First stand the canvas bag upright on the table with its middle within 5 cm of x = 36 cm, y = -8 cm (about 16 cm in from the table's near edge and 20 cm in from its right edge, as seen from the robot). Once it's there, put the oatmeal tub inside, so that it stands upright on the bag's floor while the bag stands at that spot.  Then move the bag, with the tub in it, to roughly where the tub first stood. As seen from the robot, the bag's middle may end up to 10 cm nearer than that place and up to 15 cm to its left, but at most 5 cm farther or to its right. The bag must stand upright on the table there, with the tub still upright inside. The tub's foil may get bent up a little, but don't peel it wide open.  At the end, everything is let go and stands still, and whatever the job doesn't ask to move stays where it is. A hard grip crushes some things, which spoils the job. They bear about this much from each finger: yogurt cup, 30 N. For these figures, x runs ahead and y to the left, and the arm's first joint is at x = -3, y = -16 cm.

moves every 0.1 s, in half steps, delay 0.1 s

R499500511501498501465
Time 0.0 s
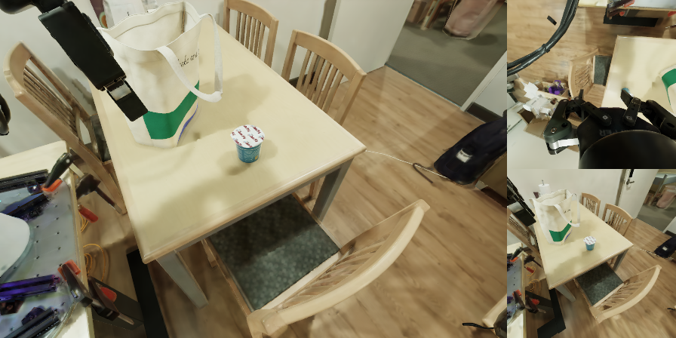C551 R465550312533594491447527581087e331469280

R499502523500498503465
R497502548501494504468
R496502571502492509478
R496500600502490511488
R496500622503488516500
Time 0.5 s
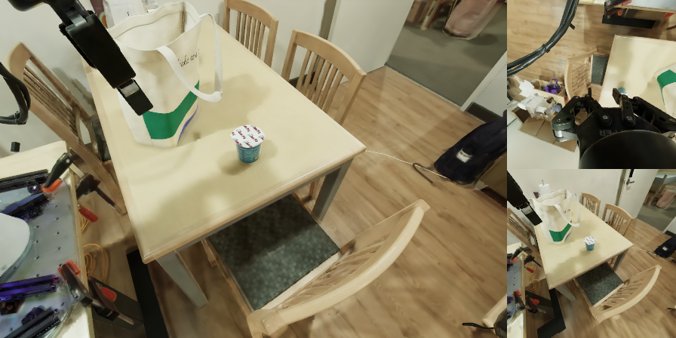C551 R464551318532594493443525578053e334468279

R496502637503486519500
R496502646502486520500
R496504648500486521500
R497504650500486521500
R498504651502486523500
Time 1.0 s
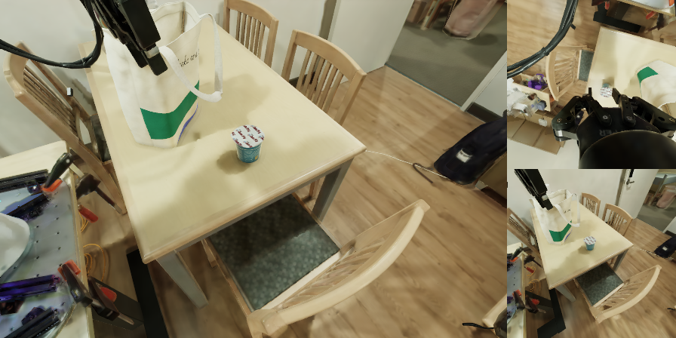C551 R462552343524597498433518572052e347462282

R498504651502486523500
R498504651500486524500
R500504653500484524500
R498504654500484524500
R499504656502482523500
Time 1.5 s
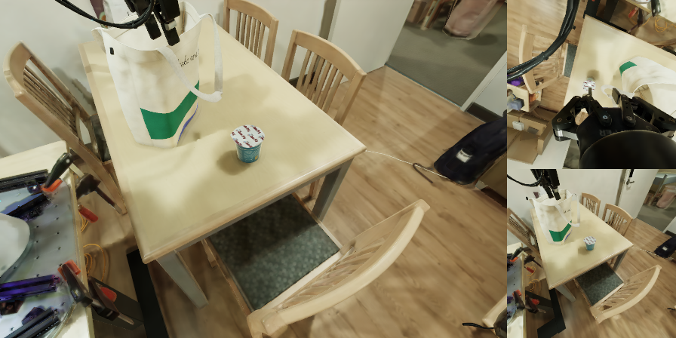C551 R460553371513599502424509564052e363458293

R499504656502482523500
R499504656502480523500
R498504649500480521500
R500502644500480521500
R500500626502484520500
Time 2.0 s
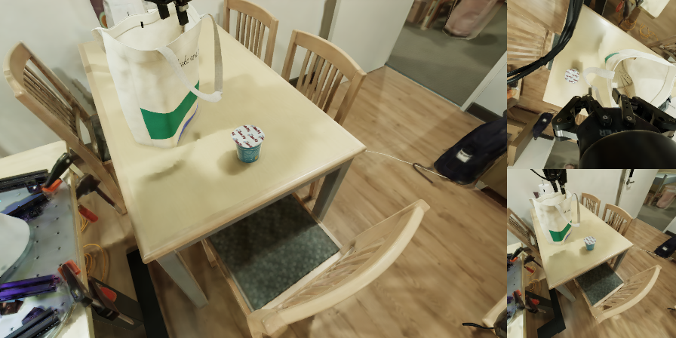C551 R458555398502600504417500556052e379459308

R501500609502486517500
R503498578502488514500
R502494557501490510500
R501492534500494508500
R499488520501496507500
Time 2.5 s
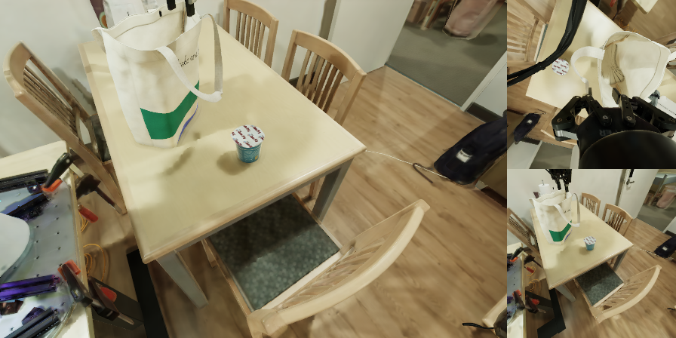C551 R458557414495600504414494550052e389463318

R497488511500496506500
R495488507501496504500
R494490505
R494490505
R496492504
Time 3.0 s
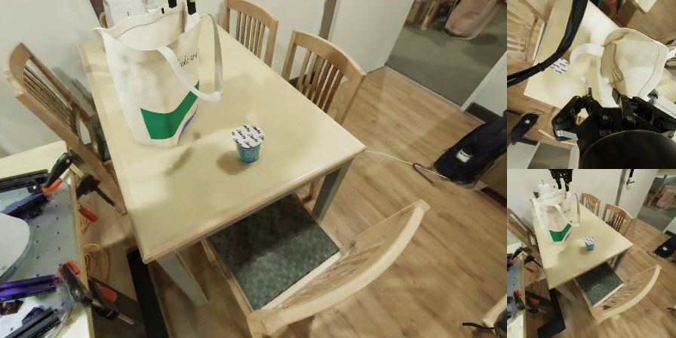C551 R458556415494600504413493549052e390463320

R497496503
hold
hold
hold
hold
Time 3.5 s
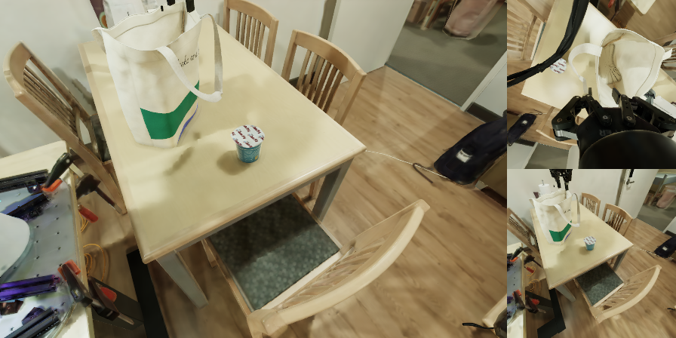C551 R457555416493600504413492548052e390463320

hold
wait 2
R501508501
R500516503500496500500
R501538507500490500500
R502556511500486500500
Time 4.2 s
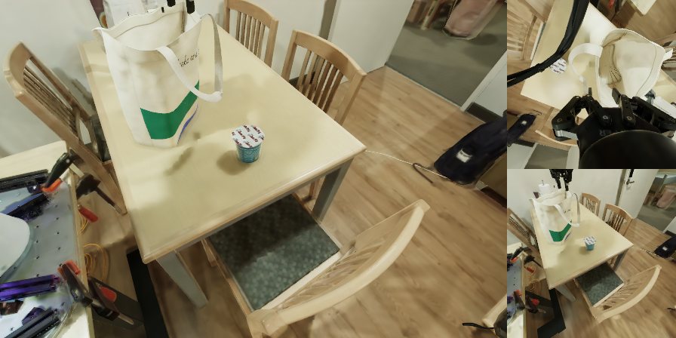C551 R457556416492600504412491547052e391464320

R503570513501486499500
R505576514503486497500
R504572510503490497500
R502568506502494496500
R503562503503496495500
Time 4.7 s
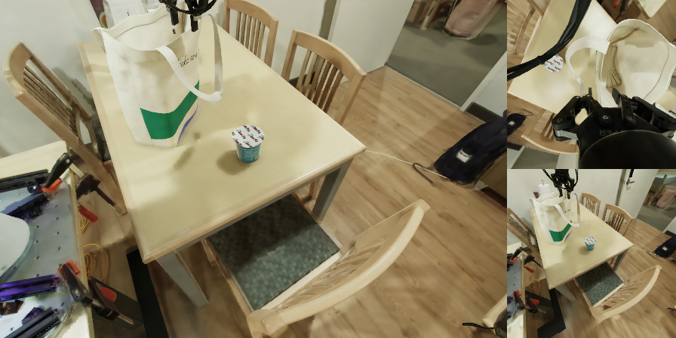C551 R457568418490599502409489540052e395466324

R501558501503498495500
R500548500502498493500
R499538499502500493500
R500524497502500493460
R503512497502500493460
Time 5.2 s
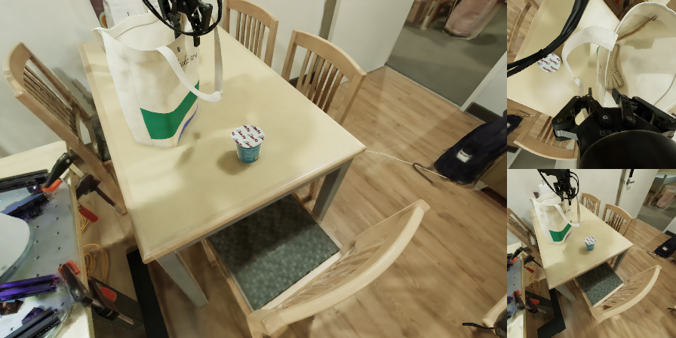C551 R457577419489599503409489539050e397468326

R503506497502500493460
R503502497502500493461
R503500497502500493471
R503498497502500493481
R503490497502500493491
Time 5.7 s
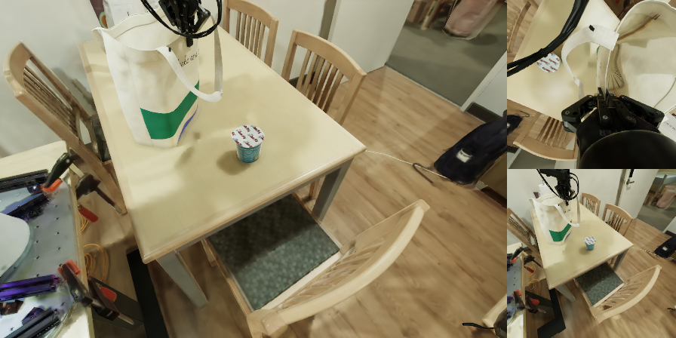C551 R456577419489599503409489539006e397468327

R503482497502500493500
R503466497502500493500
R503452497502500493500
R500450494500500494496
R498454491
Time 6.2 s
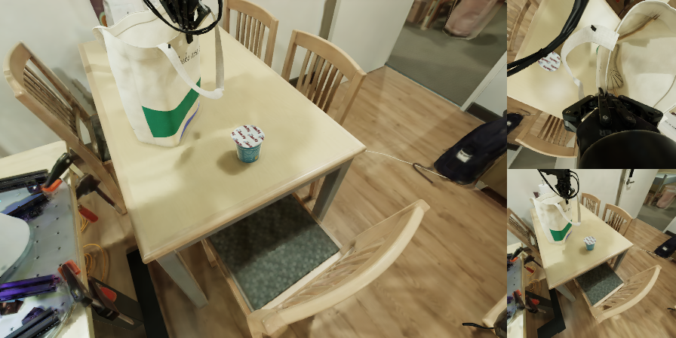C551 R457575419490599504409489539004e397468326

R496466490
R498478489
R498484489
R496488490
R496488490
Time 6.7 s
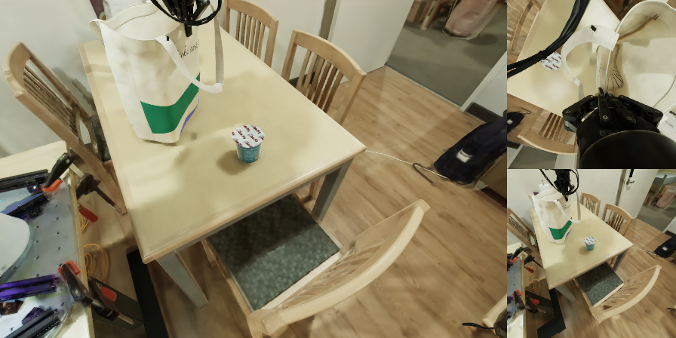C551 R457571419490599504408490539004e396467325

R496488490
R498488491
R498490491
R498496491
R499502493
R498504494
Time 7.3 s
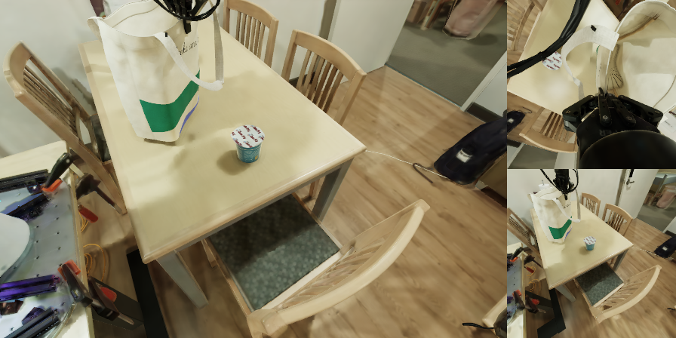C551 R457569419491600504408490538004e395466324

R500504497
hold
hold
hold
hold
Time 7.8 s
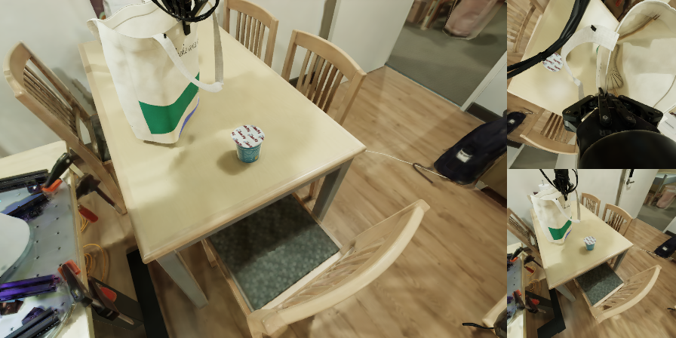C551 R457570418491600503408491539004e394466324

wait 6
R503502492501498499496
R504502480501496499496
R510502454501490499496
R517500429500486500496
R526498394500478500496
R530498371501474501496
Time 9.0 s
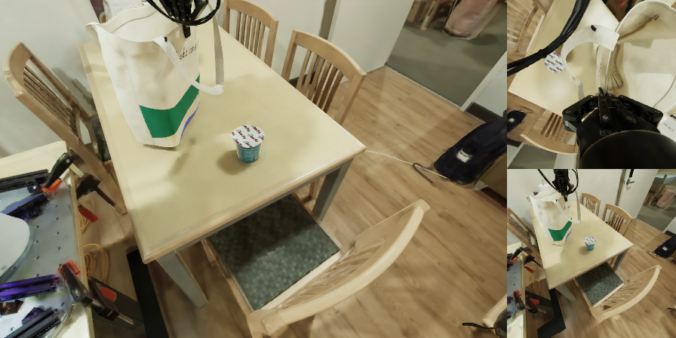C551 R458570413492600502407492536004e393465322

R528498354503470500496
R525498347503470500496
R519496347504468502496
R516496349504468502496
R514496359504468502496
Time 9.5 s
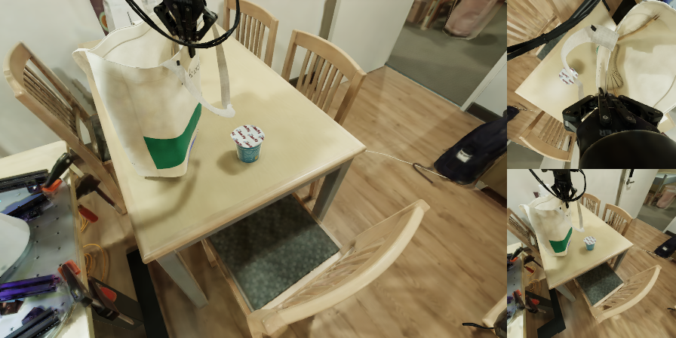C551 R465570387492600499402492521004e387461312

R512496366506470500496
R509500390506474500496
R507504408506478500496
R504512438504482502496
R504518459503486500496
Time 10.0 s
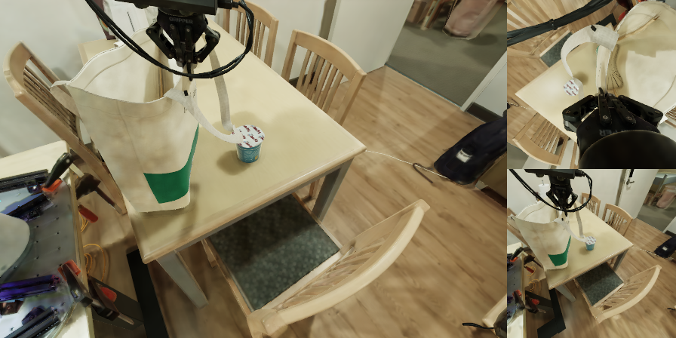C551 R468570365491600499401491507004e381458304

R504524478503490500496
R504528486503492500496
R505526490503494500496
R509526492503494500496
R510518494
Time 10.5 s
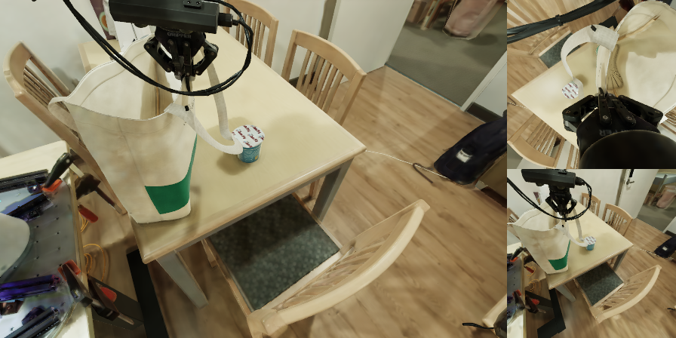C551 R467574361492600500400492503004e380458303

R512512495
R512510495501496501535
R512510495501496501535
R512510495501496501534
R510510496501496501524
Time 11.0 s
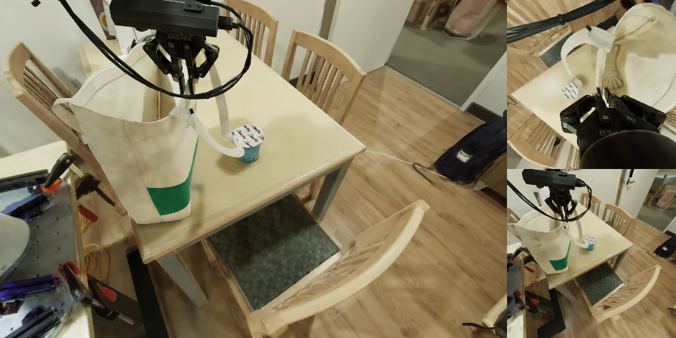C551 R467575361492600500400492503020e381458303

R507508499501498501514
R504504502501498501505
R501500504
R502498506
R502496506
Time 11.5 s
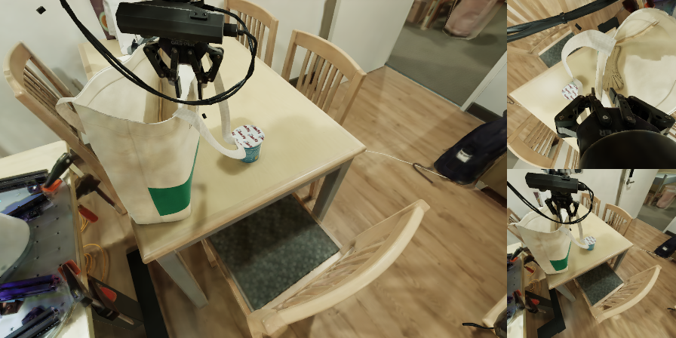C551 R468577360491600500400491501039e382458304

R501496507
R500498506
R498498504
hold
hold
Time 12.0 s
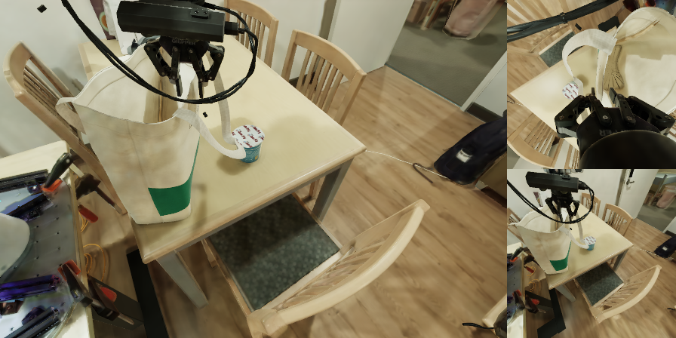C551 R468576360492600500400492501039e382458304

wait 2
R499488501
R500474500
R504450502499502501500
R507430502499504501500
R522434513496516501540
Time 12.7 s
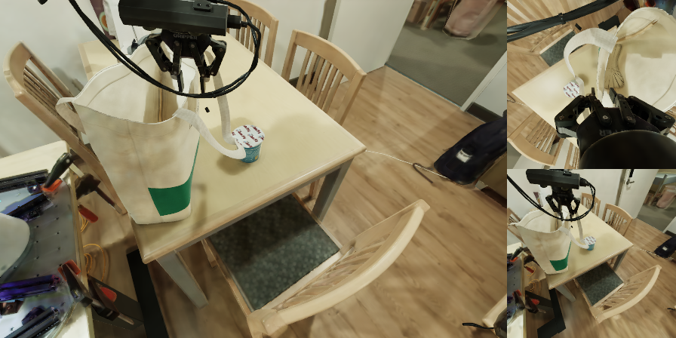C551 R470573361492600501400492501039e382458304

R535446525494530500540
R552470537492544500540
R565490549489552499536
R575506557486554502526
R580512560486556502517
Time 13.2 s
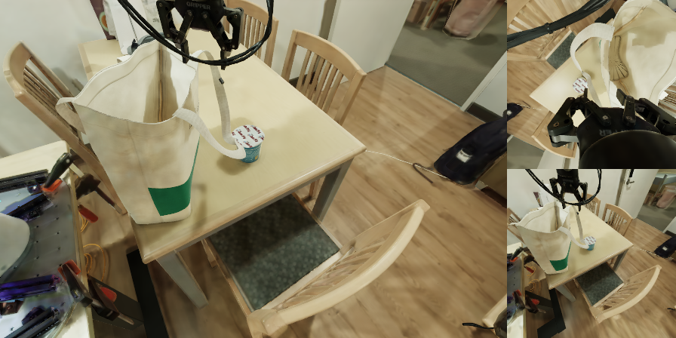C551 R478565368493600502402493521075e386460306

R584514562483556502507
R587510562482558500500
R587508562482558500500
R587506562482558498500
R587514559482558498500
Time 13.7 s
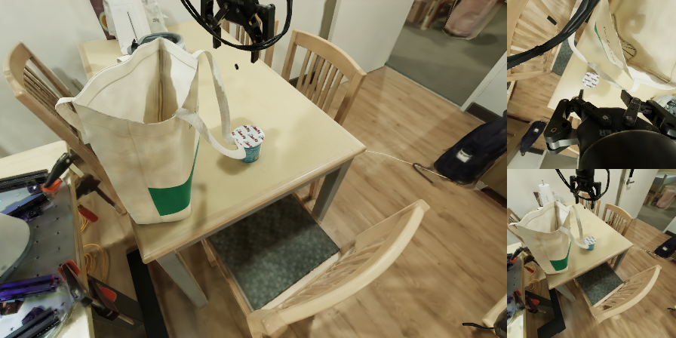C551 R492567380492600500415493553087e401466316

R586520555482558498500
R578554548480556499500
R570584539480556499500
R551620524482548498500
R535642512482542498500
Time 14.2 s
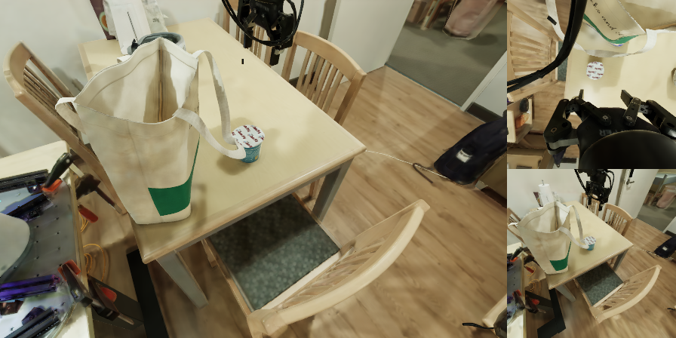C551 R504575390490599498438496578087e414477326

R525650504485536495500
R520650501486532494500
R516644499488530492500
R513640499491528492500
R510620499491526492500
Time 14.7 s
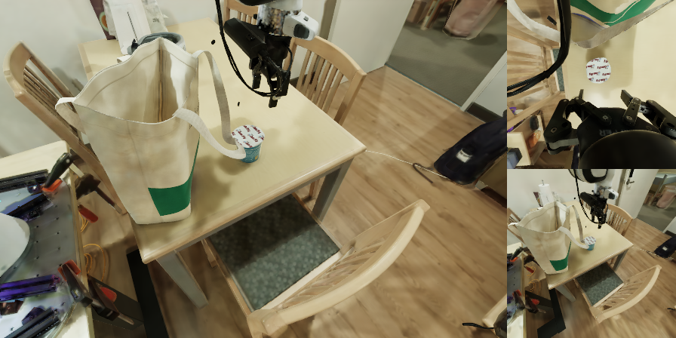C551 R507605391488599494455500589087e423490333

R508602500492522494500
R508568500493518493500
R508544503495514494500
R508518503495510494500
R508504503495508494500
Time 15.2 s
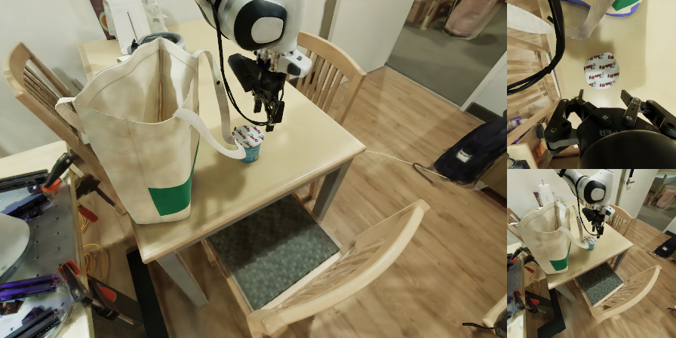C551 R507622390488599492464503593087e428498337

R508496503496506493500
R505496503498506494500
R504498502496504496500
R503498500496504496500
R503498500496504496500
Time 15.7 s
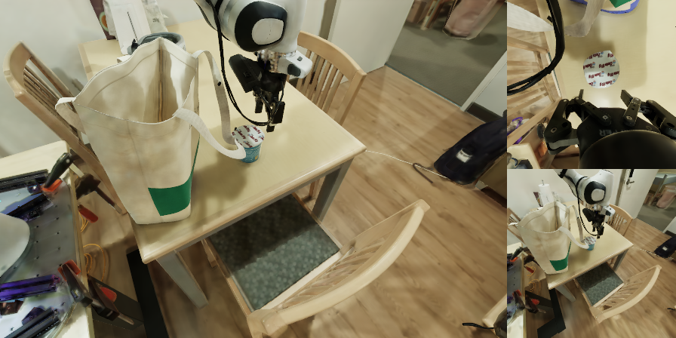C551 R508622391489599492466503594087e428499338

hold
hold
R502500496
R502500496
R502500496
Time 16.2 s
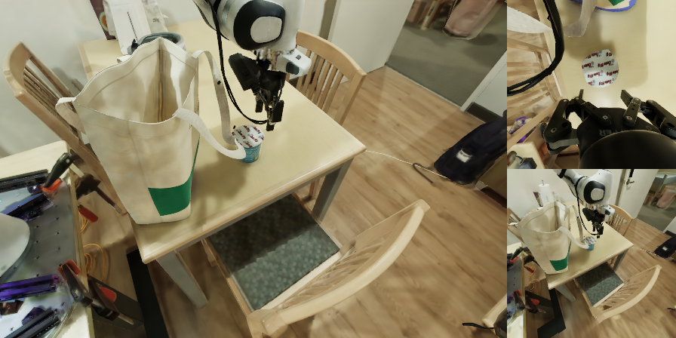C551 R508622391490599491467505594087e427499339

hold
hold
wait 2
R499510499
R500520497
R502540496
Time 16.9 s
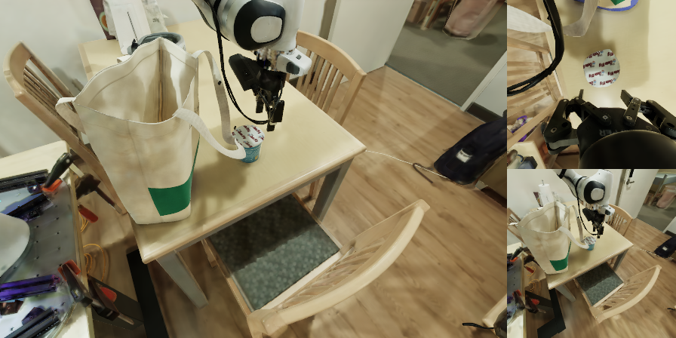C551 R508623391491599491467506594087e427499339

R502558496
R502570496
R503572497
R504558499
R507542502
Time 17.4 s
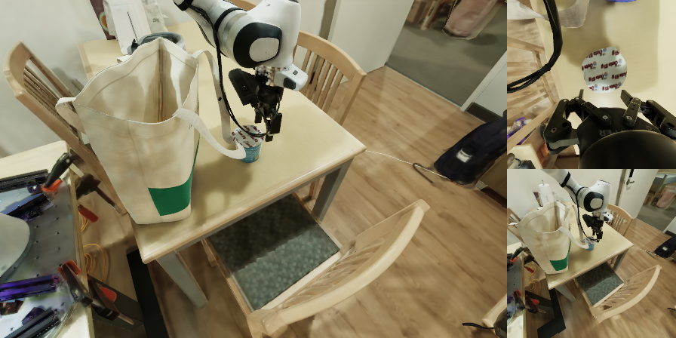C551 R507633390491599490467506594087e429503340

R504522502
R501508501
R494500500
R490498498
R485496495
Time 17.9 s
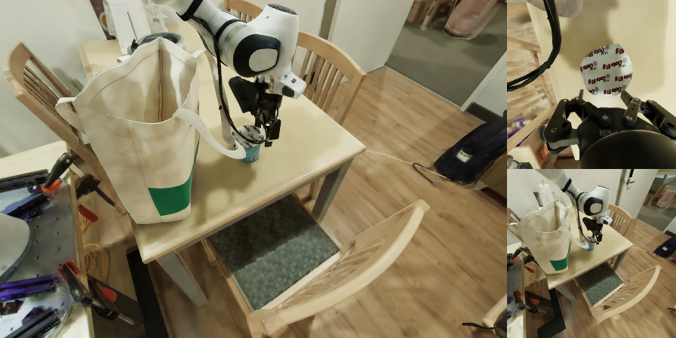C551 R507637390491599490467506594087e430506341

R479496495
R475494493
R472490493
R476486494
R478484496
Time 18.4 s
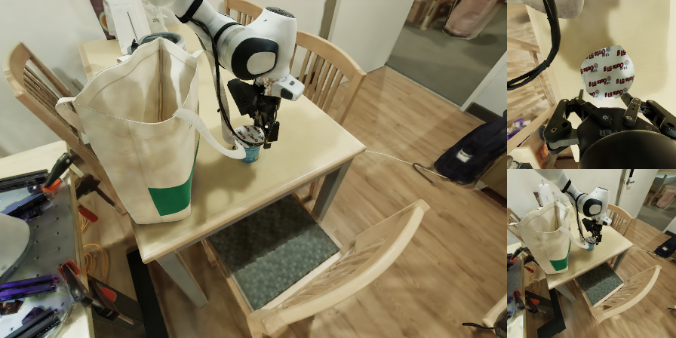C551 R506638389491599490467506594087e430506341

R482484498
R482486498
R486486499
R487484501
R490486501
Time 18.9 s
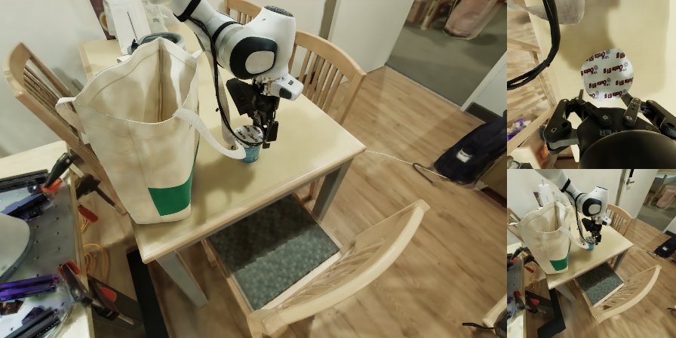C551 R506637389491599490467506594087e429505340

R490488501
R489490499
R489492499
R489492499
R490492498
R493494498
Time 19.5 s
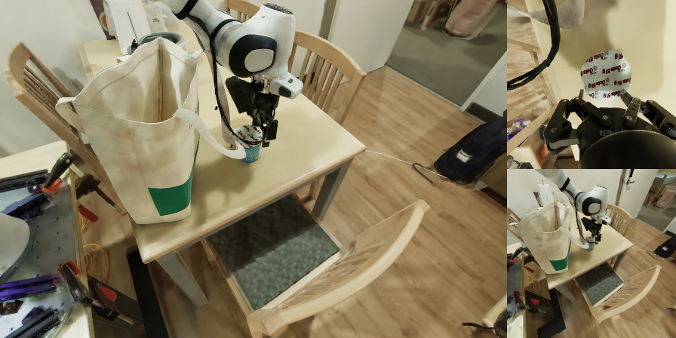C551 R505636389491599491467506594087e429504340

R496496498
hold
hold
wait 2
R508502500
R515502505
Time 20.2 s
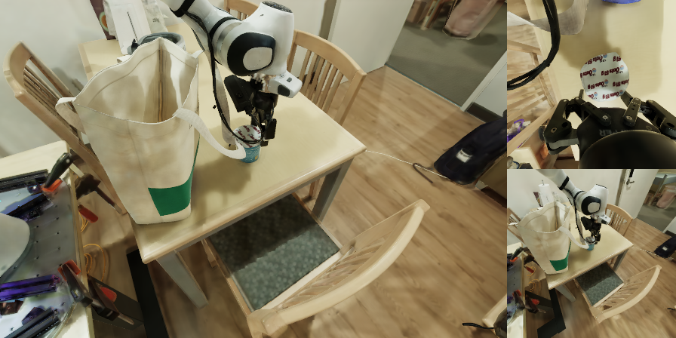C551 R504635389490599491467506594087e429503340

R519502507
R525502510
R518506508
R508508506
R501512504
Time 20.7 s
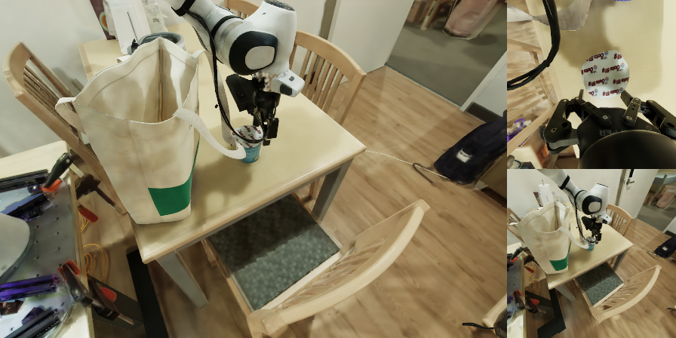C551 R506634389491599492468505595087e429503339

R496512504
R492512500
R490512498
R489512497
R489508497
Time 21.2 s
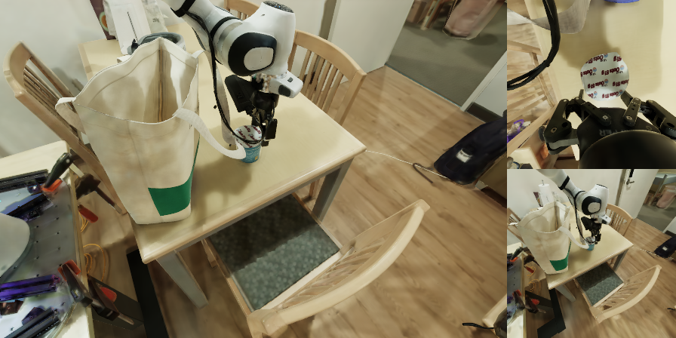C551 R505635389490599491468505594087e429503339

R493506498
R497502500
hold
R501500501
R504498502
R505496503
R505496503
R505498503
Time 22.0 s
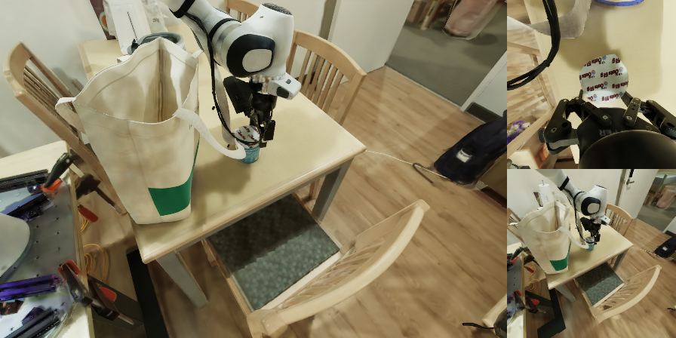C551 R503636389489599491467505594087e429502339

R505500503
R504500502
R504500502
R504500502
R504500502
hold
hold
R501500501500500500495
R503500500500500500495
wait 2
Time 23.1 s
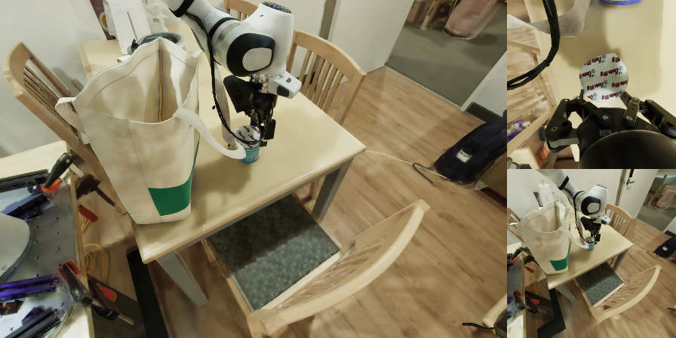C551 R504635389490599491467505594084e429502339

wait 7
R500492503
R500482503
R499462501
R496444498
R493440495
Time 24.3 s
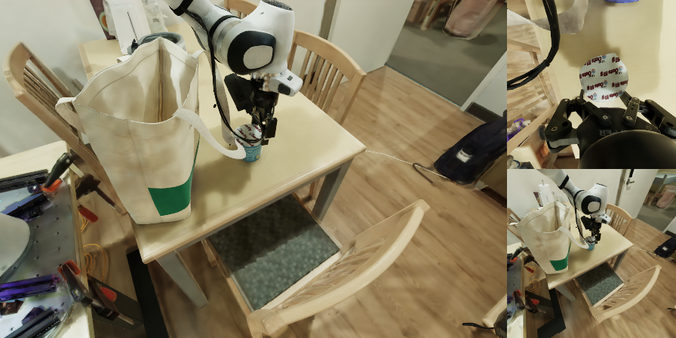C551 R505634390491599492467505594084e428502339

R489442494
R485460489
R482476489
R481488488
R481494488
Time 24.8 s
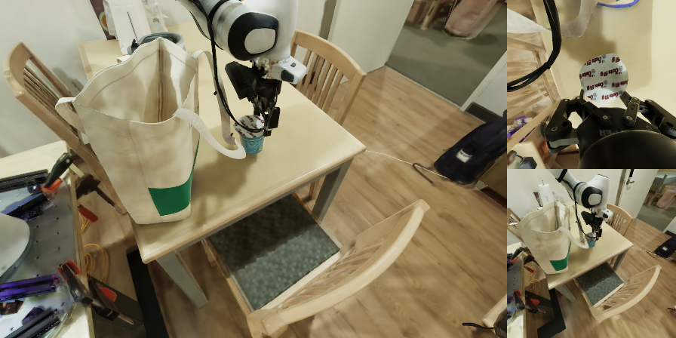C551 R506627391492599492467505594084e427498338

R481494488
R482492486
R485492489
R488492492
R493492495
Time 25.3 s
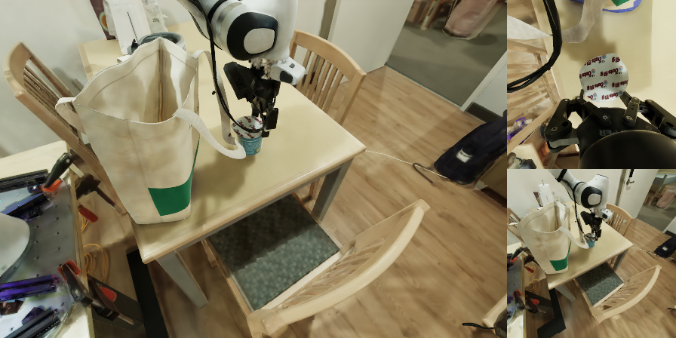C551 R505626389490599491467505594084e427498338

R496496498
hold
hold
hold
hold
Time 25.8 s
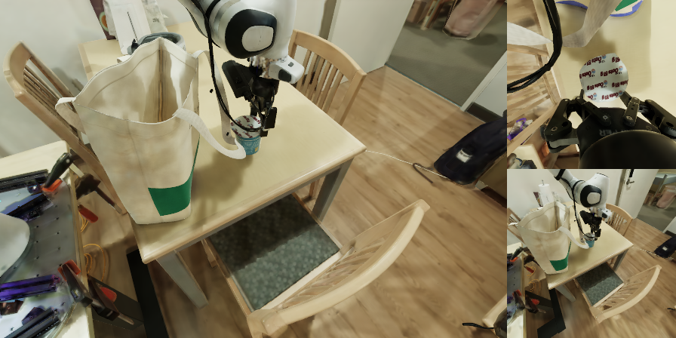C551 R504625389490599491467505594084e426496337

R504502502
R504502502
R504502502
R504502502
R504502502
R504490502500502500500
R504478502500504500500
R504448502499510499500
R501420501499514499500
R500384500499520499500
R497360500499524499500
R494344500499526499500
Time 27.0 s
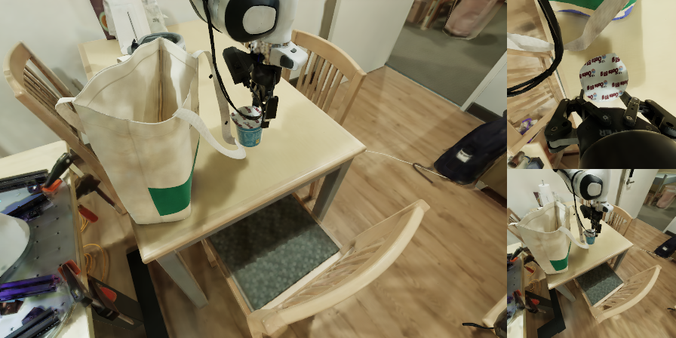C551 R505615389490599491473506596084e423492336

R493340501499528499500
R491340502500530500500
R491342502500530500500
R490346501500530500500
R490348501500532500500
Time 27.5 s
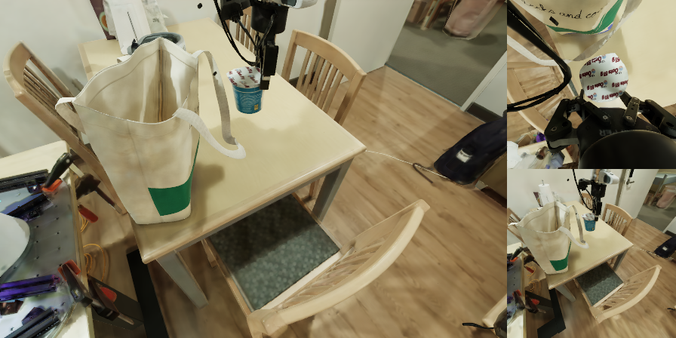C551 R505584388491599491489508599084e415480330

R479352495500534500500
R468354488501536499500
R445366474501538499500
R424376460501540499500
R400404442500540500500
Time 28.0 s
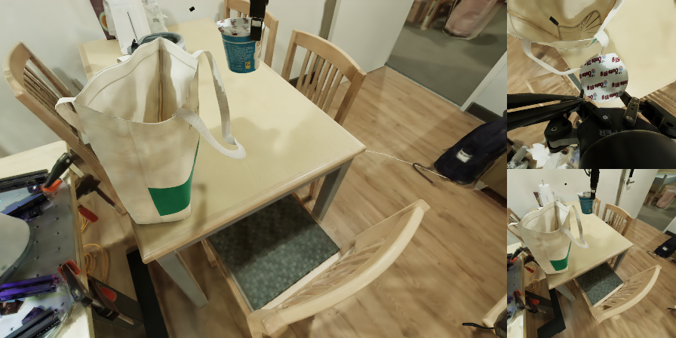C551 R501556385491599492510509599084e407472324

R380428428500538500500
R365460414500536500500
R357480408500534497500
R354498402499532496500
R357506402499530493500
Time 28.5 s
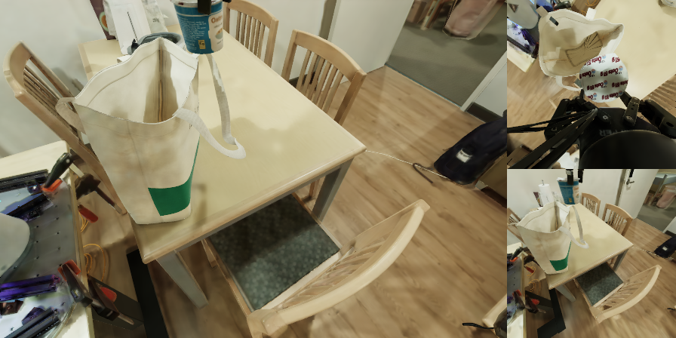C551 R481543372488599493532510594084e390461310

R362512408500528492500
R368512412502526490500
R387512427503522489500
R404508438503520489500
R435506457502516487500
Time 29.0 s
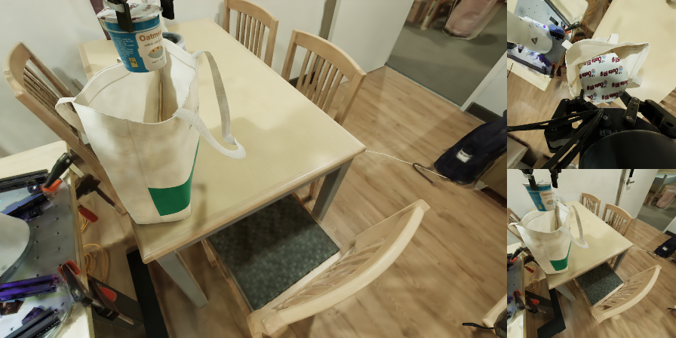C551 R456544356486599494547512587084e369457292

R458504471502512487500
R484504485502508490500
R499504493500506492500
R510502499500504492500
R515502502500504492500
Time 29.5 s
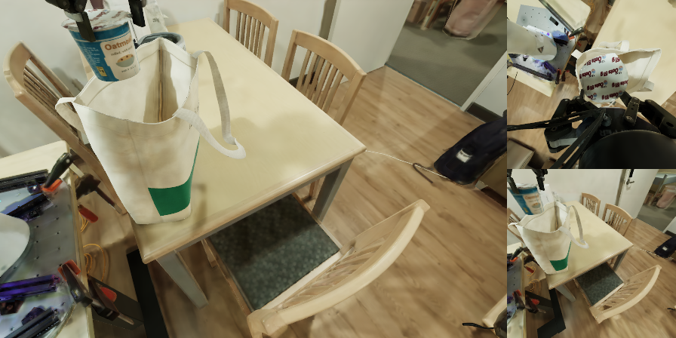C551 R447545350488599495552511585084e359459284

R517500504500502492500
R517498504500502492500
R511498503500502494500
R507498502
hold
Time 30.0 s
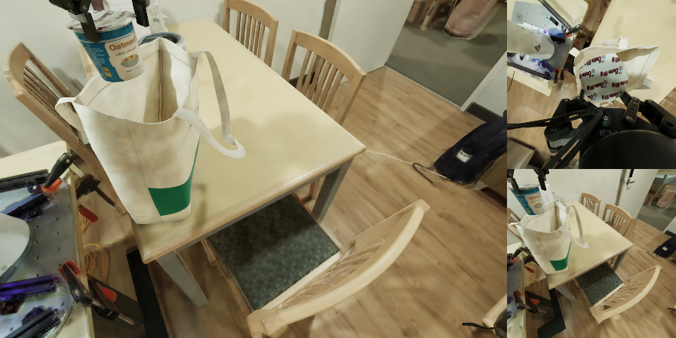C551 R449545351490599495553509584084e359459284

hold
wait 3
R500512500
R501524501
R503550503
R505572506
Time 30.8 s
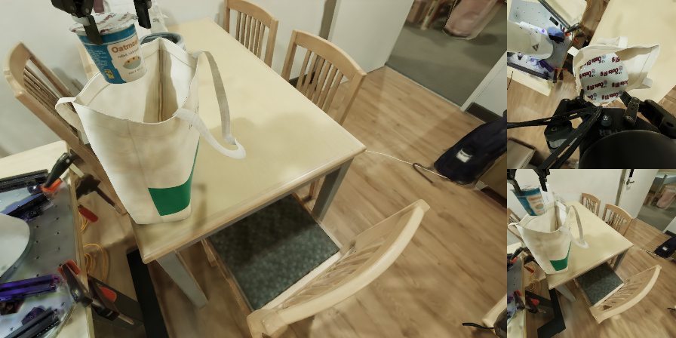C551 R449547351491600496553508584084e359459285

R508594506499502501500
R511608509
R511616509
R509618508
R508618506
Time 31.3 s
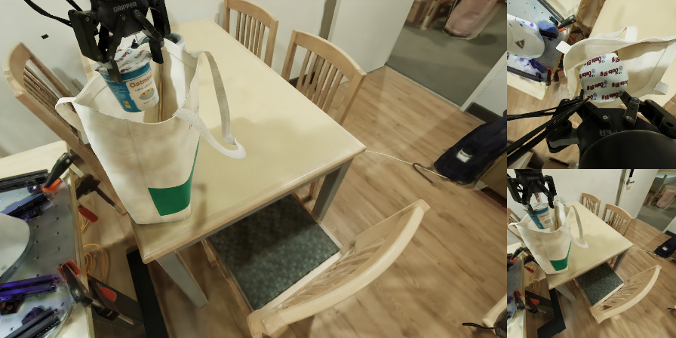C551 R450564352492600496554508584084e363458288

R507618505
R504618504
R504618504
R504612504
R504608504
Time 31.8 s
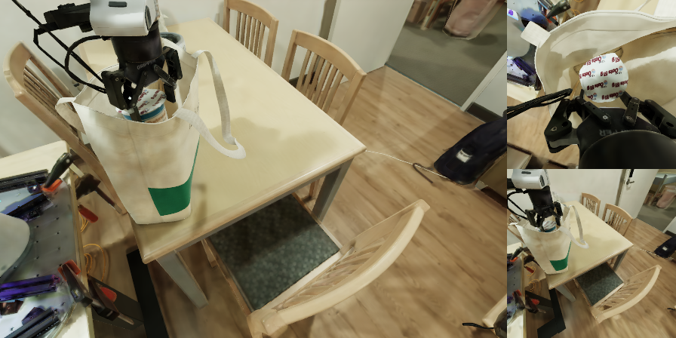C551 R450585352493600495554508584084e372457295

R504594504
R502582506
R504574507
R504570507
R502572509
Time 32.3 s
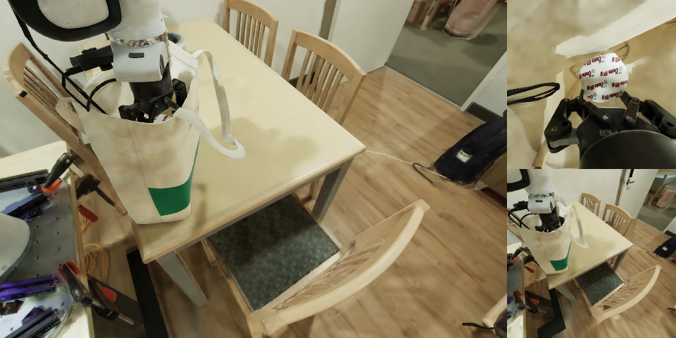C551 R451600351493600494554509584084e381458303

R501572507
R501574507
R501574504
R501566504
R501558501
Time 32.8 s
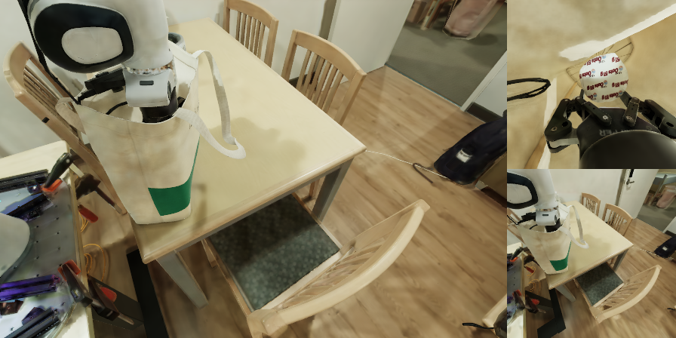C551 R450612352493600495555508583084e389461310

R501550501
R501544501
R501542501
R500540500
R500542500
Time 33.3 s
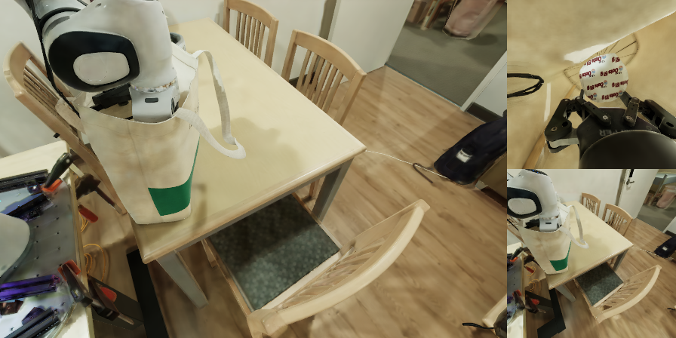C551 R450619352492600495554509583084e395463315

R500542500
R501540499
R501538499
R501528499
R503520500
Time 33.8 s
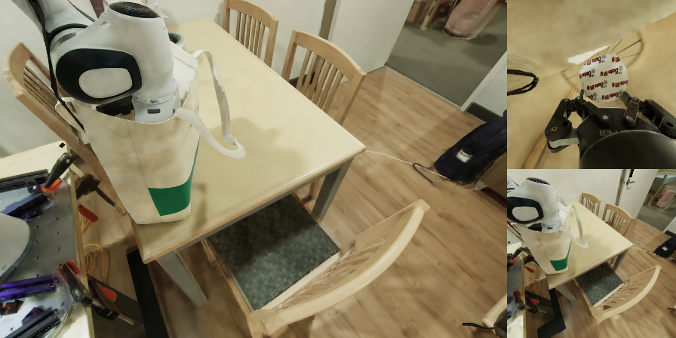C551 R449625351492600495554509583084e398465318

R504514502
R505510503
R505510503
R507510502
R507508502
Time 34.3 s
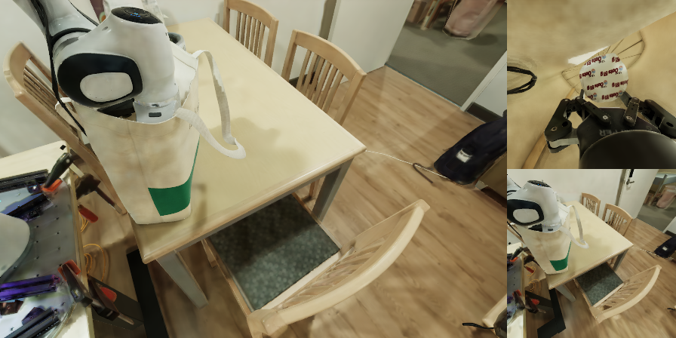C551 R449626351491600495554509584084e400466319

R504506502
hold
hold
hold
hold
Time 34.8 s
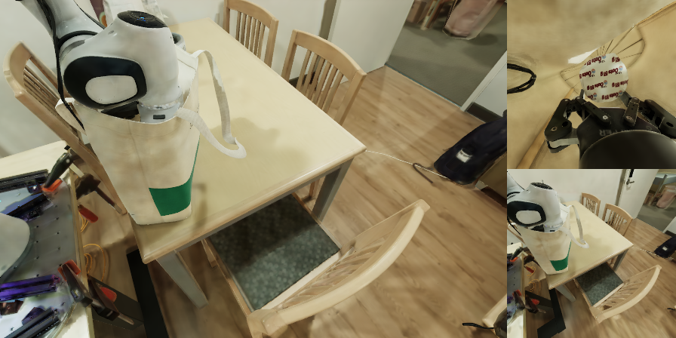C551 R450627351491599495554509584084e401467320

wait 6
R499496499500502500504
R499496499
hold
hold
hold
hold
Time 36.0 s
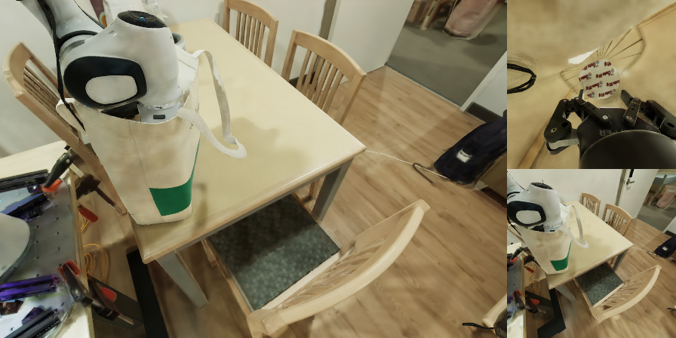C551 R450627351491599495554509584087e401467320

R499488499
R496480498
R495470497500500500460
R493462495499500501460
R492450494499500501463
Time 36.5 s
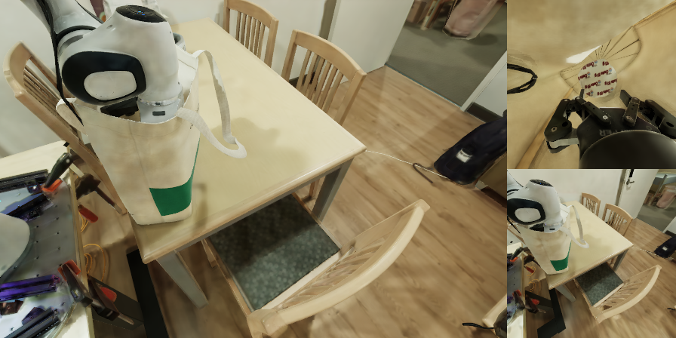C551 R451625352491600496554508584079e399466318

R492442491499502501474
R492428488497502500484
R491418487497502500494
R492406485
R492398485
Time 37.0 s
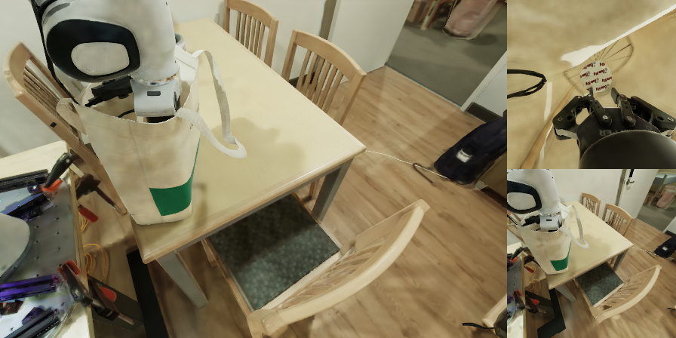C551 R450613353490599497554508584047e391462311

R492388485
R494380484
R497366484
R499354484
R504348486496500496500
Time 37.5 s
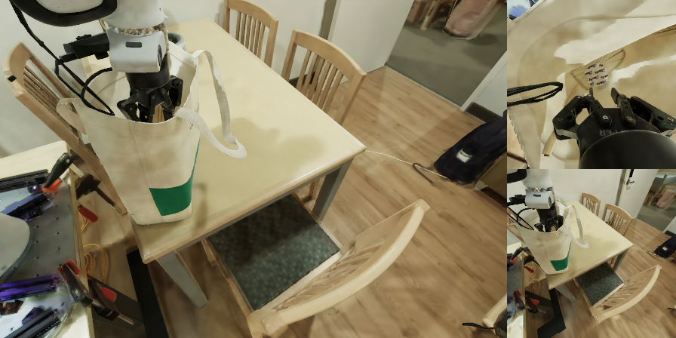C551 R449592353489599498554508584047e376458299

R504346486496500496500
R505352488495502497500
R505358488493502495500
R508380488492502497500
R509400489492502497500
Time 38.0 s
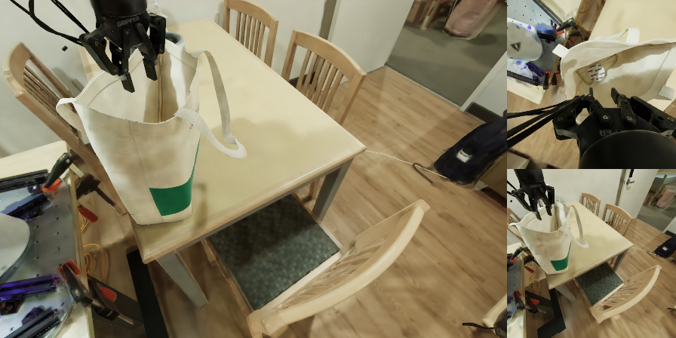C551 R448563353490599499553506584047e362458288

R510432491492502497500
R512454492492502497500
R512478492490502498500
R512492492490504498500
R513500494490504498500
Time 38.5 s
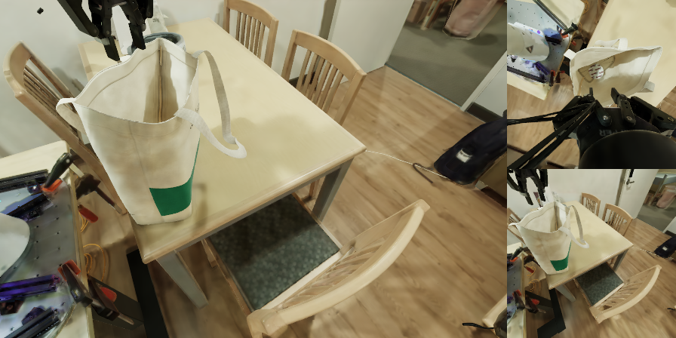C551 R448551352490600499553506584047e358459285

R515502492492504500500
R515502492493502498500
R515502492493502498500
R513502497493502498500
R510502499
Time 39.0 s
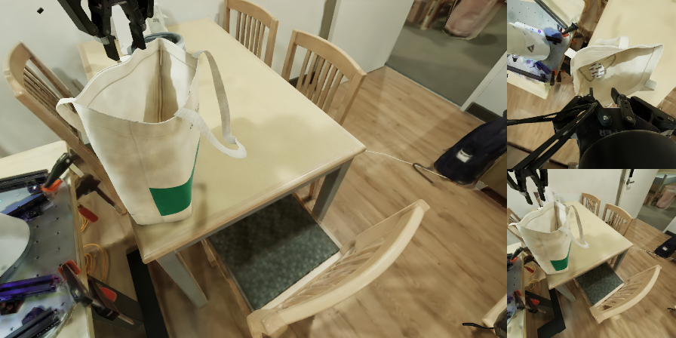C551 R449551351491600498554507584047e358459285

R507504502
R504504502
hold
hold
hold
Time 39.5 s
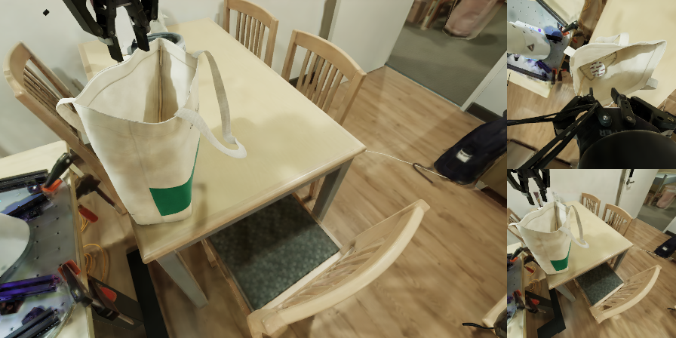C551 R450552351491599495554509583047e360458287

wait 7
R491502492499498501500
R484508485496496501500
R472518469491492502500
R459530454486488502500
R444540440484484503500
R435548430481480503500
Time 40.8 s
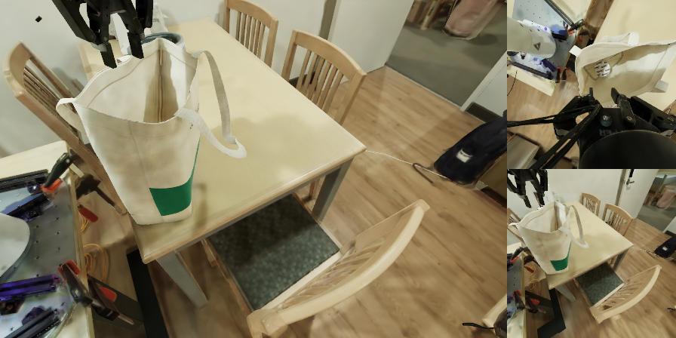C551 R447554347489599489552515584047e359459286

R436552431484480503500
R443554436486480502500
R455556449491484502500
R466556458496488501500
R478560472500490500500
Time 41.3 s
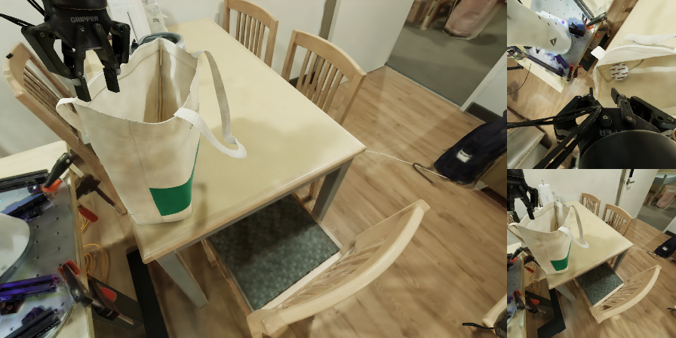C551 R437563337488596476544527586047e354460283

R487562479503492497500
R492566485504492496500
R497566487506494498500
R498558491506494498500
R500548494504494499500
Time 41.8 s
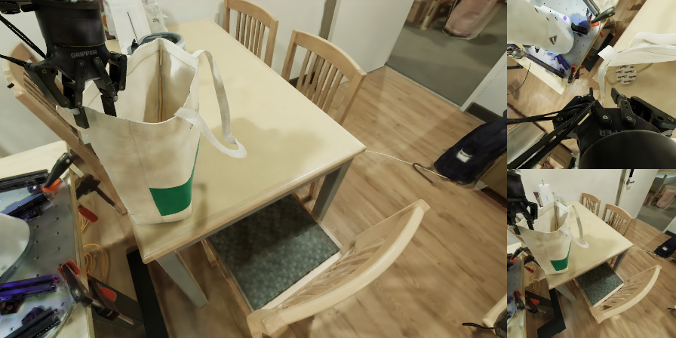C551 R433572332488596475543528586047e353460283

R503534497504494499460
R506524500504494499460
R507516502504494499460
R507512505504496499465
R507510505504496499475
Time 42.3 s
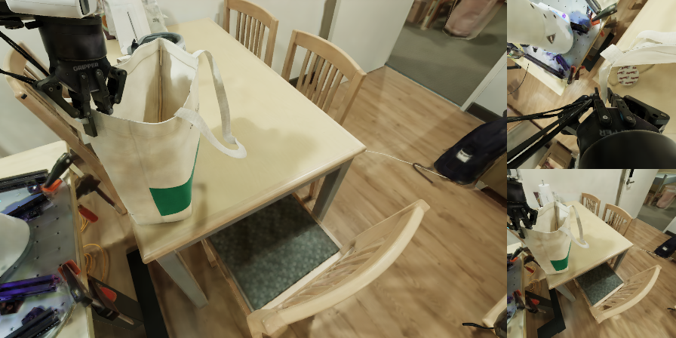C551 R433576331488596475543528586019e353460283

R505506503504496499485
R504498502504496499493
R504490502504496499493
R504474502504496499493
R504460502
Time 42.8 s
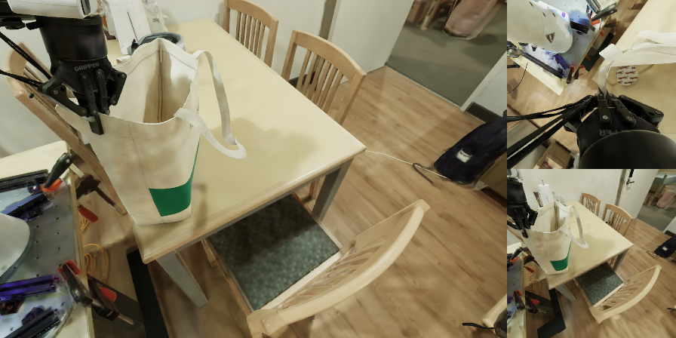C551 R433576332488596475542528587006e353460283

R504456502
R501456501
R500466503
R499474501
R499482501
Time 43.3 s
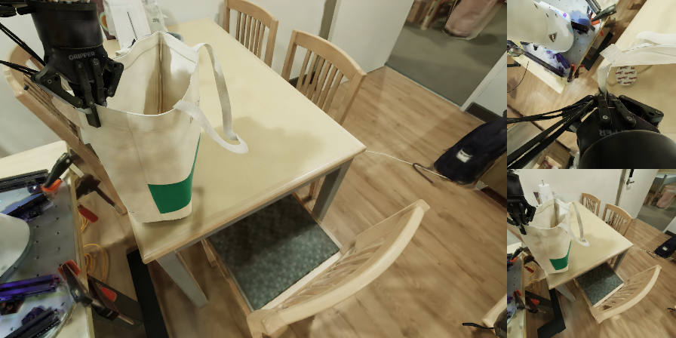C551 R434571332489596475542527587006e351461282

R499484501
R499484501
R499484501
R500486503
R498490504
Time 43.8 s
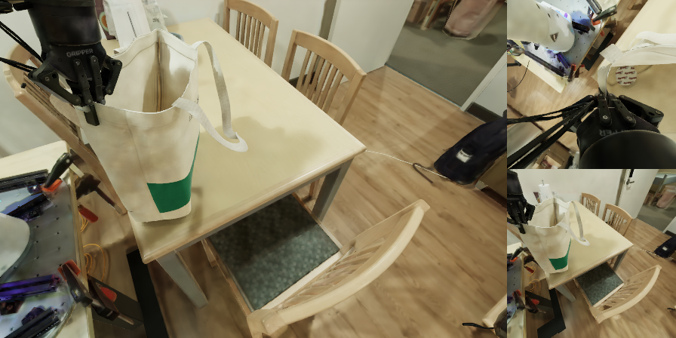C551 R434570331489596475541527587006e351461281

R498496504
R497500503
R497502503
R497502503
R497502503
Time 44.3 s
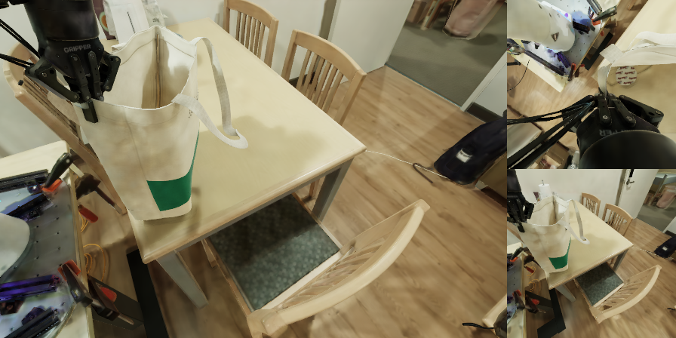C551 R434569331490597476540526588006e350461281

hold
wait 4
R511502506
R521502511
R544502525
R567502539
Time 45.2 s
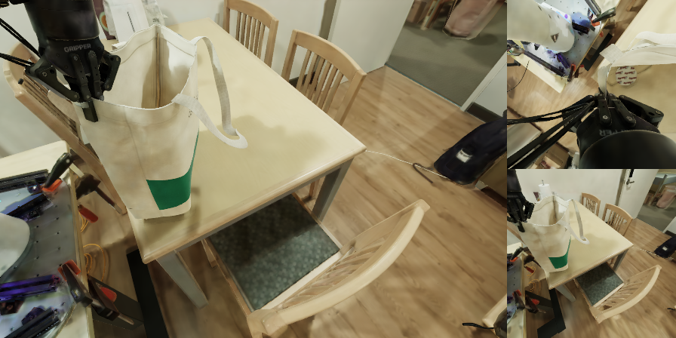C551 R434569332489597477541526588006e351461282

R597506558
R620510572
R640514582
R649518587
R651520588
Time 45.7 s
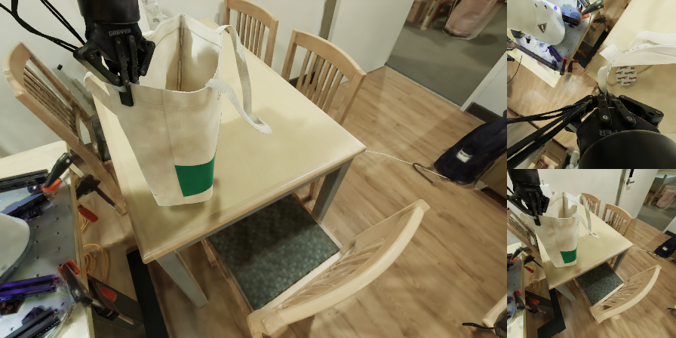C551 R449567341490597477541525588006e364458291

R651520588
R634522581
R619520574
R589526555
R564528542
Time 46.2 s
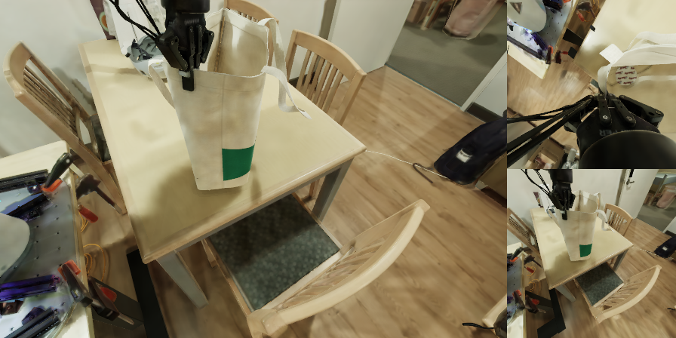C551 R472568354490597477541525588006e385459306

R540532526
R524534518
R515534514
R512532511
R509526510
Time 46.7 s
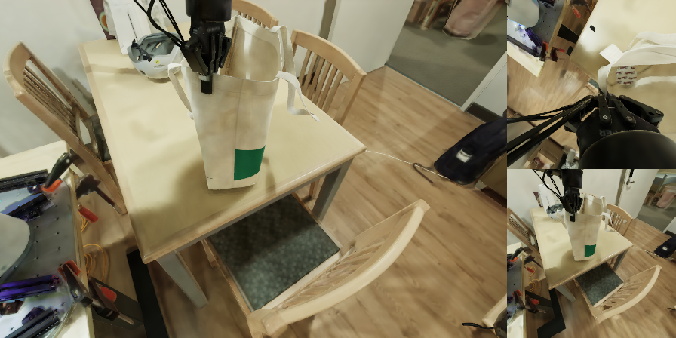C551 R478573357488596476541526588006e392462311

R509520510
R511514512
R512512511
R512512511
R511512512
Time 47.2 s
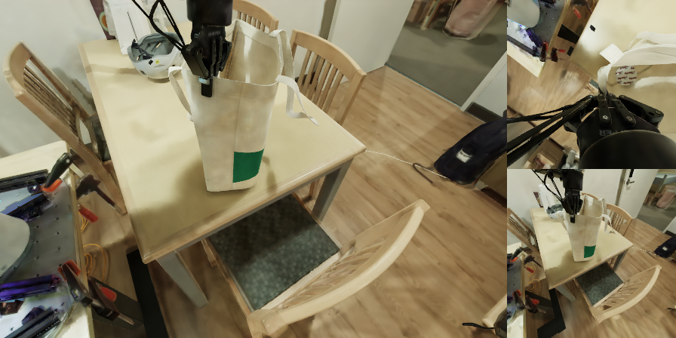C551 R478574357488596476540527587006e393462312

R509512510
R507510507
R504506504
hold
hold
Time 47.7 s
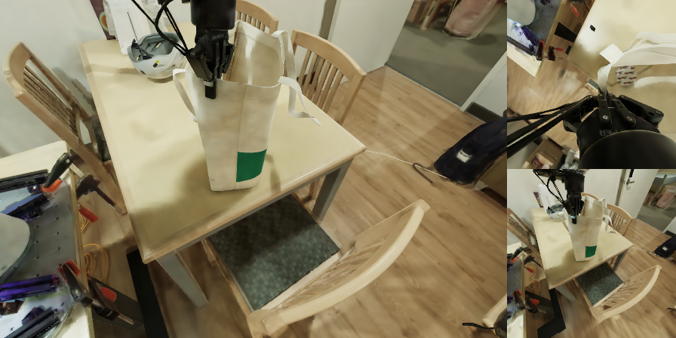C551 R479576358489597477540526588006e395463312

hold
hold
hold
hold
hold
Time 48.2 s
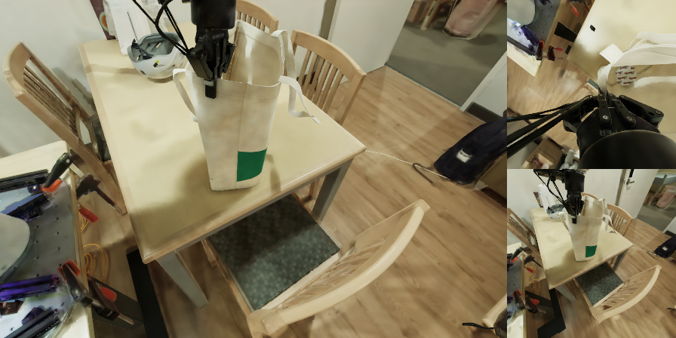C551 R479576358489597477540526588006e395463313

R499498499500502500540
R499498499500502500540
R497498500500502500540
R496502498499502501540
R494492500499502501540
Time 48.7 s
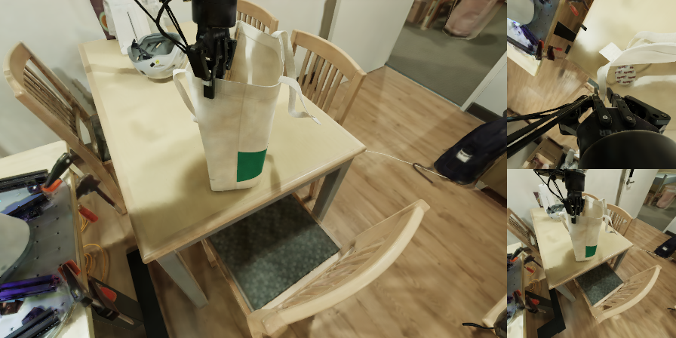C551 R480575359489597477541525588031e395463313

R496482504499500501540
R498458507499500501540
R498436510497500503532
R497412508497500503522
R494398505497500503513
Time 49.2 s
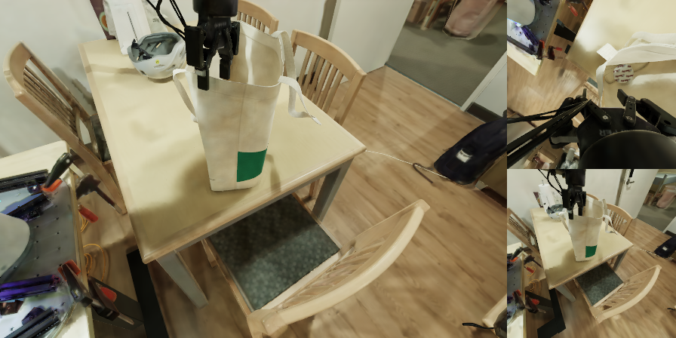C551 R481570360490597477541525588079e394462312

R491400502
R490406498
R489430497
R489452497
R489474497
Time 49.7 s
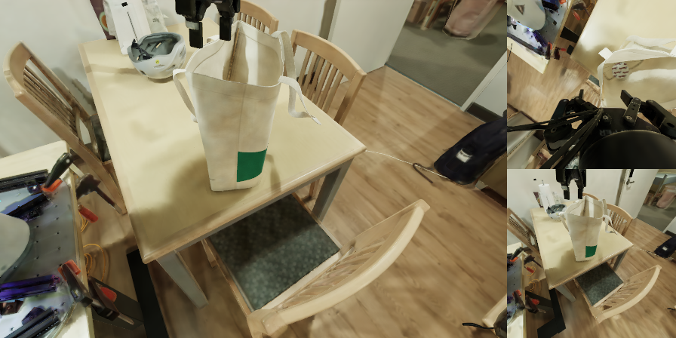C551 R482553361491597477542525587087e391461311

R489490497
R489496497
R490498495
R490498495
R490498495
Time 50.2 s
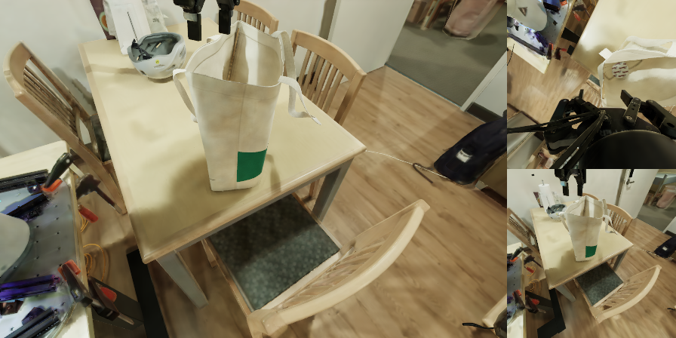C551 R481551361491597476542525587087e390461310

R493498498
R494498500
hold
hold
hold
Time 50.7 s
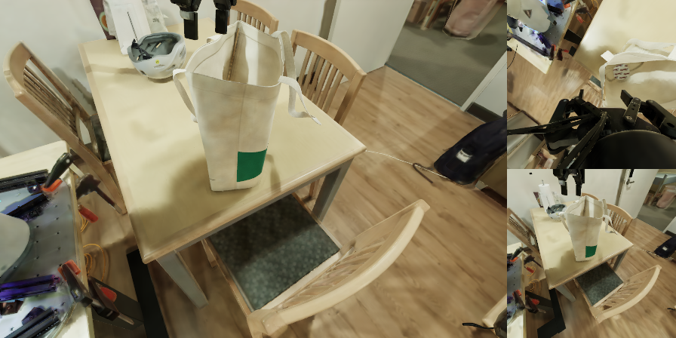C551 R480551361489596476541527587087e390461310

hold
hold
hold
hold
hold
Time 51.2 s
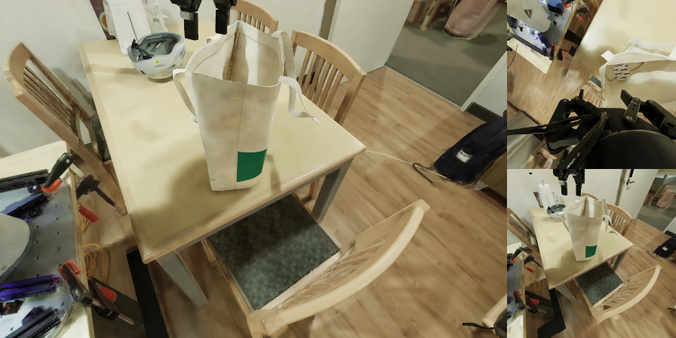C551 R480551361489596476541527587087e390461310

hold
hold
hold
hold
hold
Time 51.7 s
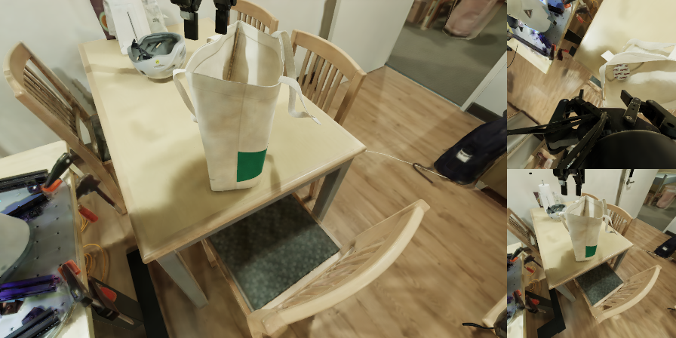C551 R480551361489596476541527587087e390461310

hold
hold
hold
hold
hold
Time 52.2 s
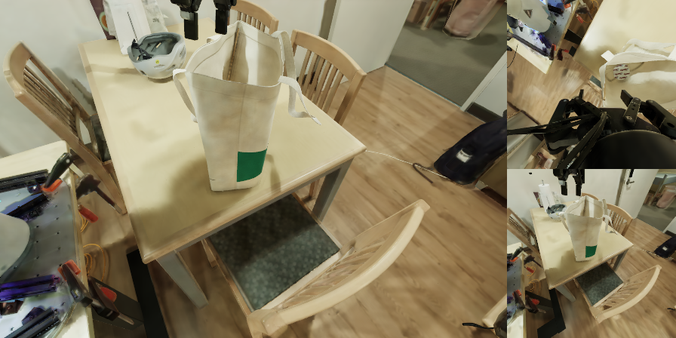C551 R480551361489596476541527587087e390461310

hold
hold
hold
hold
hold
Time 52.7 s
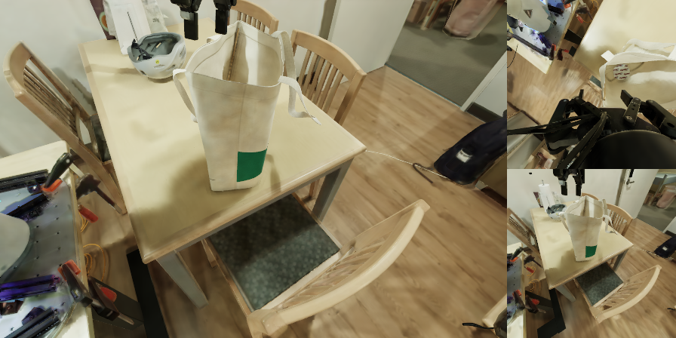C551 R480551361489596476541527587087e390461310

done
